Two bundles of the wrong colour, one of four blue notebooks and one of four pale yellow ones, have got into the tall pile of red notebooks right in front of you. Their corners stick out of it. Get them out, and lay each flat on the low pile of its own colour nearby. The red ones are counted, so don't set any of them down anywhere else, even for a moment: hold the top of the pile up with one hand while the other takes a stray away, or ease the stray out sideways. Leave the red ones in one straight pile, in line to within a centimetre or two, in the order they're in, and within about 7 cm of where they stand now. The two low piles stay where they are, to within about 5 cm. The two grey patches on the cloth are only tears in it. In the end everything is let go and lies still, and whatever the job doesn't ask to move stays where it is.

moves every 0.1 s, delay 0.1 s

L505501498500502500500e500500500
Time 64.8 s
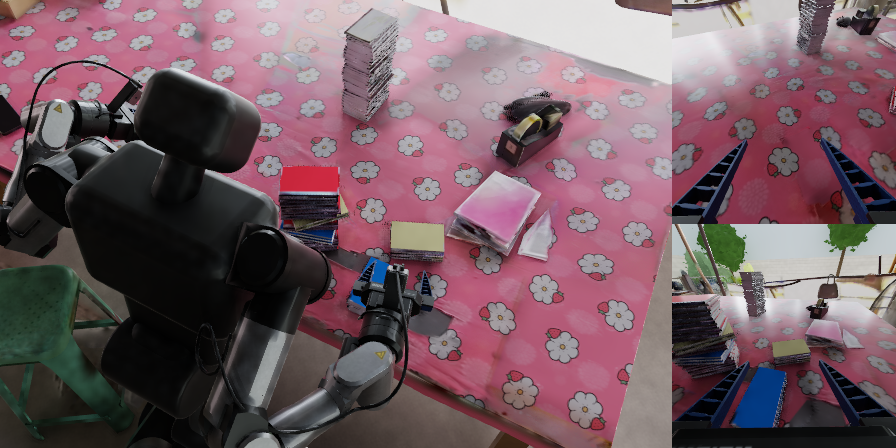C554 R535774421522525594597500477101e466739320 L387778527562558552564501423101e338753429

L519505493501506499500e501502499
L538510485502511497500e503503498
L554513475503516494500e505505497
L566515464503519492500e506506496
L573514455503521490500e507507496
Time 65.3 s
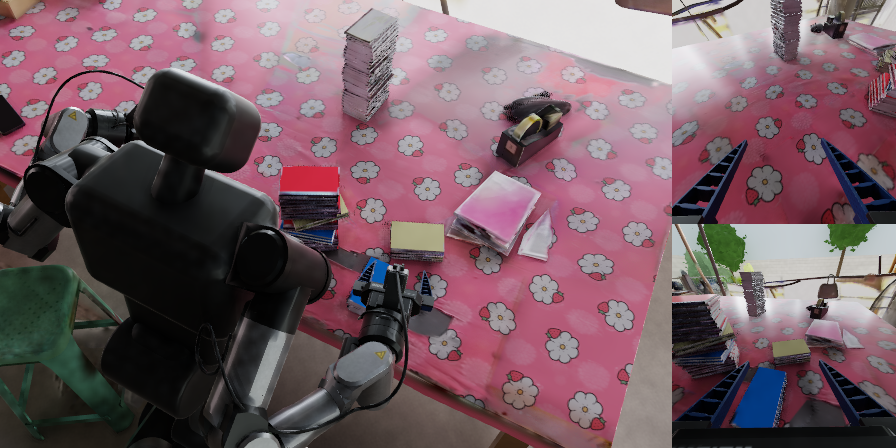C554 R535774421522525594597500477101e466739320 L405781520574552542548502412101e339754429

L577510446503522488500e508507495
L576505441503520486500e508507494
L571500437502518485500e508507493
L564496436501516485500e507506493
L555491439500513485500e507506493
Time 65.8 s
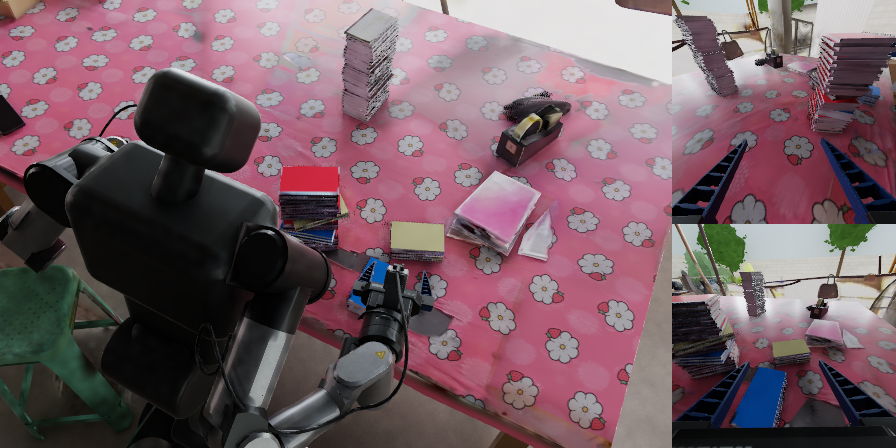C554 R535774421522525594597500477101e466739320 L445783489595528512512502401101e343758426

L546489444499510487500e506505492
L535490453499507489500e505504493
L525491465499505492500e504503495
L514494479499503495500e503502497
L506497492e501501499
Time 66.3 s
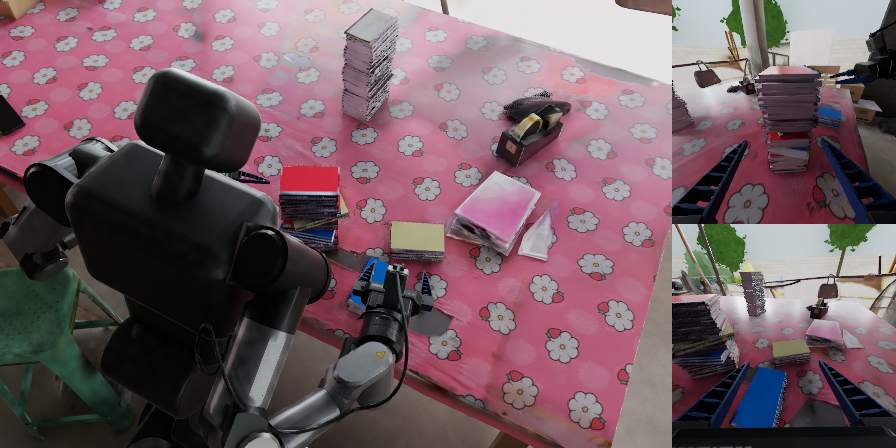C554 R535774421522525594597500477101e466739320 L462778468599511500500500400101e345760424

hold
hold
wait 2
R500500505496494496500 L503500500
R500501509492488492500 L505500500500500501500
R500499512491485490500 L506500500
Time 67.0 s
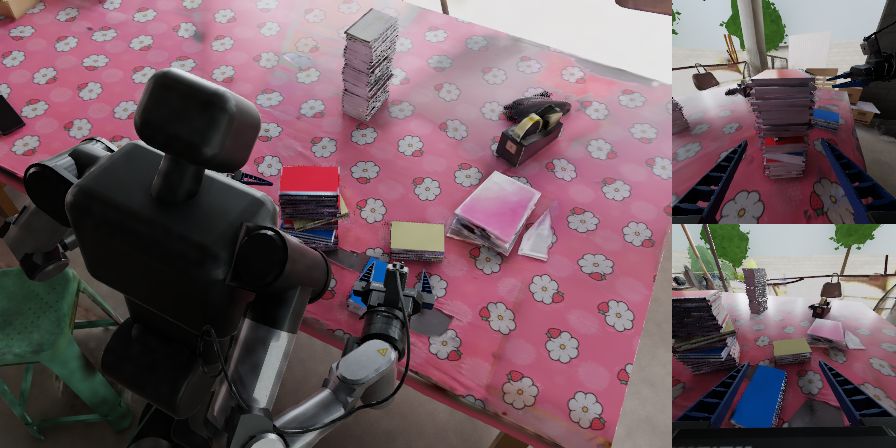C554 R535775422518528594598496482101e470739319 L463779468599510500500500400101e346760424

R500499512491484490500 L506499499
R500500512491484490500 L506499499500500501500
R501500511491485490500 L507499500
R501500511491485490500e547485498 L507499499
R501500511491485490500e547484501 L506499499500500501500
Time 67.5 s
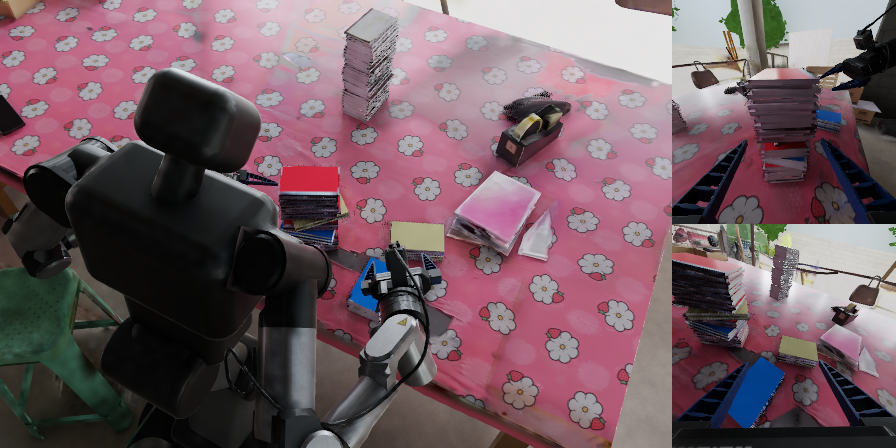C554 R535775429497544590596477514101e494734316 L466779468599512500500500400101e347761426

R501501511490485490500 L506500500
R500500511490485490500 L506499500
R501499512491485490500 L506500500500500501500
R501500512491485490500 L507500500
R501500512491485490500 L507499499500501501500
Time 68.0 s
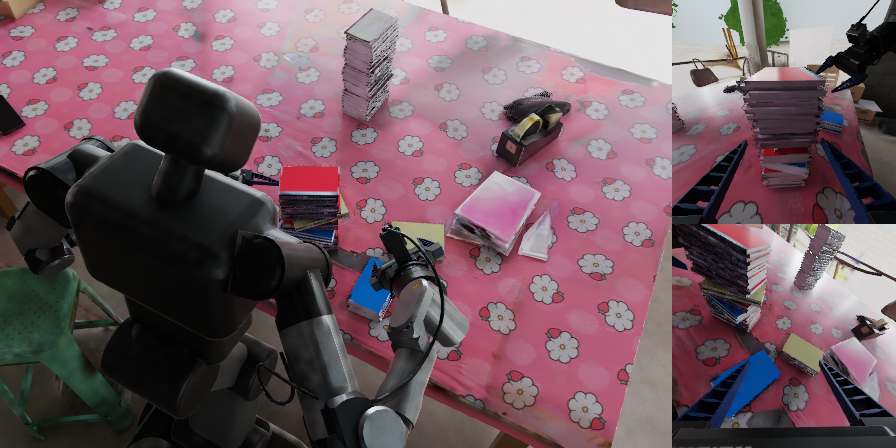C554 R535776433485559580586467540101e514726319 L469779468599514501501500400101e348761428

R501500511491485490500 L506499499
R501500511491485491500 L506499500501500501500
R501500511491485491500 L506499500
R501500512491485490500 L507498499
R501500512491485490500 L507499499500500501500
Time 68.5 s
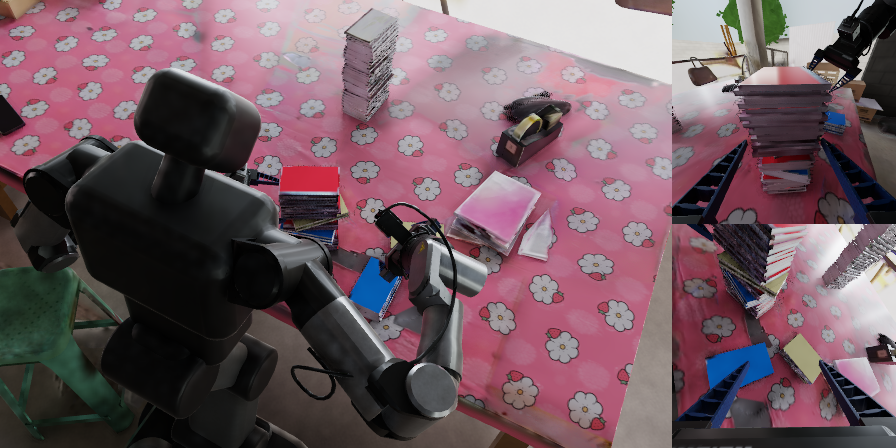C554 R535776439477575562563463568101e534715332 L472779468599515500500500400101e349762431

R501500511490484490500 L507499499
R501500511490484490500 L506498499
R502500511491485490500 L506499500500501501500
R502500511491485490500 L507499500
R502499512491485490500 L507499500
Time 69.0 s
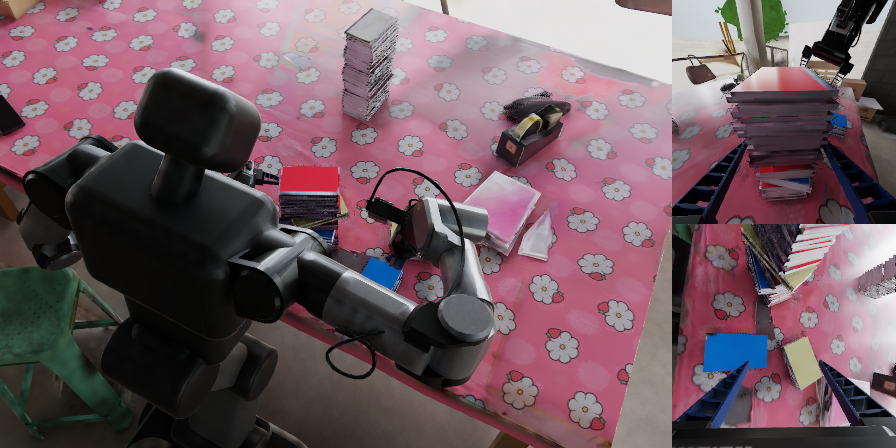C554 R535777443476587543538468587101e547703348 L475779468599517500500500400101e351763433

R503497513491485490500 L506500499500500501500
R501492518494488492500 L505500500
R499488520497490494500 L505499499
R500488517497491495500 L504499499
R499490514497493496500 L503500500
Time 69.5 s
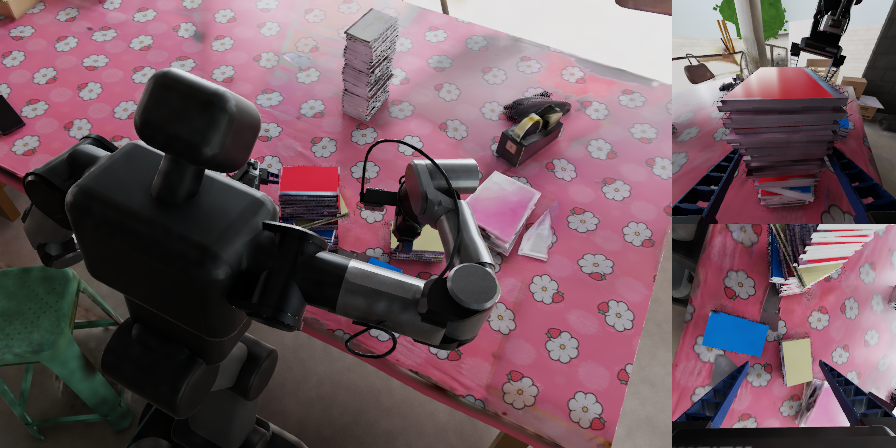C554 R536776448482595525514477596101e552707365 L478779468598518500500500400101e353764434

R499491514497493496500e503496525 L503500500
R500491513496492495500e503492527 L503500500500500501500
R502490512496492495500 L503500500
R500491513497493496500 L504499499
R500492511497494496500 L503499499
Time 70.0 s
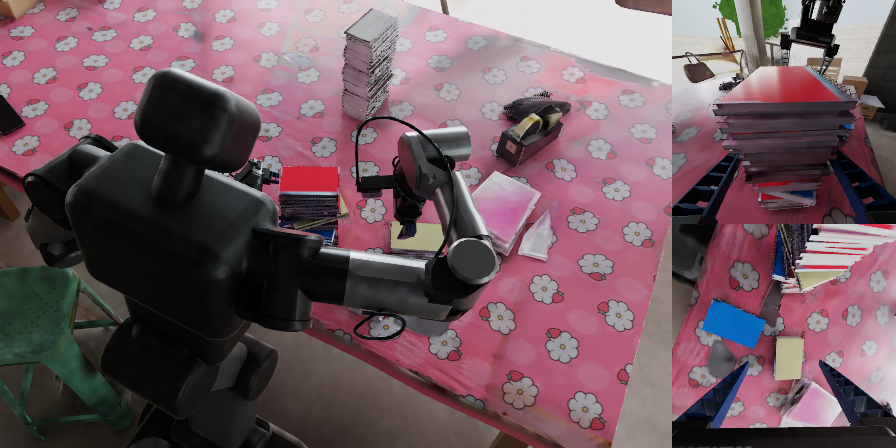C554 R537771454487598515499485599101e553707379 L479779468598519500500500400101e354765435

R500493510497494496500e499488521 L503500499
R500494510497494496500e499483518 L502500499
R502493508497495496500 L502500499500500501500
R501494507497496497500 L502500500
R500495506498496498500 L502498499
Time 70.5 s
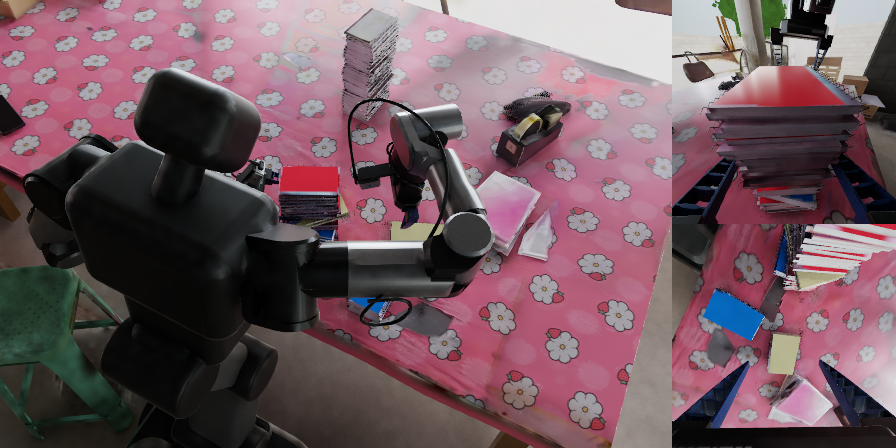C554 R537769458492599509489491599101e552703387 L480779468598520500500500400101e355765435

R500496505498497498500 L502499499
R500497505498498498500 L502499499
R500497504498497498500
R500497504499497499500
R500497504499497499500 L501500499
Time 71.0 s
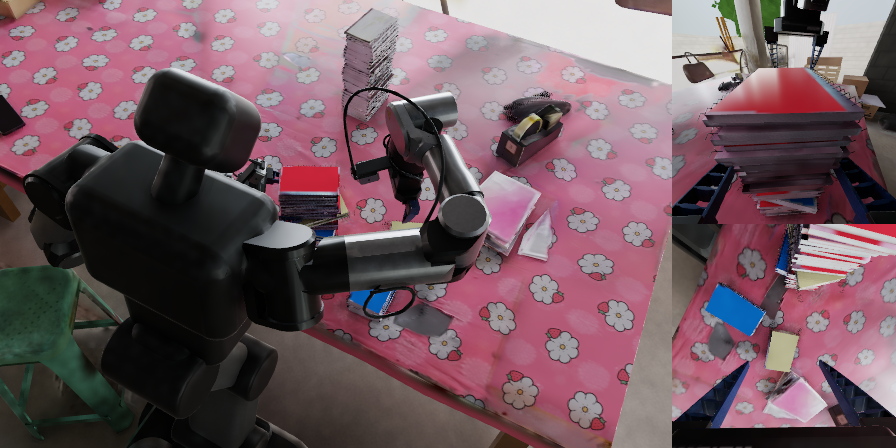C554 R537767460495600505484494598101e551699392 L481779468598520500500501400101e356766435

R500497503498498498500e497487507 L502500499
R500497503498498498500e497486507
R501496504499498498500
R501497504499498499500 L501501500
R500498504499497499500
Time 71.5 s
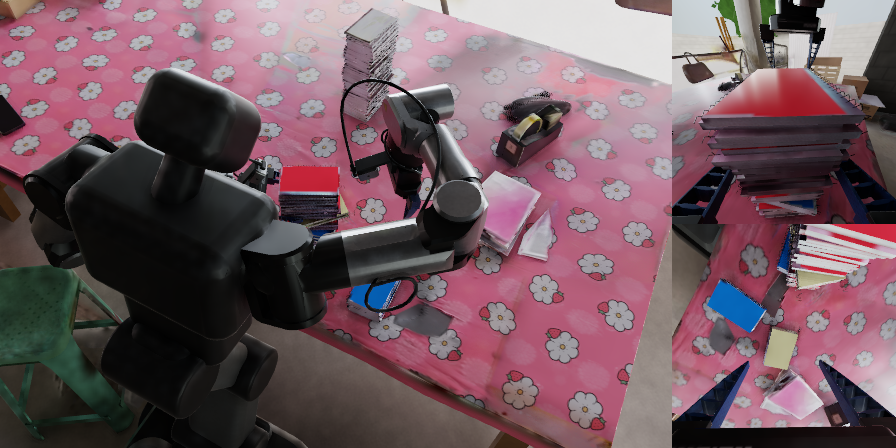C554 R537766462497600503480497598101e550695395 L481779468598520500500501400101e356766436

R500498504499498498500e496488507
R500498503499498498500e496484507 L501500500500500501500
R502496503499498498500
R502496503499498498500 L502498500
R500498502
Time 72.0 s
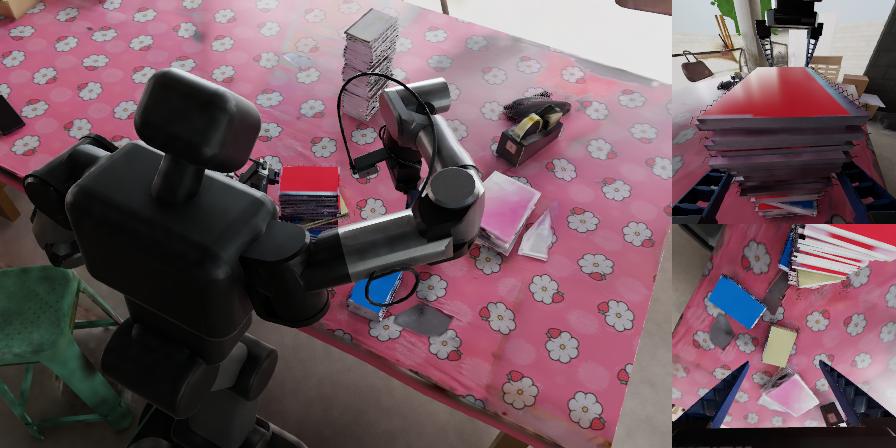C554 R537765463500600501476499597101e548691398 L482779468598520500500500400101e356766436

Re497491503
Re498492502
R502499500
hold
hold
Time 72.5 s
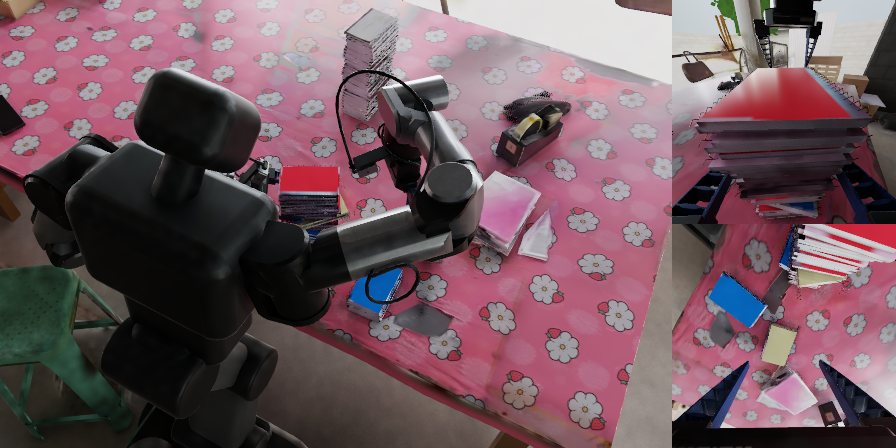C554 R537765463500600500476500597101e548690399 L482779468598521500500500400101e357766436

hold
hold
hold
hold
hold
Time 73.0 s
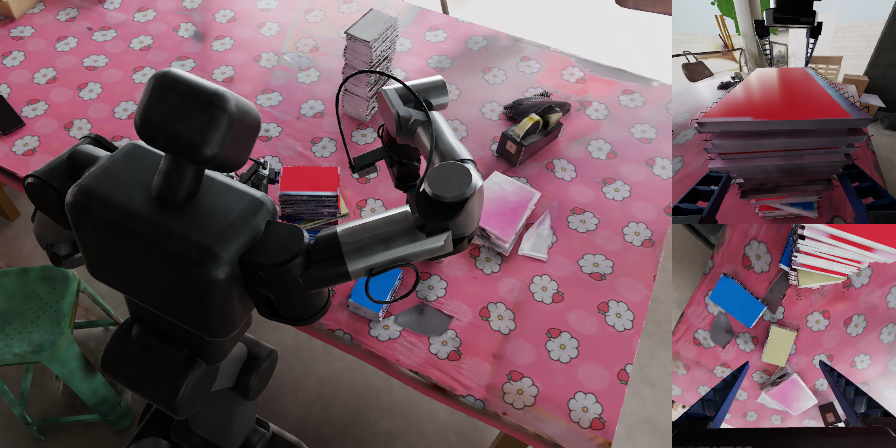C554 R537765463500600500476500597101e548689399 L482779468598521500500500400101e357766436

L500500500500500500460
L500500500500500500460
L500500500500500500460
L500500500500500500460
L500500500500500500460
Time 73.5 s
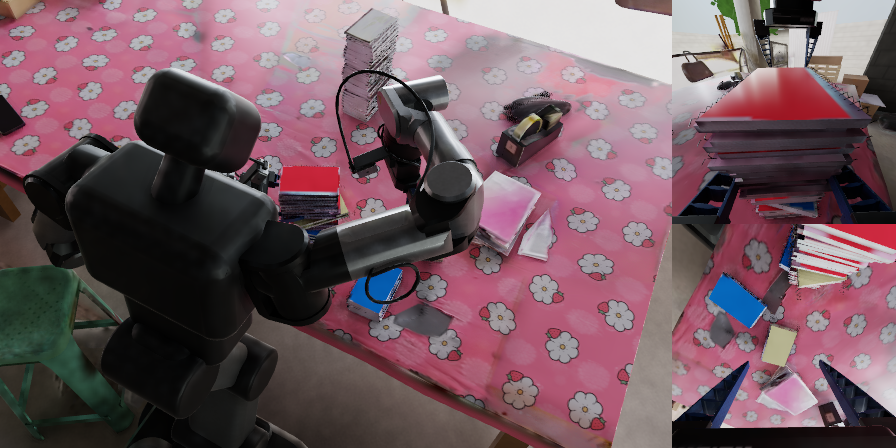C554 R537765463500600500476500597101e548689399 L482779468598521500500500400082e357766436

L500500500500500500460
L500496500
L500492500
L500486500
L500482501500500499460
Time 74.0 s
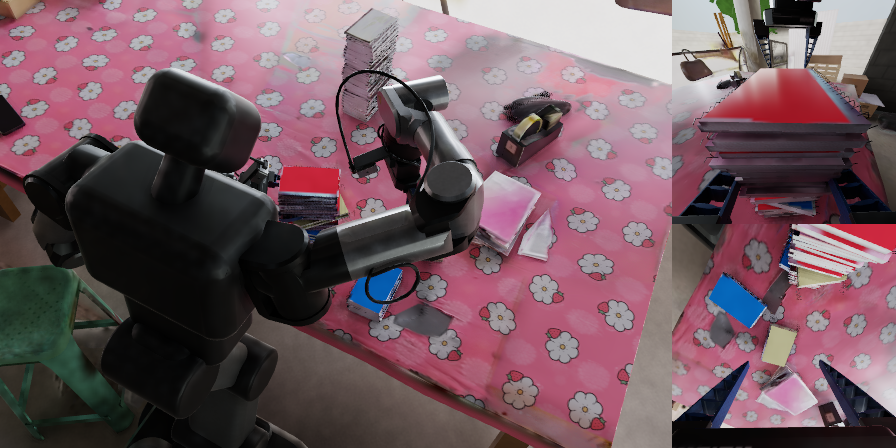C554 R537765463500600500476500597101e548689399 L482778468598522500500500400080e357766436

L501486502501500498460
L501493502501499499460
L501496502
L501495501
L501495501
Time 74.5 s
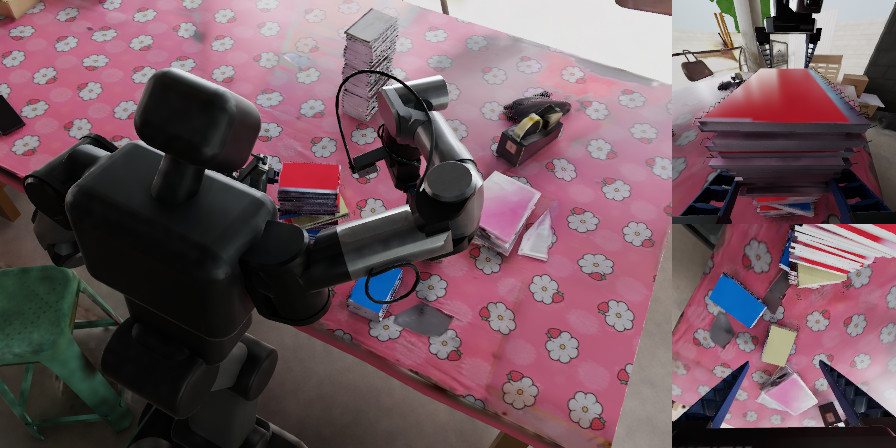C554 R537765463500600500476500597101e548689399 L482775468598522500500500400080e357766436

L501495501
L501496501
L500498501
hold
hold
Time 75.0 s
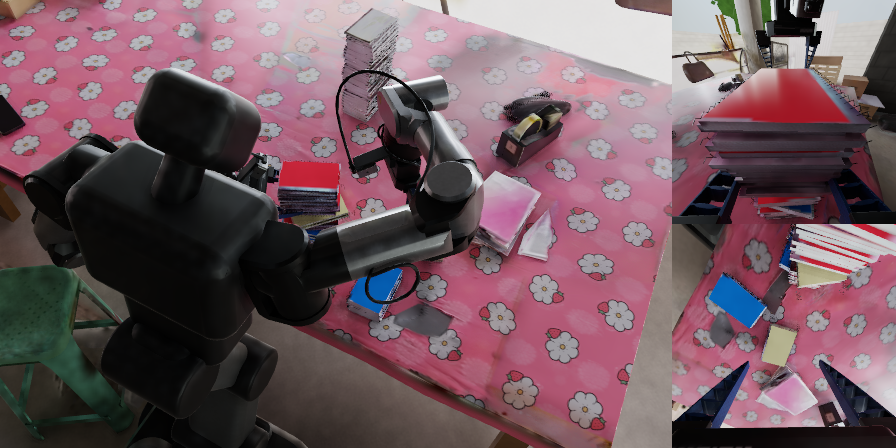C554 R537765463500600500476500597101e548689399 L482774468598521500500500400080e357766438

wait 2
L500501507e501499508
L501502527500502502490e504497527
L501498554500502503490e510492548
L501482574e513486560
L501465580502499500490e515480560
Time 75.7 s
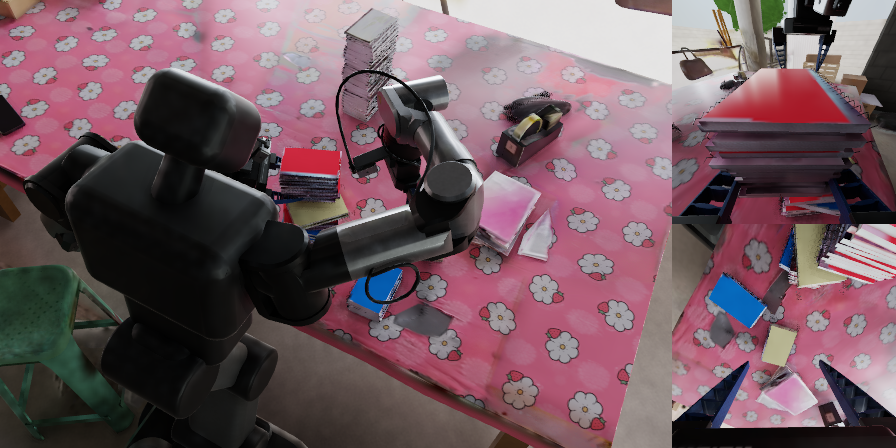C554 R537765463500600500476500597101e548689399 L482773482597523498498498400080e359764448

L501455571502498498490e514478551
L500463547501498497490e509483533
L500483520e504492514
L500498505
L499502501
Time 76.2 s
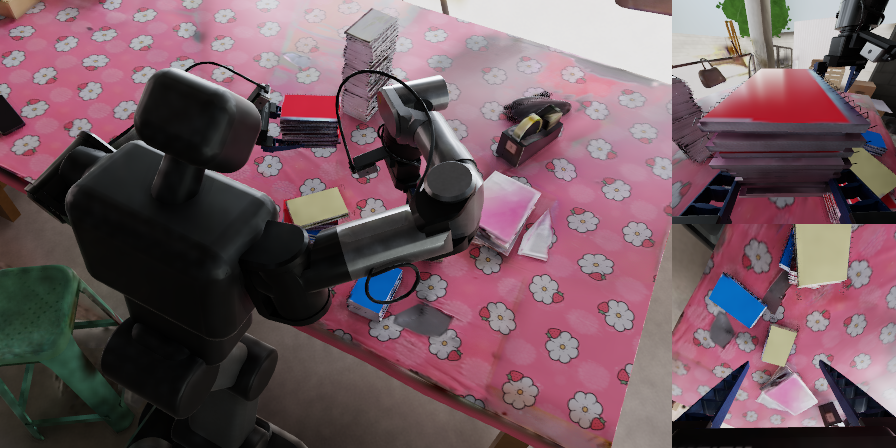C554 R537765463500600500476500597101e547689399 L482759505598520500500500400080e364757466

L500501501
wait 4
R494501503e498501505
R477506509500499500500e495501514
R454511515500496500500e490502526
R435515516500494500500e485503534
R425518512500494500500e481503538
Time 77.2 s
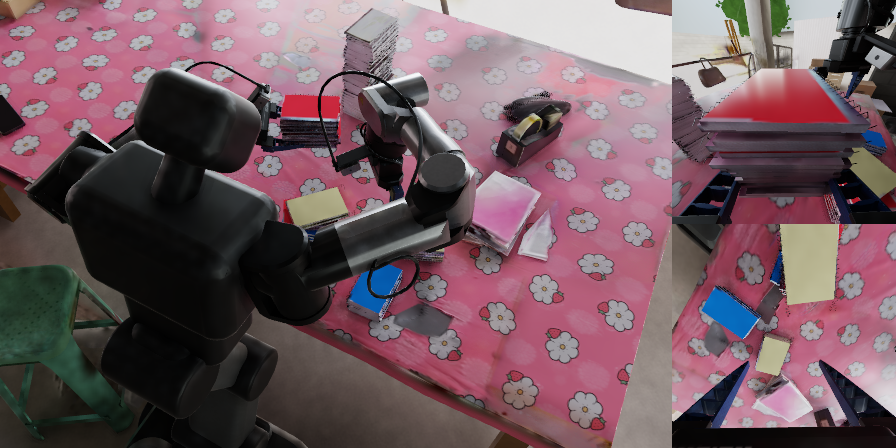C554 R521769468500600501474499597101e544690407 L482759506598520500500500400080e364757466

R424518504499493500500e478502538
R431516497499493500500e477501534
R444513494500495500500e480501526
R466508494500496500500e487500516
R486504497e494500507
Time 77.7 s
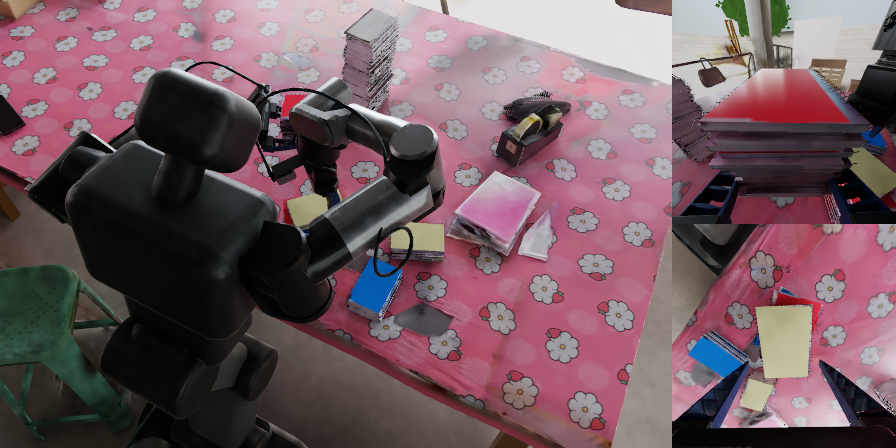C554 R492775468499600500467500594101e536691420 L482759506598521500500500400080e364757466

R497501499
hold
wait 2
R499510500e498505503
R498529500e497514507
R498534498e497518507
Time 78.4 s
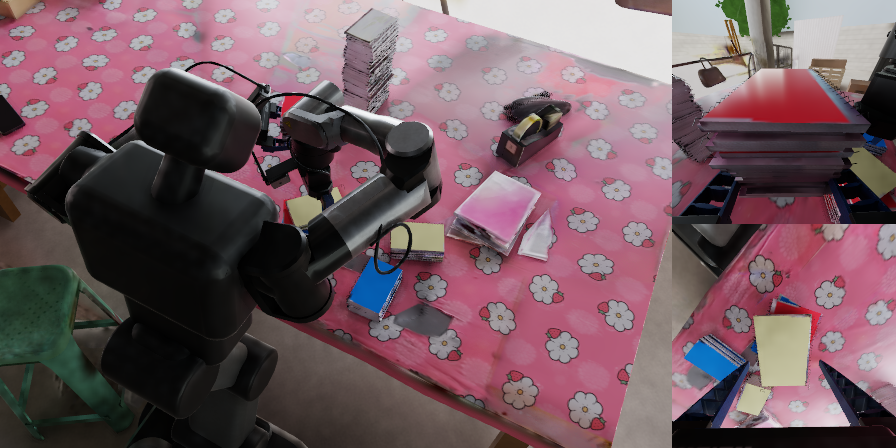C554 R490779468500600501466499594101e535691422 L482759506598521500500500400080e364757466

R499520496e498511504
R499506498
hold
hold
hold
R500501500499500500460
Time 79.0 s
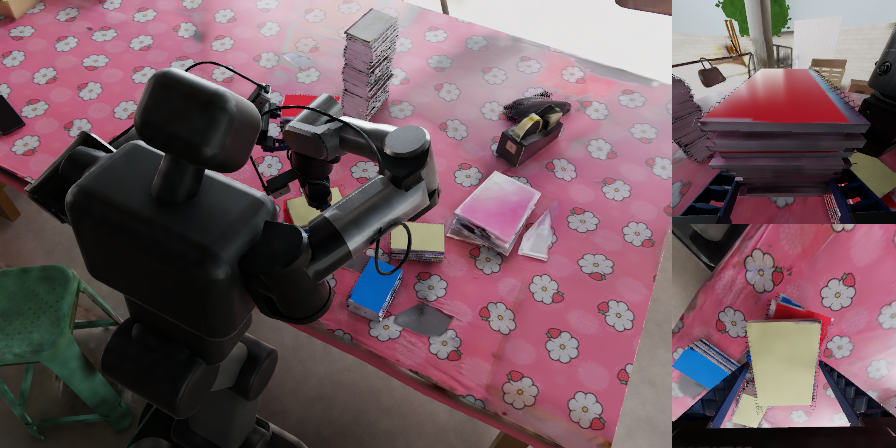C554 R490785468500600500466500594101e534695423 L482759506598521500500500400080e364757466

R500501500500500500460
R500500499500501500460
R500500499500500500460
R500500499499500500460
R500500500500500500460
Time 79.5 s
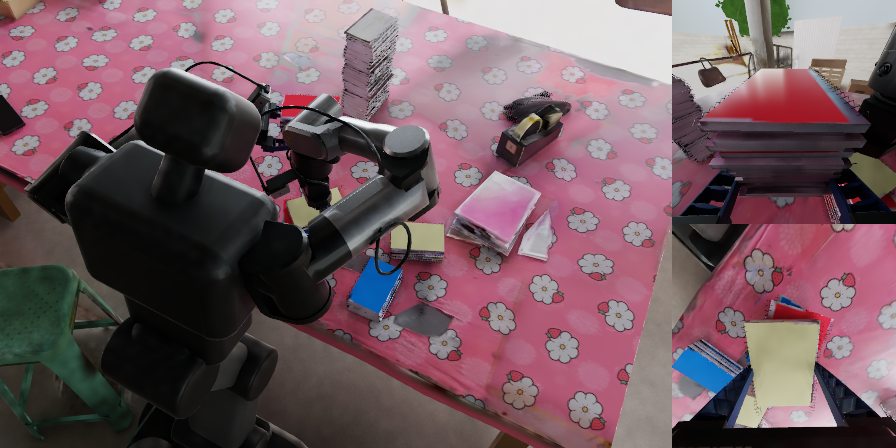C554 R490785468500600500466500594080e534695423 L482759506598521500500500400080e364757466

R500493500
R500486500
R516477501500509500490
R531472501501517500490e510475480
R540470501501520499490e512472475
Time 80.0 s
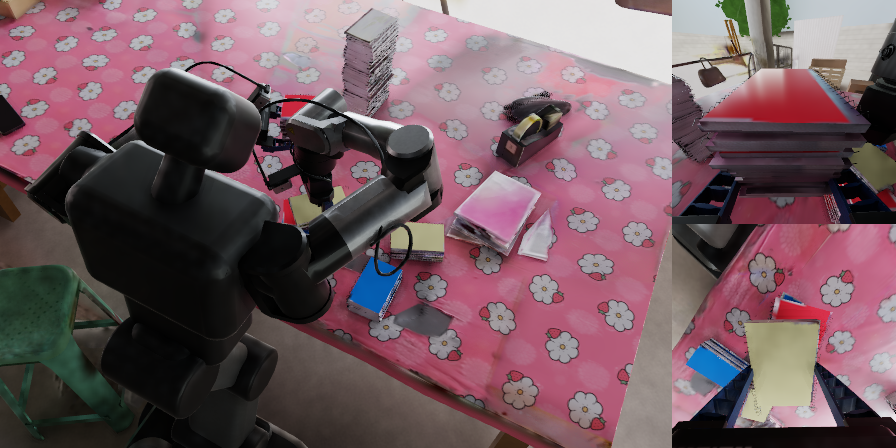C554 R495779466499600499477501597080e536691420 L482759506598521500500500400080e364757466

R541469500501520499490
R525481501501512499490
R509492502501504499490
R500498502
R500498502
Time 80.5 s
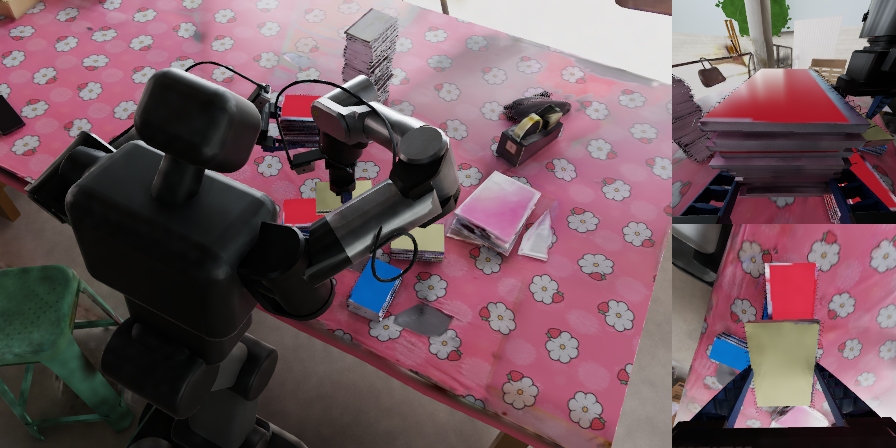C554 R506771466500600499495501600080e540685413 L482759506598521500500500400080e364757466

R500498502
R500498502
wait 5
R507505503501501501490e503504497
R527520509501503503490e509515492
R557539511501507504490e515528486
R584555501500510502490e518535480
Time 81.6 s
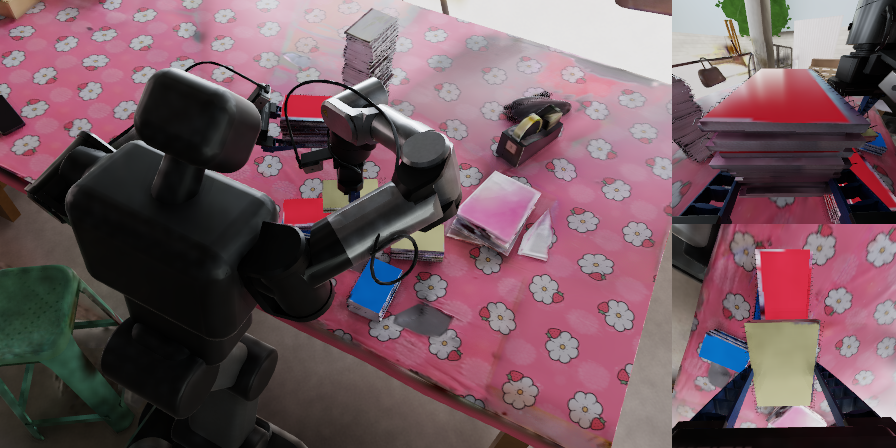C554 R513776470498600502496498600080e541688411 L482759506598521500500500400080e364757466

R597562484498510499490e517536476
R590557470497509497490e514531477
R561539471497507497490e509520483
R526517483498503499490e504508492
R505505495
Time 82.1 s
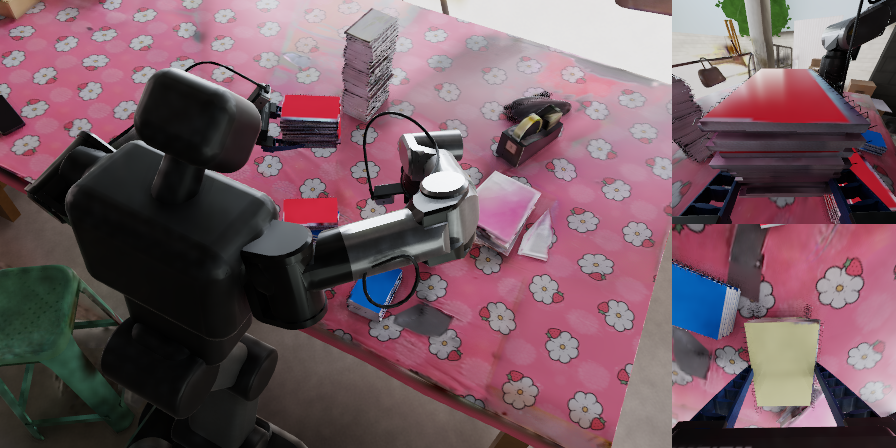C554 R550799463500600500507500600080e548702403 L482759506598521500500500400080e364757466

hold
R501501498
R501501498
R501501498
hold
hold
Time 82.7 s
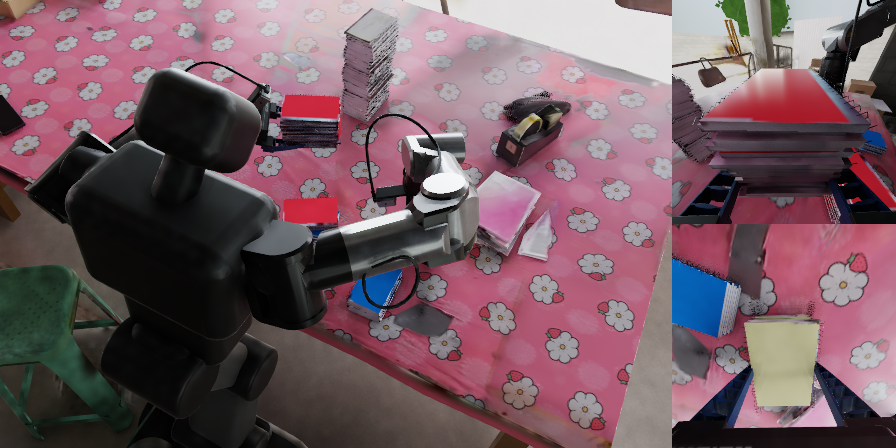C554 R551799463500600500507500600080e548702402 L482759506598521500500500400080e363758465

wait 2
L500512491501500501490e496502494
L501538467501500503490e488509478
L500559434500501504490e479515459
L499558410499501501490e474515446
L498536409498501497490e476510447
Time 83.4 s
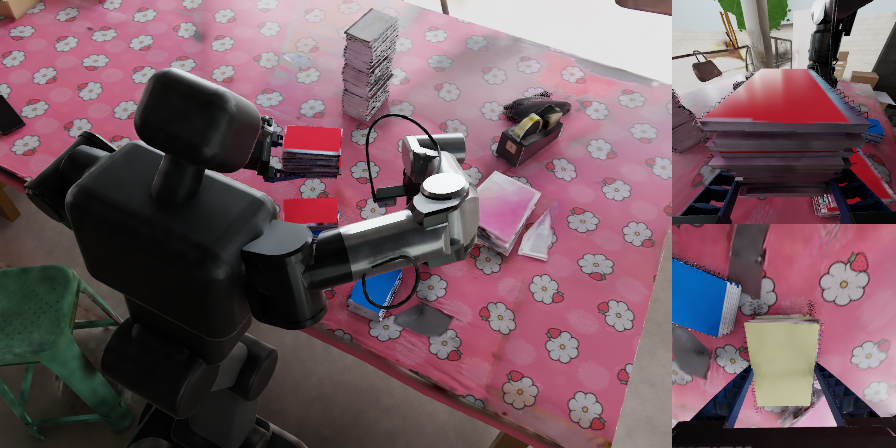C554 R551799462500600500508500600080e548702402 L482778485597524502501502400080e358761455

L498515434497501497490e484504462
L499502471e494502483
L500498494
L501498500
L501498500
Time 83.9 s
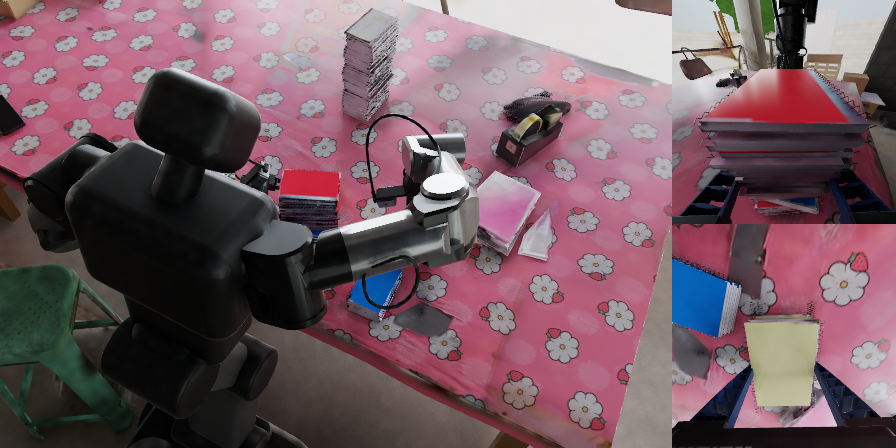C554 R551799462500600500508500600080e548702402 L482782468598522500500500400080e353763443

L501498499
L501498499
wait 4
R500502500 L500501500
R500503500 L500503500
R500504500 L500505500
R500504501 L500506500
R500504501 L500505500
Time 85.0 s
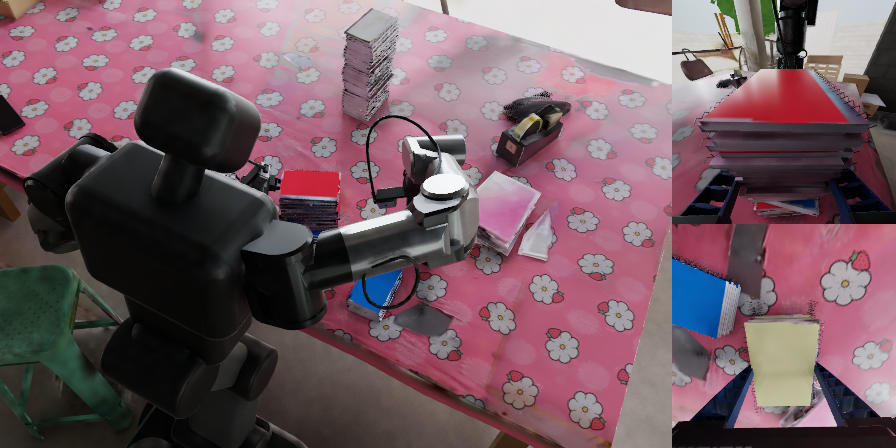C554 R551800462500600500508500600080e548703402 L482782468598521500500500400080e353763443

R500504501 L500505500
R500505500 L500505500
R500503500 L500504500
hold
hold
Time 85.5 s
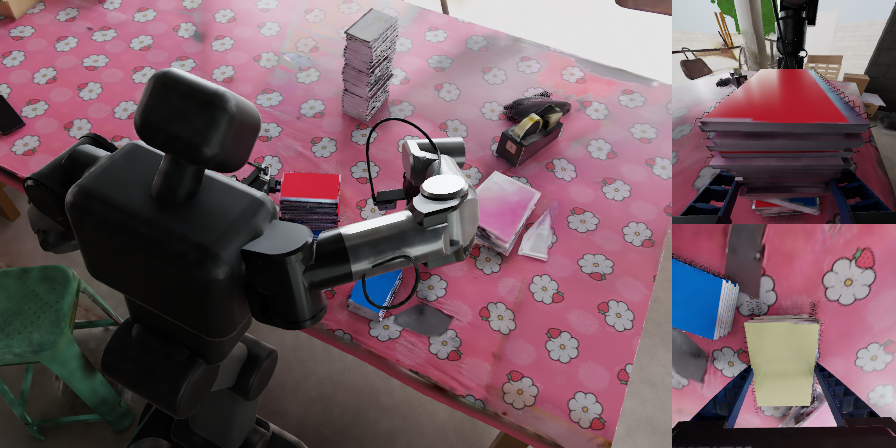C554 R551802462500600500508500600080e548703403 L482784468598521500500500400080e353763443

hold
hold
R500500501500500500521 L500501500500500500522
R500500501500500500521 L500501500500500500522
R500500500500500500518 L499501500500500500519
L499502499
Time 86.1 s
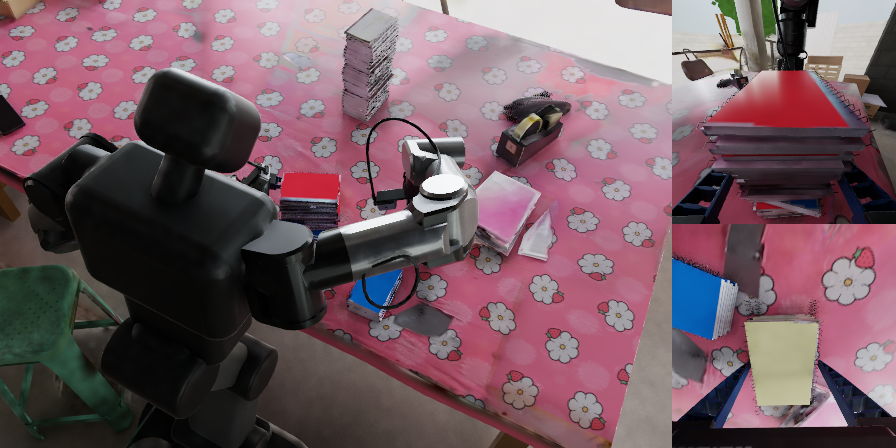C554 R551802462500600500508500600100e548704403 L482783468598520500500500400100e353763443

L499503499
L499503499
L499502500
R500495500 L499503500
R500490500 L499505500
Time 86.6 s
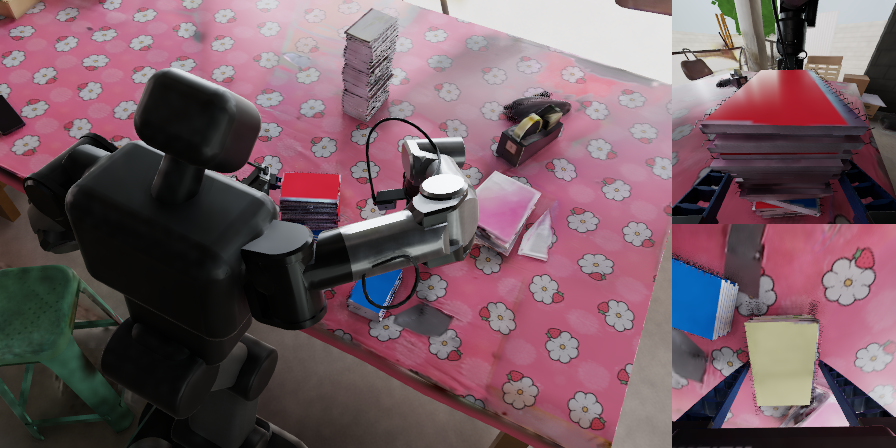C554 R551802462500600499507501600100e548703403 L482784468598520500500500400100e353763443

R500486501501503500500 L500505500
R500486501501506500500 L500505500
R500486501500507500500 L500505500
R500487502500507500500 L500504500
R501491502501504500500 L500502500
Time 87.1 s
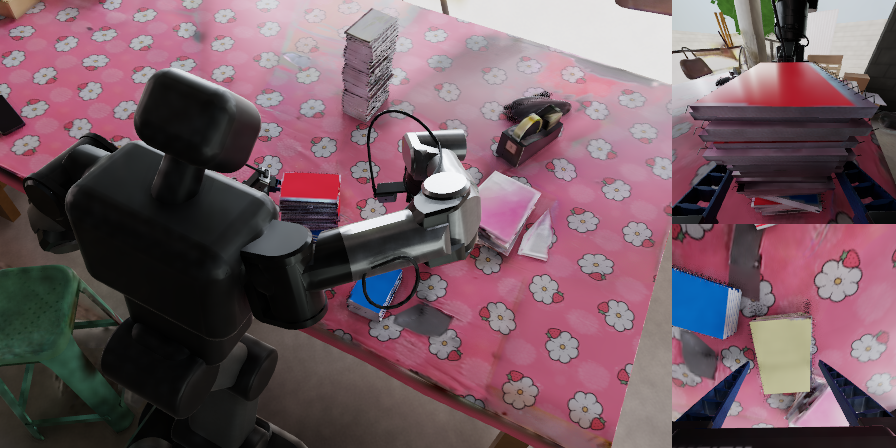C554 R551795462500600499517501599100e548700402 L482786468598521500500500400100e353763443

R501492501500504500500 L500503500
R500492500500506500500 L500504500
R500493501501504500500 L500503500
R500494501500503500500 L501502500
R501493501500505500500 L501503500
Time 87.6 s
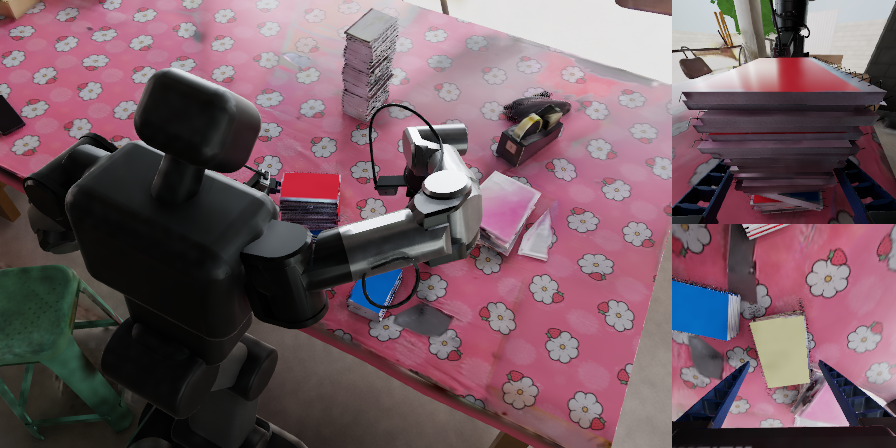C554 R551792462500600499524501597100e548698401 L482788468598521500500500400100e353763443

R500493502501505500500 L501503500
R500493501501504500500 L500502501
R500493500500504500500 L500502500
R500494500500504500500 L500502500
R500495501500503500500 L500502500
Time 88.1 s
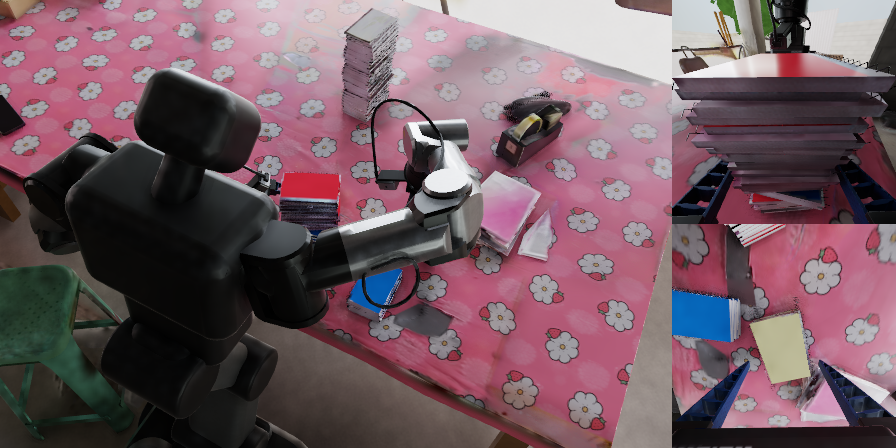C554 R551789462500600500531500595100e548697401 L482789468598521500500500400100e353763443

R501495501500503500500 L501502500
R501495501e499492501 L501502500
R500495501500503500500e499491501 L500501500
R502495500500503499500 L500501501
R501496500501503500500 L500502501
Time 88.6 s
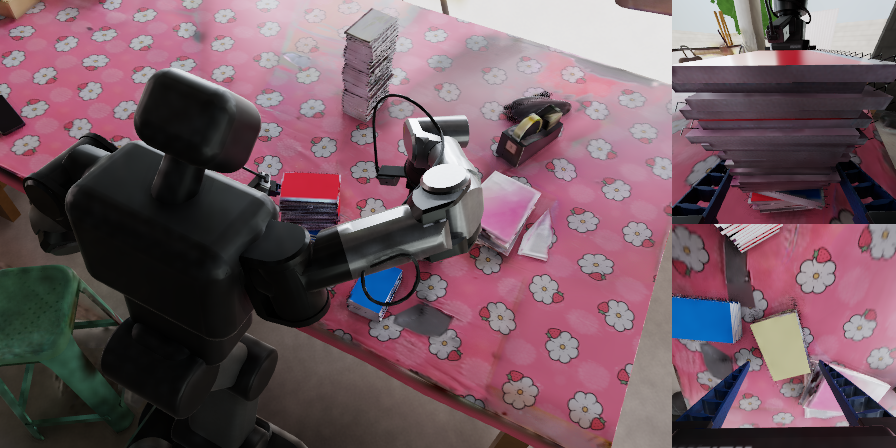C554 R551787463500600500535500594100e548695401 L482790468598521500500500400100e354763442

R501498499
R501497500500502500500
R500496500500503500500
R500496501
R500496500500503500500
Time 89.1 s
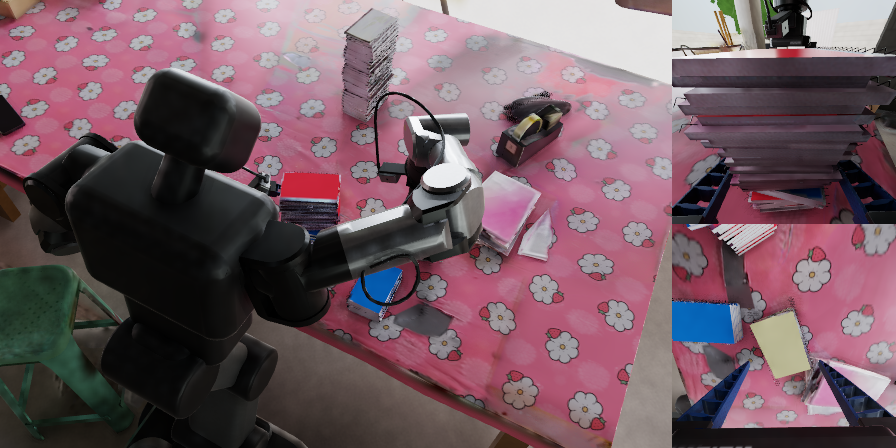C554 R551786462500600500539500592100e548694401 L482791468598521500500500400100e354763442

R500495500500503500500
R500497500
R500498501
Re499495501
hold
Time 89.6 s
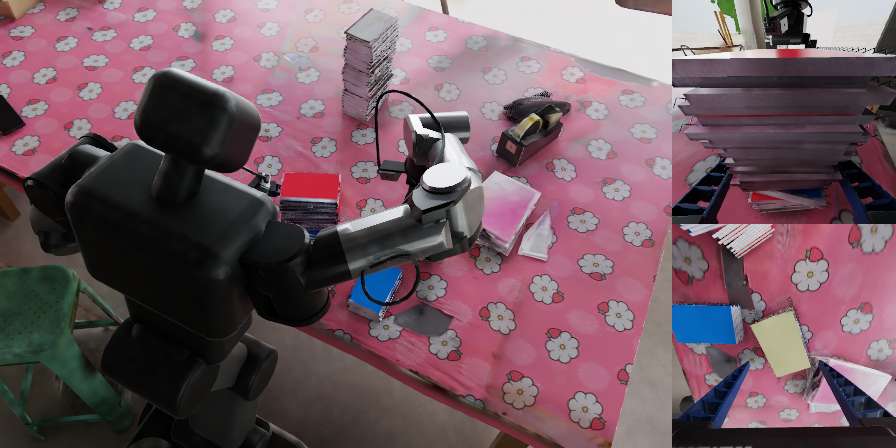C554 R551785462500600500542500591100e548693401 L482790468598521500500500400100e354764442

hold
hold
hold
hold
L500500500500500500460
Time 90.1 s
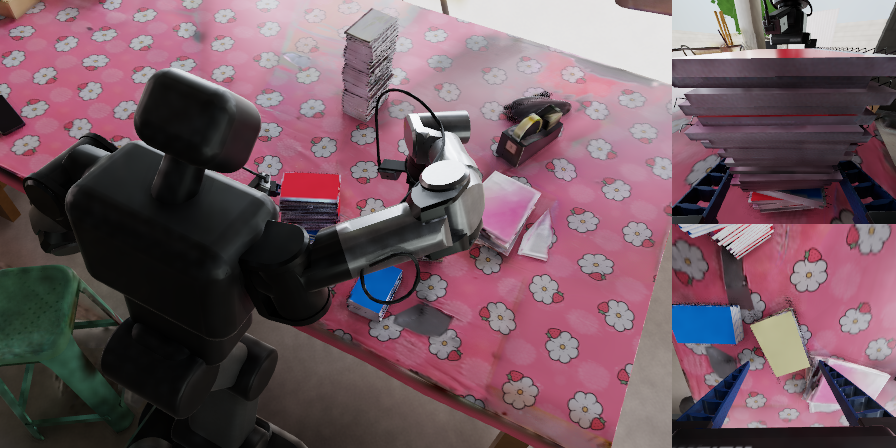C554 R551784463500600500542500591100e548692401 L482790468598521500500500400100e354764442

L500500500500500500460
L500500500500500500460
L500500500500500500460
L500500500500500500460
L500500500500500500460
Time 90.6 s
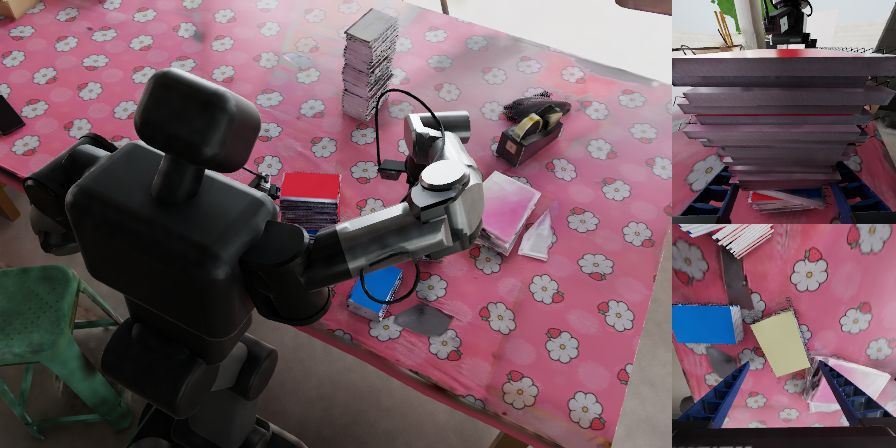C554 R551784463500600500542500591100e547692401 L482790468598521500500500400080e354763442

L500496500
L500492500
L500486499
L501482499
L502485500
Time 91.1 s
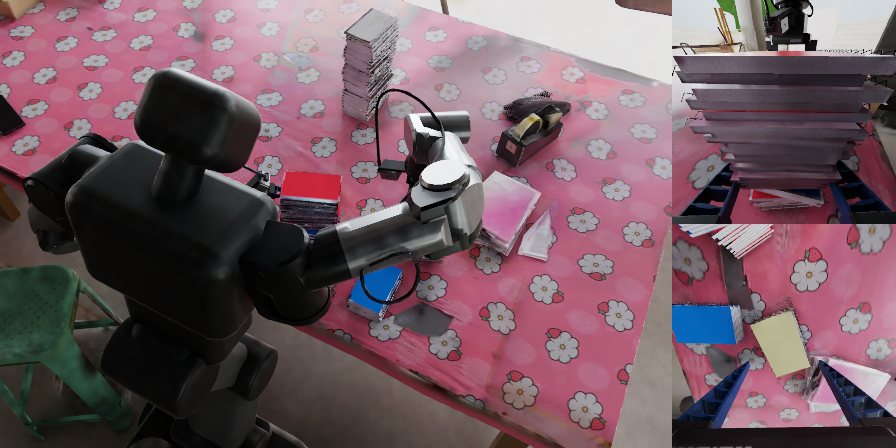C554 R551784463500600500542500591100e547692401 L481788468598522500501499400080e353763443

L502491501
L502494500
L502493500
L502493500
L502493500
L502496501
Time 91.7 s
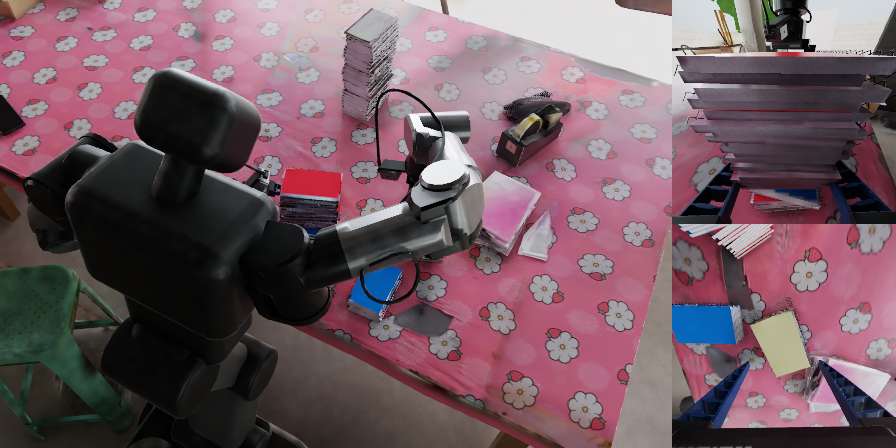C554 R551784463500600500542500591100e547692401 L481786468598521500500500400080e353763443

L501497500
L501498500
hold
hold
hold
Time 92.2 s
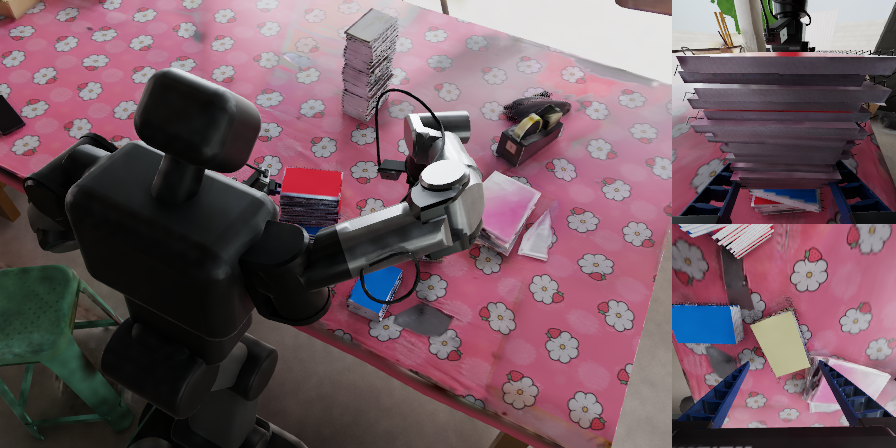C554 R551784463500600500542500591100e547692401 L482786468598521500500500400080e353762445

L500501512501500501490e503500507
L500499541501501503490e510498524
L501488574501500504490e519495541
L501468592502499501490e523490549
L501452583501499497490e522487545
L500458556500499496490e515489531
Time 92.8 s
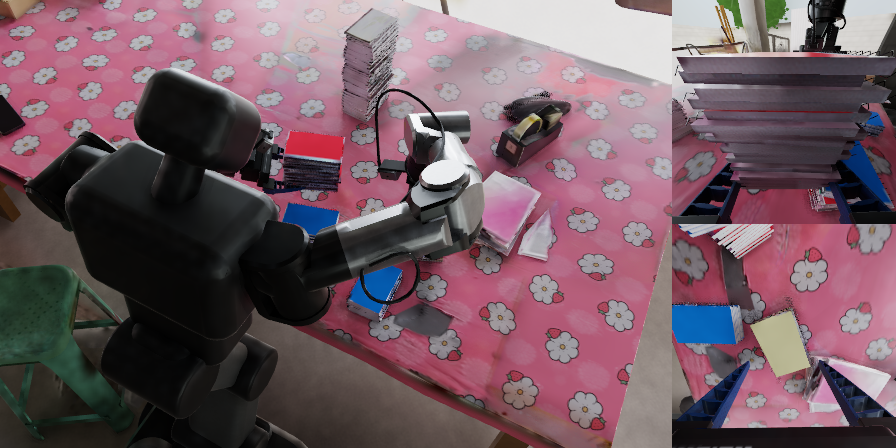C554 R551784463500600500542500591100e547692401 L482778496597524499499500400080e359761458

L500480524e507494513
L499498505
L499502500
hold
hold
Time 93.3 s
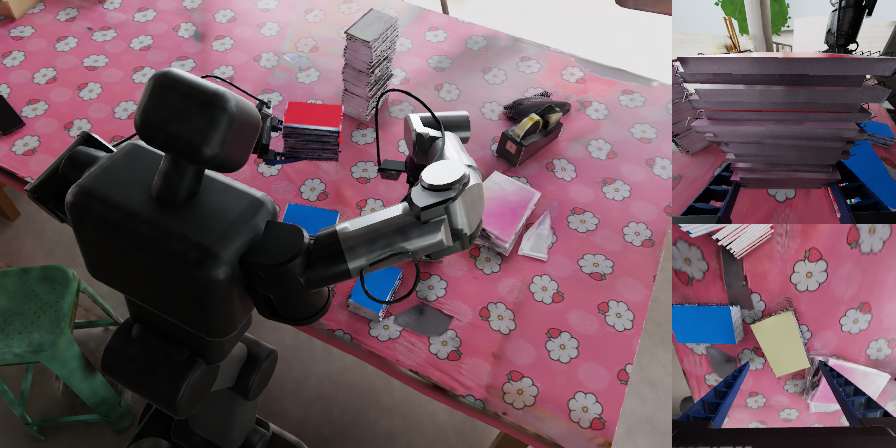C554 R551784463500600500542500591100e547692402 L482770506598521500500500400080e363758464

R495501501e499501502
R480503505499498500500e497503508
R459506510498496500500e494505516
R440508511497493501500e491508523
R429508510497491501500e488510527
R422506508498491500500e485512529
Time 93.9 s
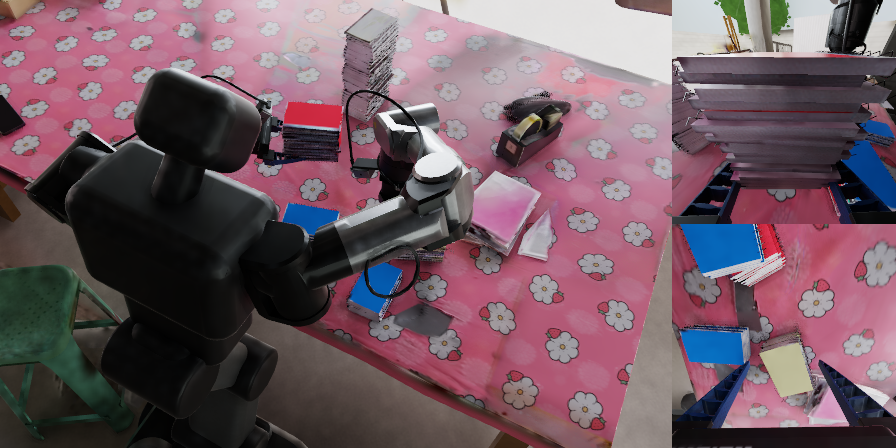C554 R533787466500600497537503593100e544695408 L482771506598521500500500400080e363758464

R419504504500491500500e483512530
R420502500501491501500e482512528
R427500496502491501500e482512525
R438498494502492501500e483511521
R453498493502494501500e486509516
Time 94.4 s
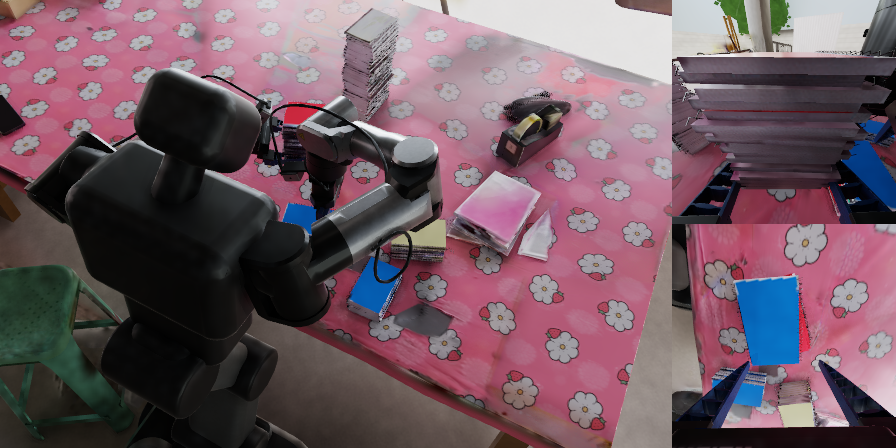C554 R492788466501600499523501597100e536700422 L482771506598521500500500400080e363758464

R472498496502497501500e492506509
R488499498e497503504
R497500499
hold
hold
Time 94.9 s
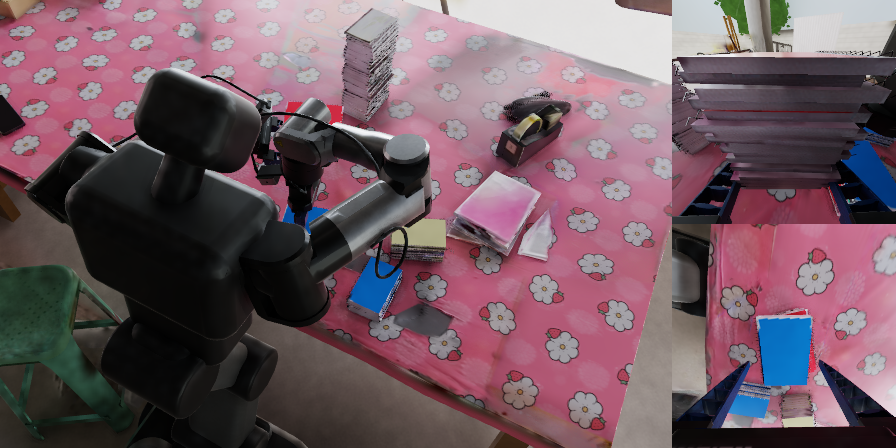C554 R485787465500600500520500598100e533703425 L482771506598521500500500400080e363758464

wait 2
R501510501e499506502
R501528502e497515503
R501534500e496518504
R501520497e497511502
R500505499
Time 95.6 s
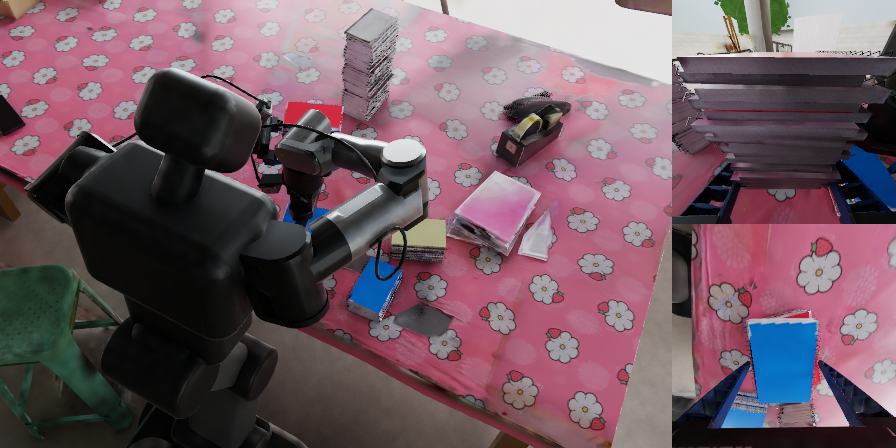C554 R485796466500600500520500598100e532706426 L482771506598521500500500400080e363758464

R500500500
hold
hold
R501500500500500500460
R501500500500500500460
R500500500500500500460
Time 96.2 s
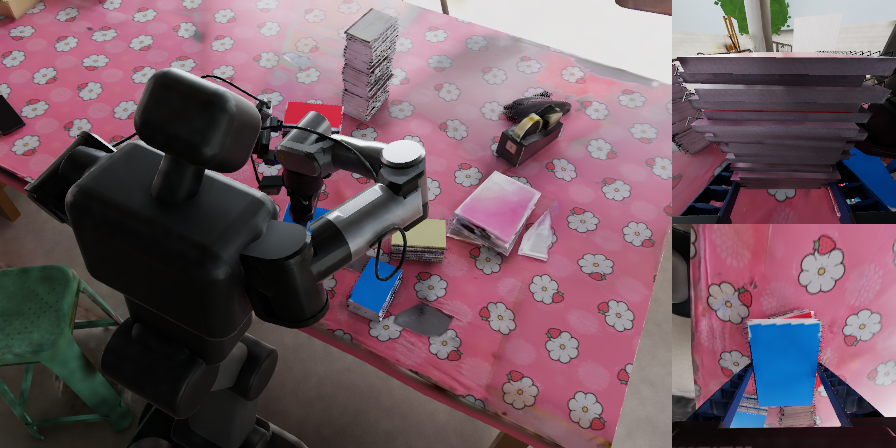C554 R485797466500600500520500598080e532707426 L482771506598521500500500400080e363758464

R500500500500501500460
R500500500500501500460
R500500500500500500460
R500494500
R500487500
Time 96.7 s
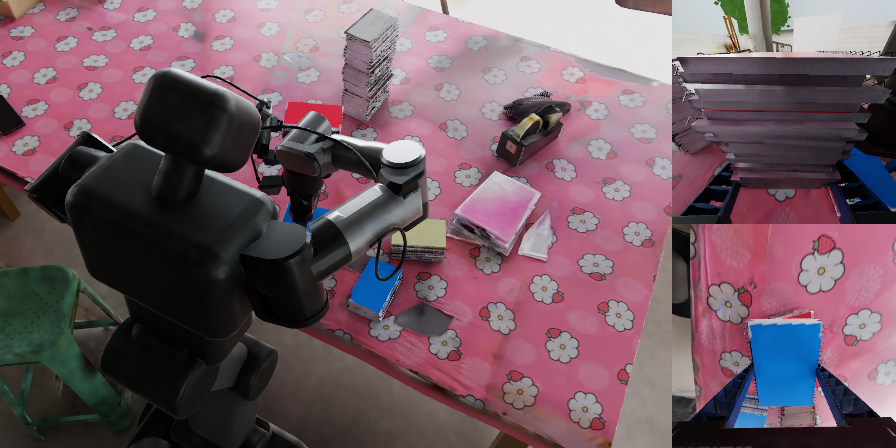C554 R485796465500600500521500598080e533705425 L482771506598521500500500400080e363758464

R509480493500492500490
R519477484500483500490e515470482
R523477480501481499490e518467477
R524477481501481499490
R513487489500467500490
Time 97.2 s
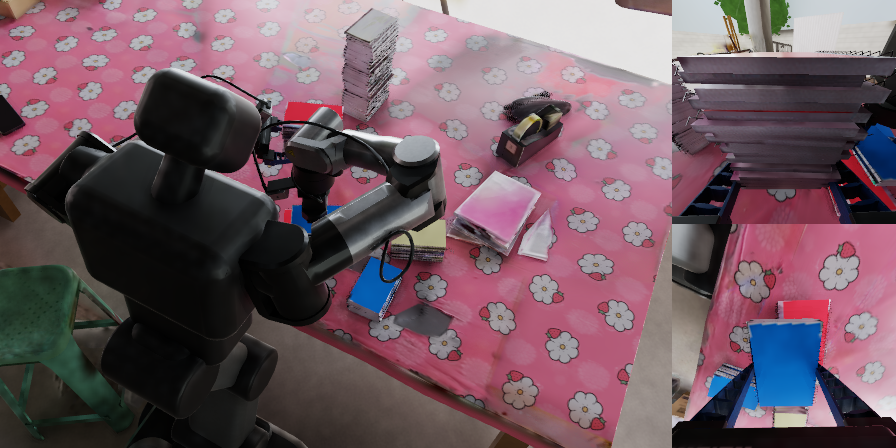C554 R492787459500600500497500600080e538697419 L482771506598521500500500400080e363758464

R505495498501454500490
R499499500501450500490e499491499
R500499500500451500490e499490499
R501499500500473499490
R501499501500495500490
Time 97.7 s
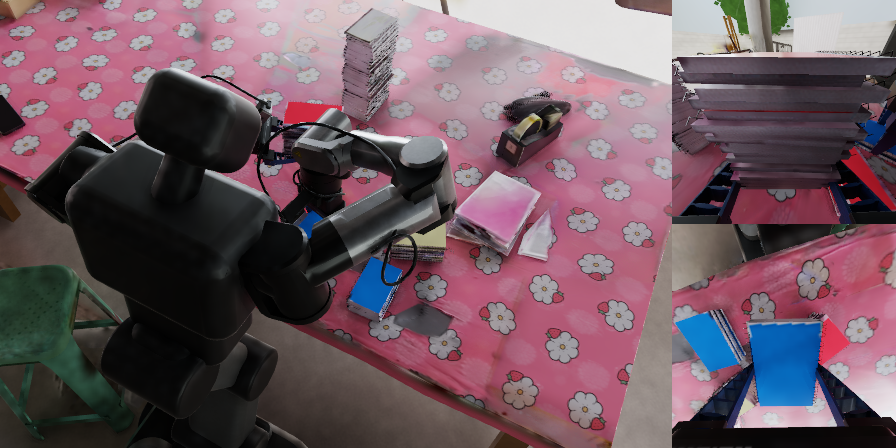C554 R494785457500600500426500567080e540693415 L482771506598521500500500400080e363758464

hold
hold
hold
hold
R505502499501499500490e503500496
R519508492501497500490e510501484
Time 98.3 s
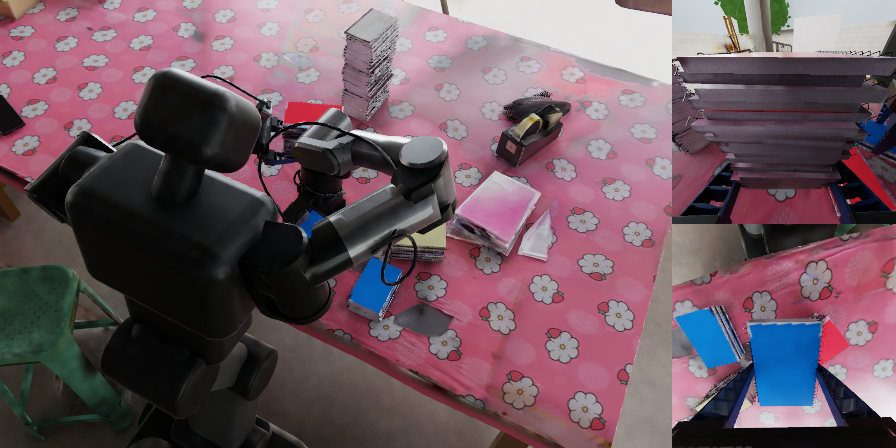C554 R495785457500600500424500565080e541693413 L482771506598521500500500400080e363758464

R536517479500494500490e518503468
R547523465499492499490e522504454
R550526454499491499490e521503446
R545525447499490500490e517501442
R537521446498491500490e511499445
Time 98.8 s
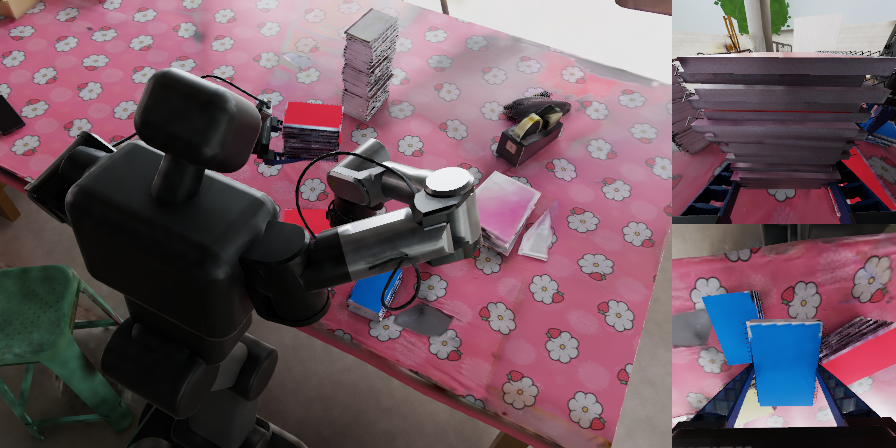C554 R517795441501600502414500551080e549693394 L482771506598521500500500400080e363758464

R525515453498493501490e506498456
R514509469498496501490e502498472
R506504486e500499489
R500501497
R499501499
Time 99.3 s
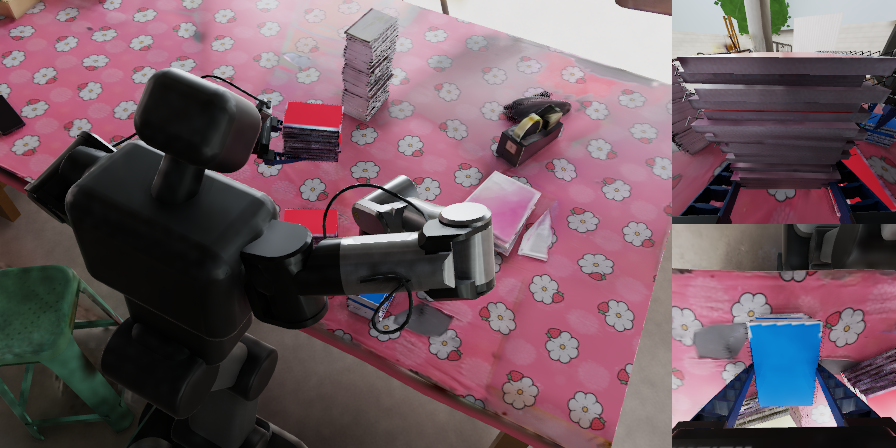C554 R524799428500600500411500545080e552693380 L482771506598521500500500400080e362759463

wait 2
L500509493e498503494
L500531475501498502490e492509481
L500552449500497503490e485514463
L500556426499497502490e481515451
L499542418498497500490e481512447
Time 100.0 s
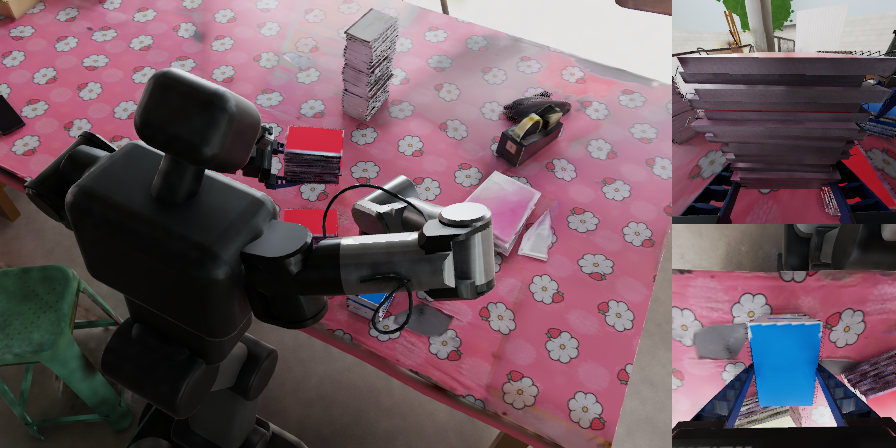C554 R524799428500600500411500545080e552693380 L482787489597524505505502400080e359762454

L499522426498497497490e484507451
L500507451498497496490e490503467
L500500479e496501485
L500498495
L501498499
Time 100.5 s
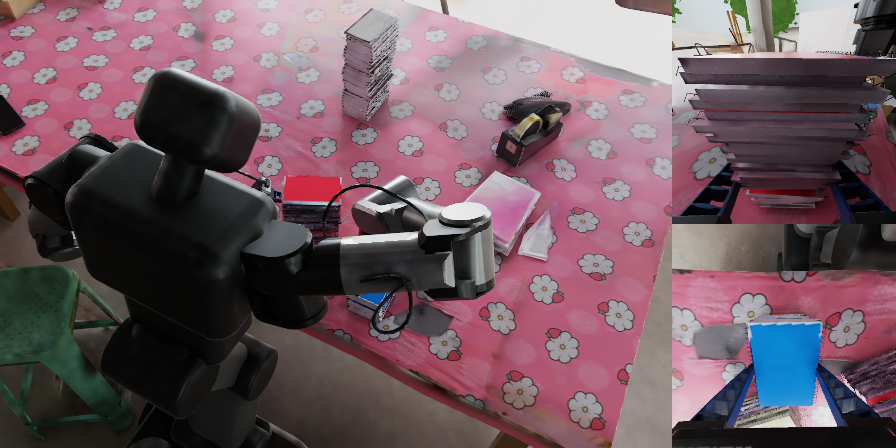C554 R524799428500600500411500545080e552693380 L481793469597521508508500400080e353764439

L501498499
L501498499
L501498499
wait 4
R500501500 L500502500
R500503500 L500503500
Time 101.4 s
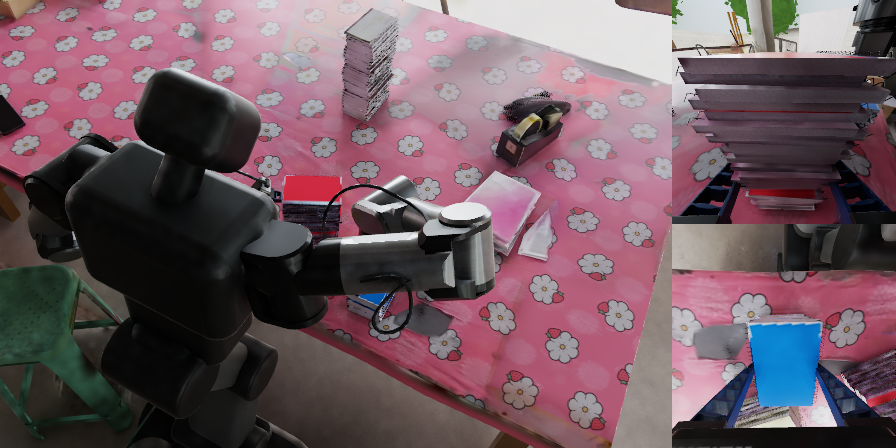C554 R524799428500600500411500545080e552693380 L482793469598520508508500400080e354764438

R500504500 L500505500
R501504500 L500505500
R501504500 L500505500
R501504500e501508497 L500505500
R501504500e501508497 L500505500
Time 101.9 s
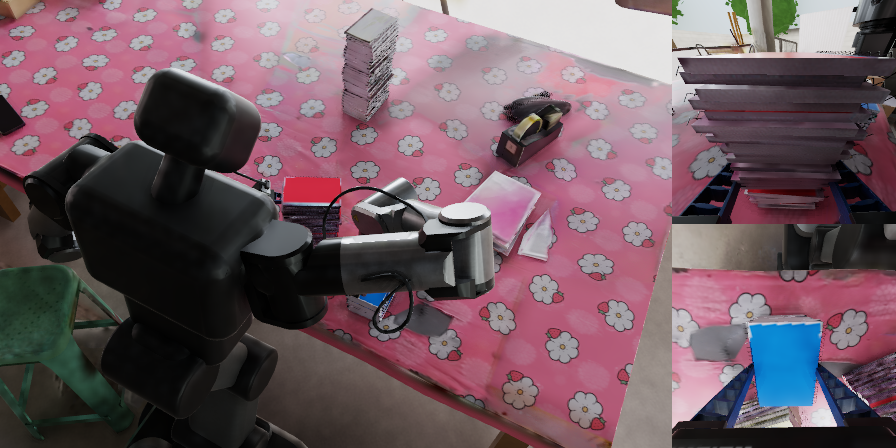C554 R524801428500600500410500545080e552694380 L482795469598520508508500400080e354764438

R500503500 L501504500
L501502499
L500502499
L500502499
L500502499
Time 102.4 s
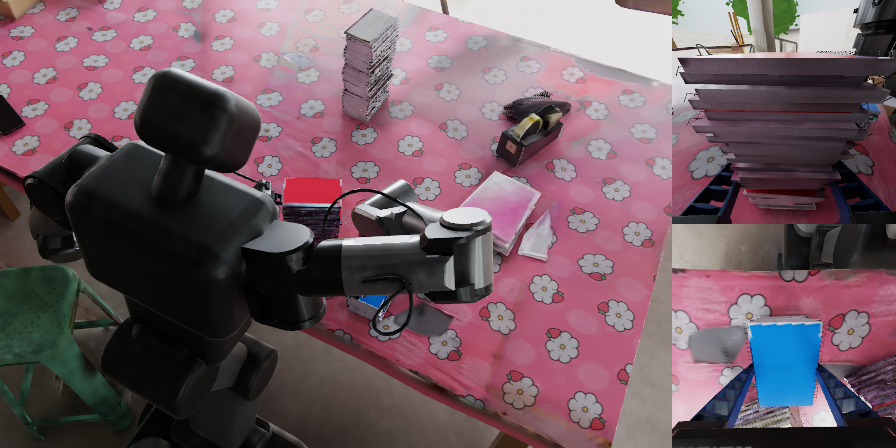C554 R524802428500600499411500545080e552696380 L482795469598520508509500400080e354765438

L499502499
L499502500
hold
hold
hold
R500499500500500500521 L500501500500501501522
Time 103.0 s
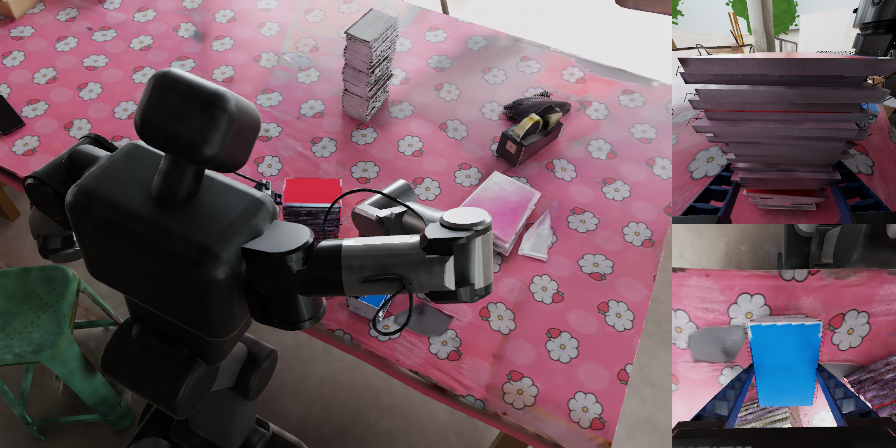C554 R524802428500600500411500545080e552696380 L482795469598520508509500400080e354765438

R500499500500500500521 L500501500500501501522
R500500500500500500518 L499501500500500500518
hold
L499502500
hold
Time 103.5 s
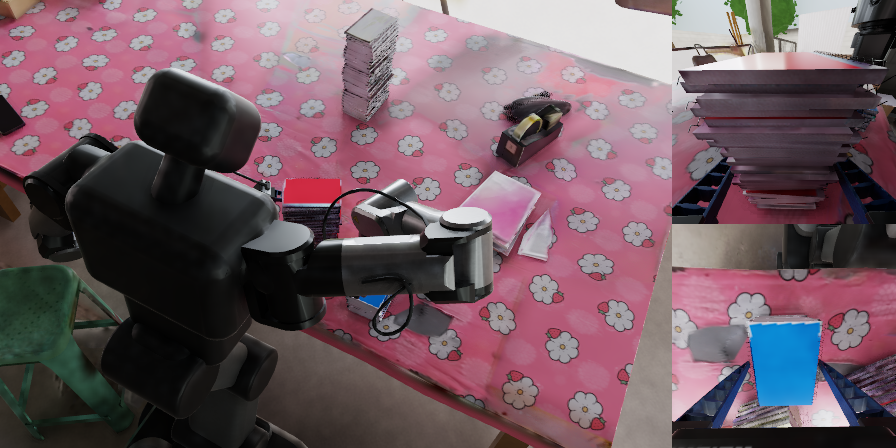C554 R524802428500600500411500545100e552695380 L482795469598520508508500400100e354764439

hold
R500494500 L495497500
R500488500 L490493500
R501474501 L478486500
R501463501 L470480500
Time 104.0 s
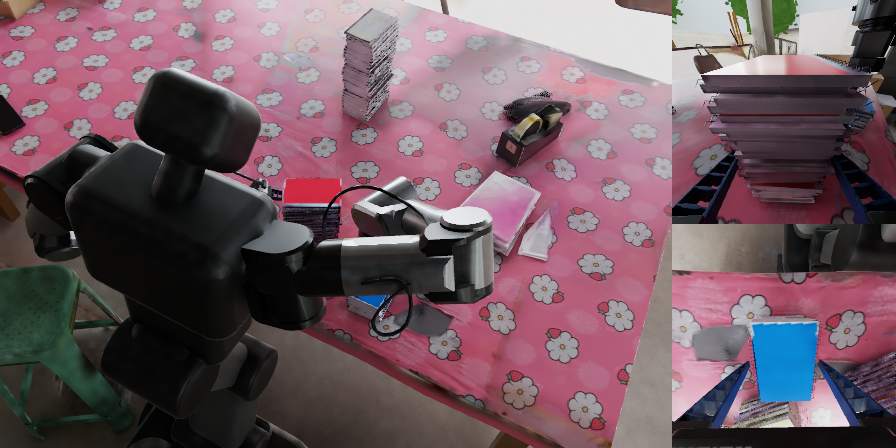C554 R523797427499600498411500545100e552693378 L477792469598520508508499400100e349761438

R502460503 L465479500
R502461504 L464478499
R501469503 L469482499
R501477503 L476485499
R501488502 L487492499
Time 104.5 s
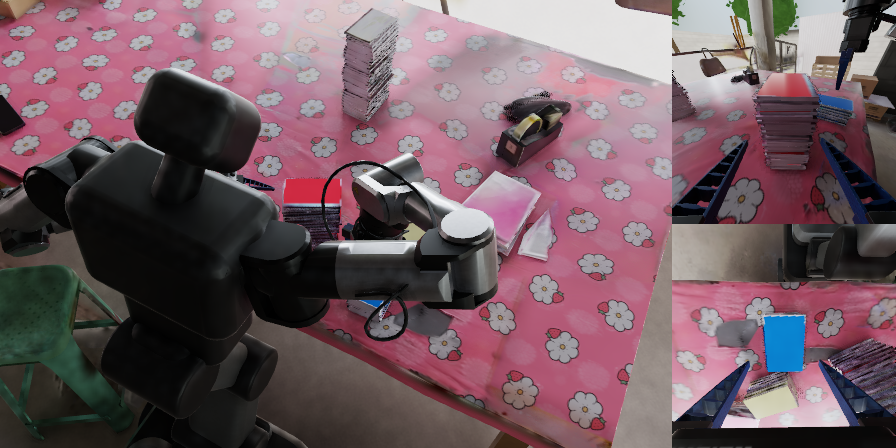C554 R523781428500600499411500545100e551687373 L463783469598520508508499400100e338753435

R501496502 L496498500
hold
hold
hold
hold
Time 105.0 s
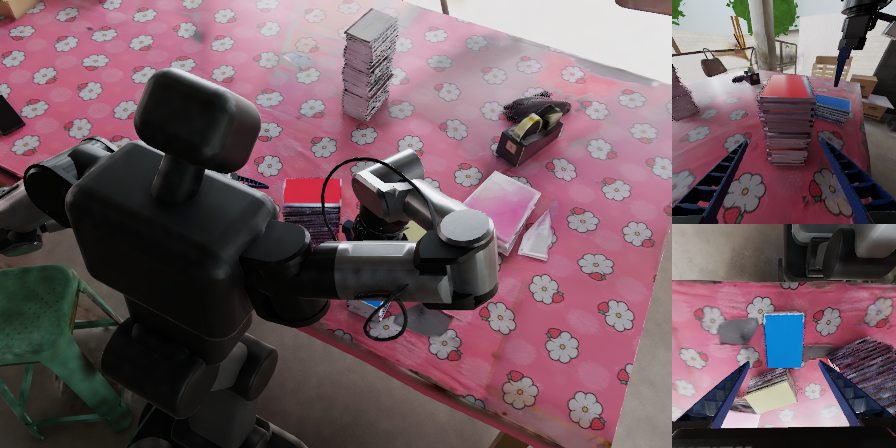C554 R524780428500600500410500545100e550686372 L461782469598520508508499400100e336751433

hold
hold
hold
hold
hold
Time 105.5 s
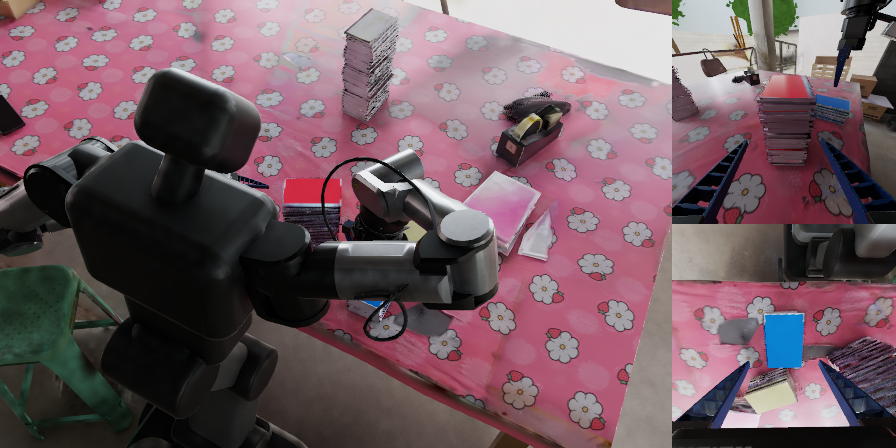C554 R524779428500600500411500545100e550686372 L461782469598520508508500400100e336751433

hold
hold
hold
hold
hold
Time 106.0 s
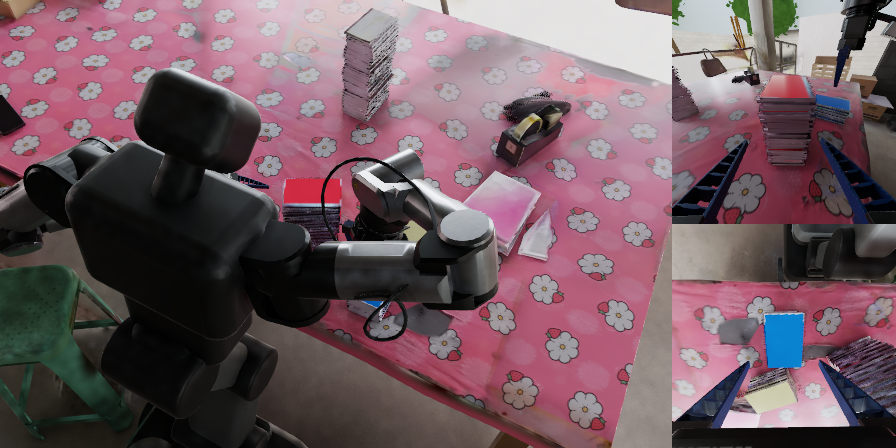C554 R524779428500600500411500545100e550686372 L461782469598520508508500400100e336751433

done
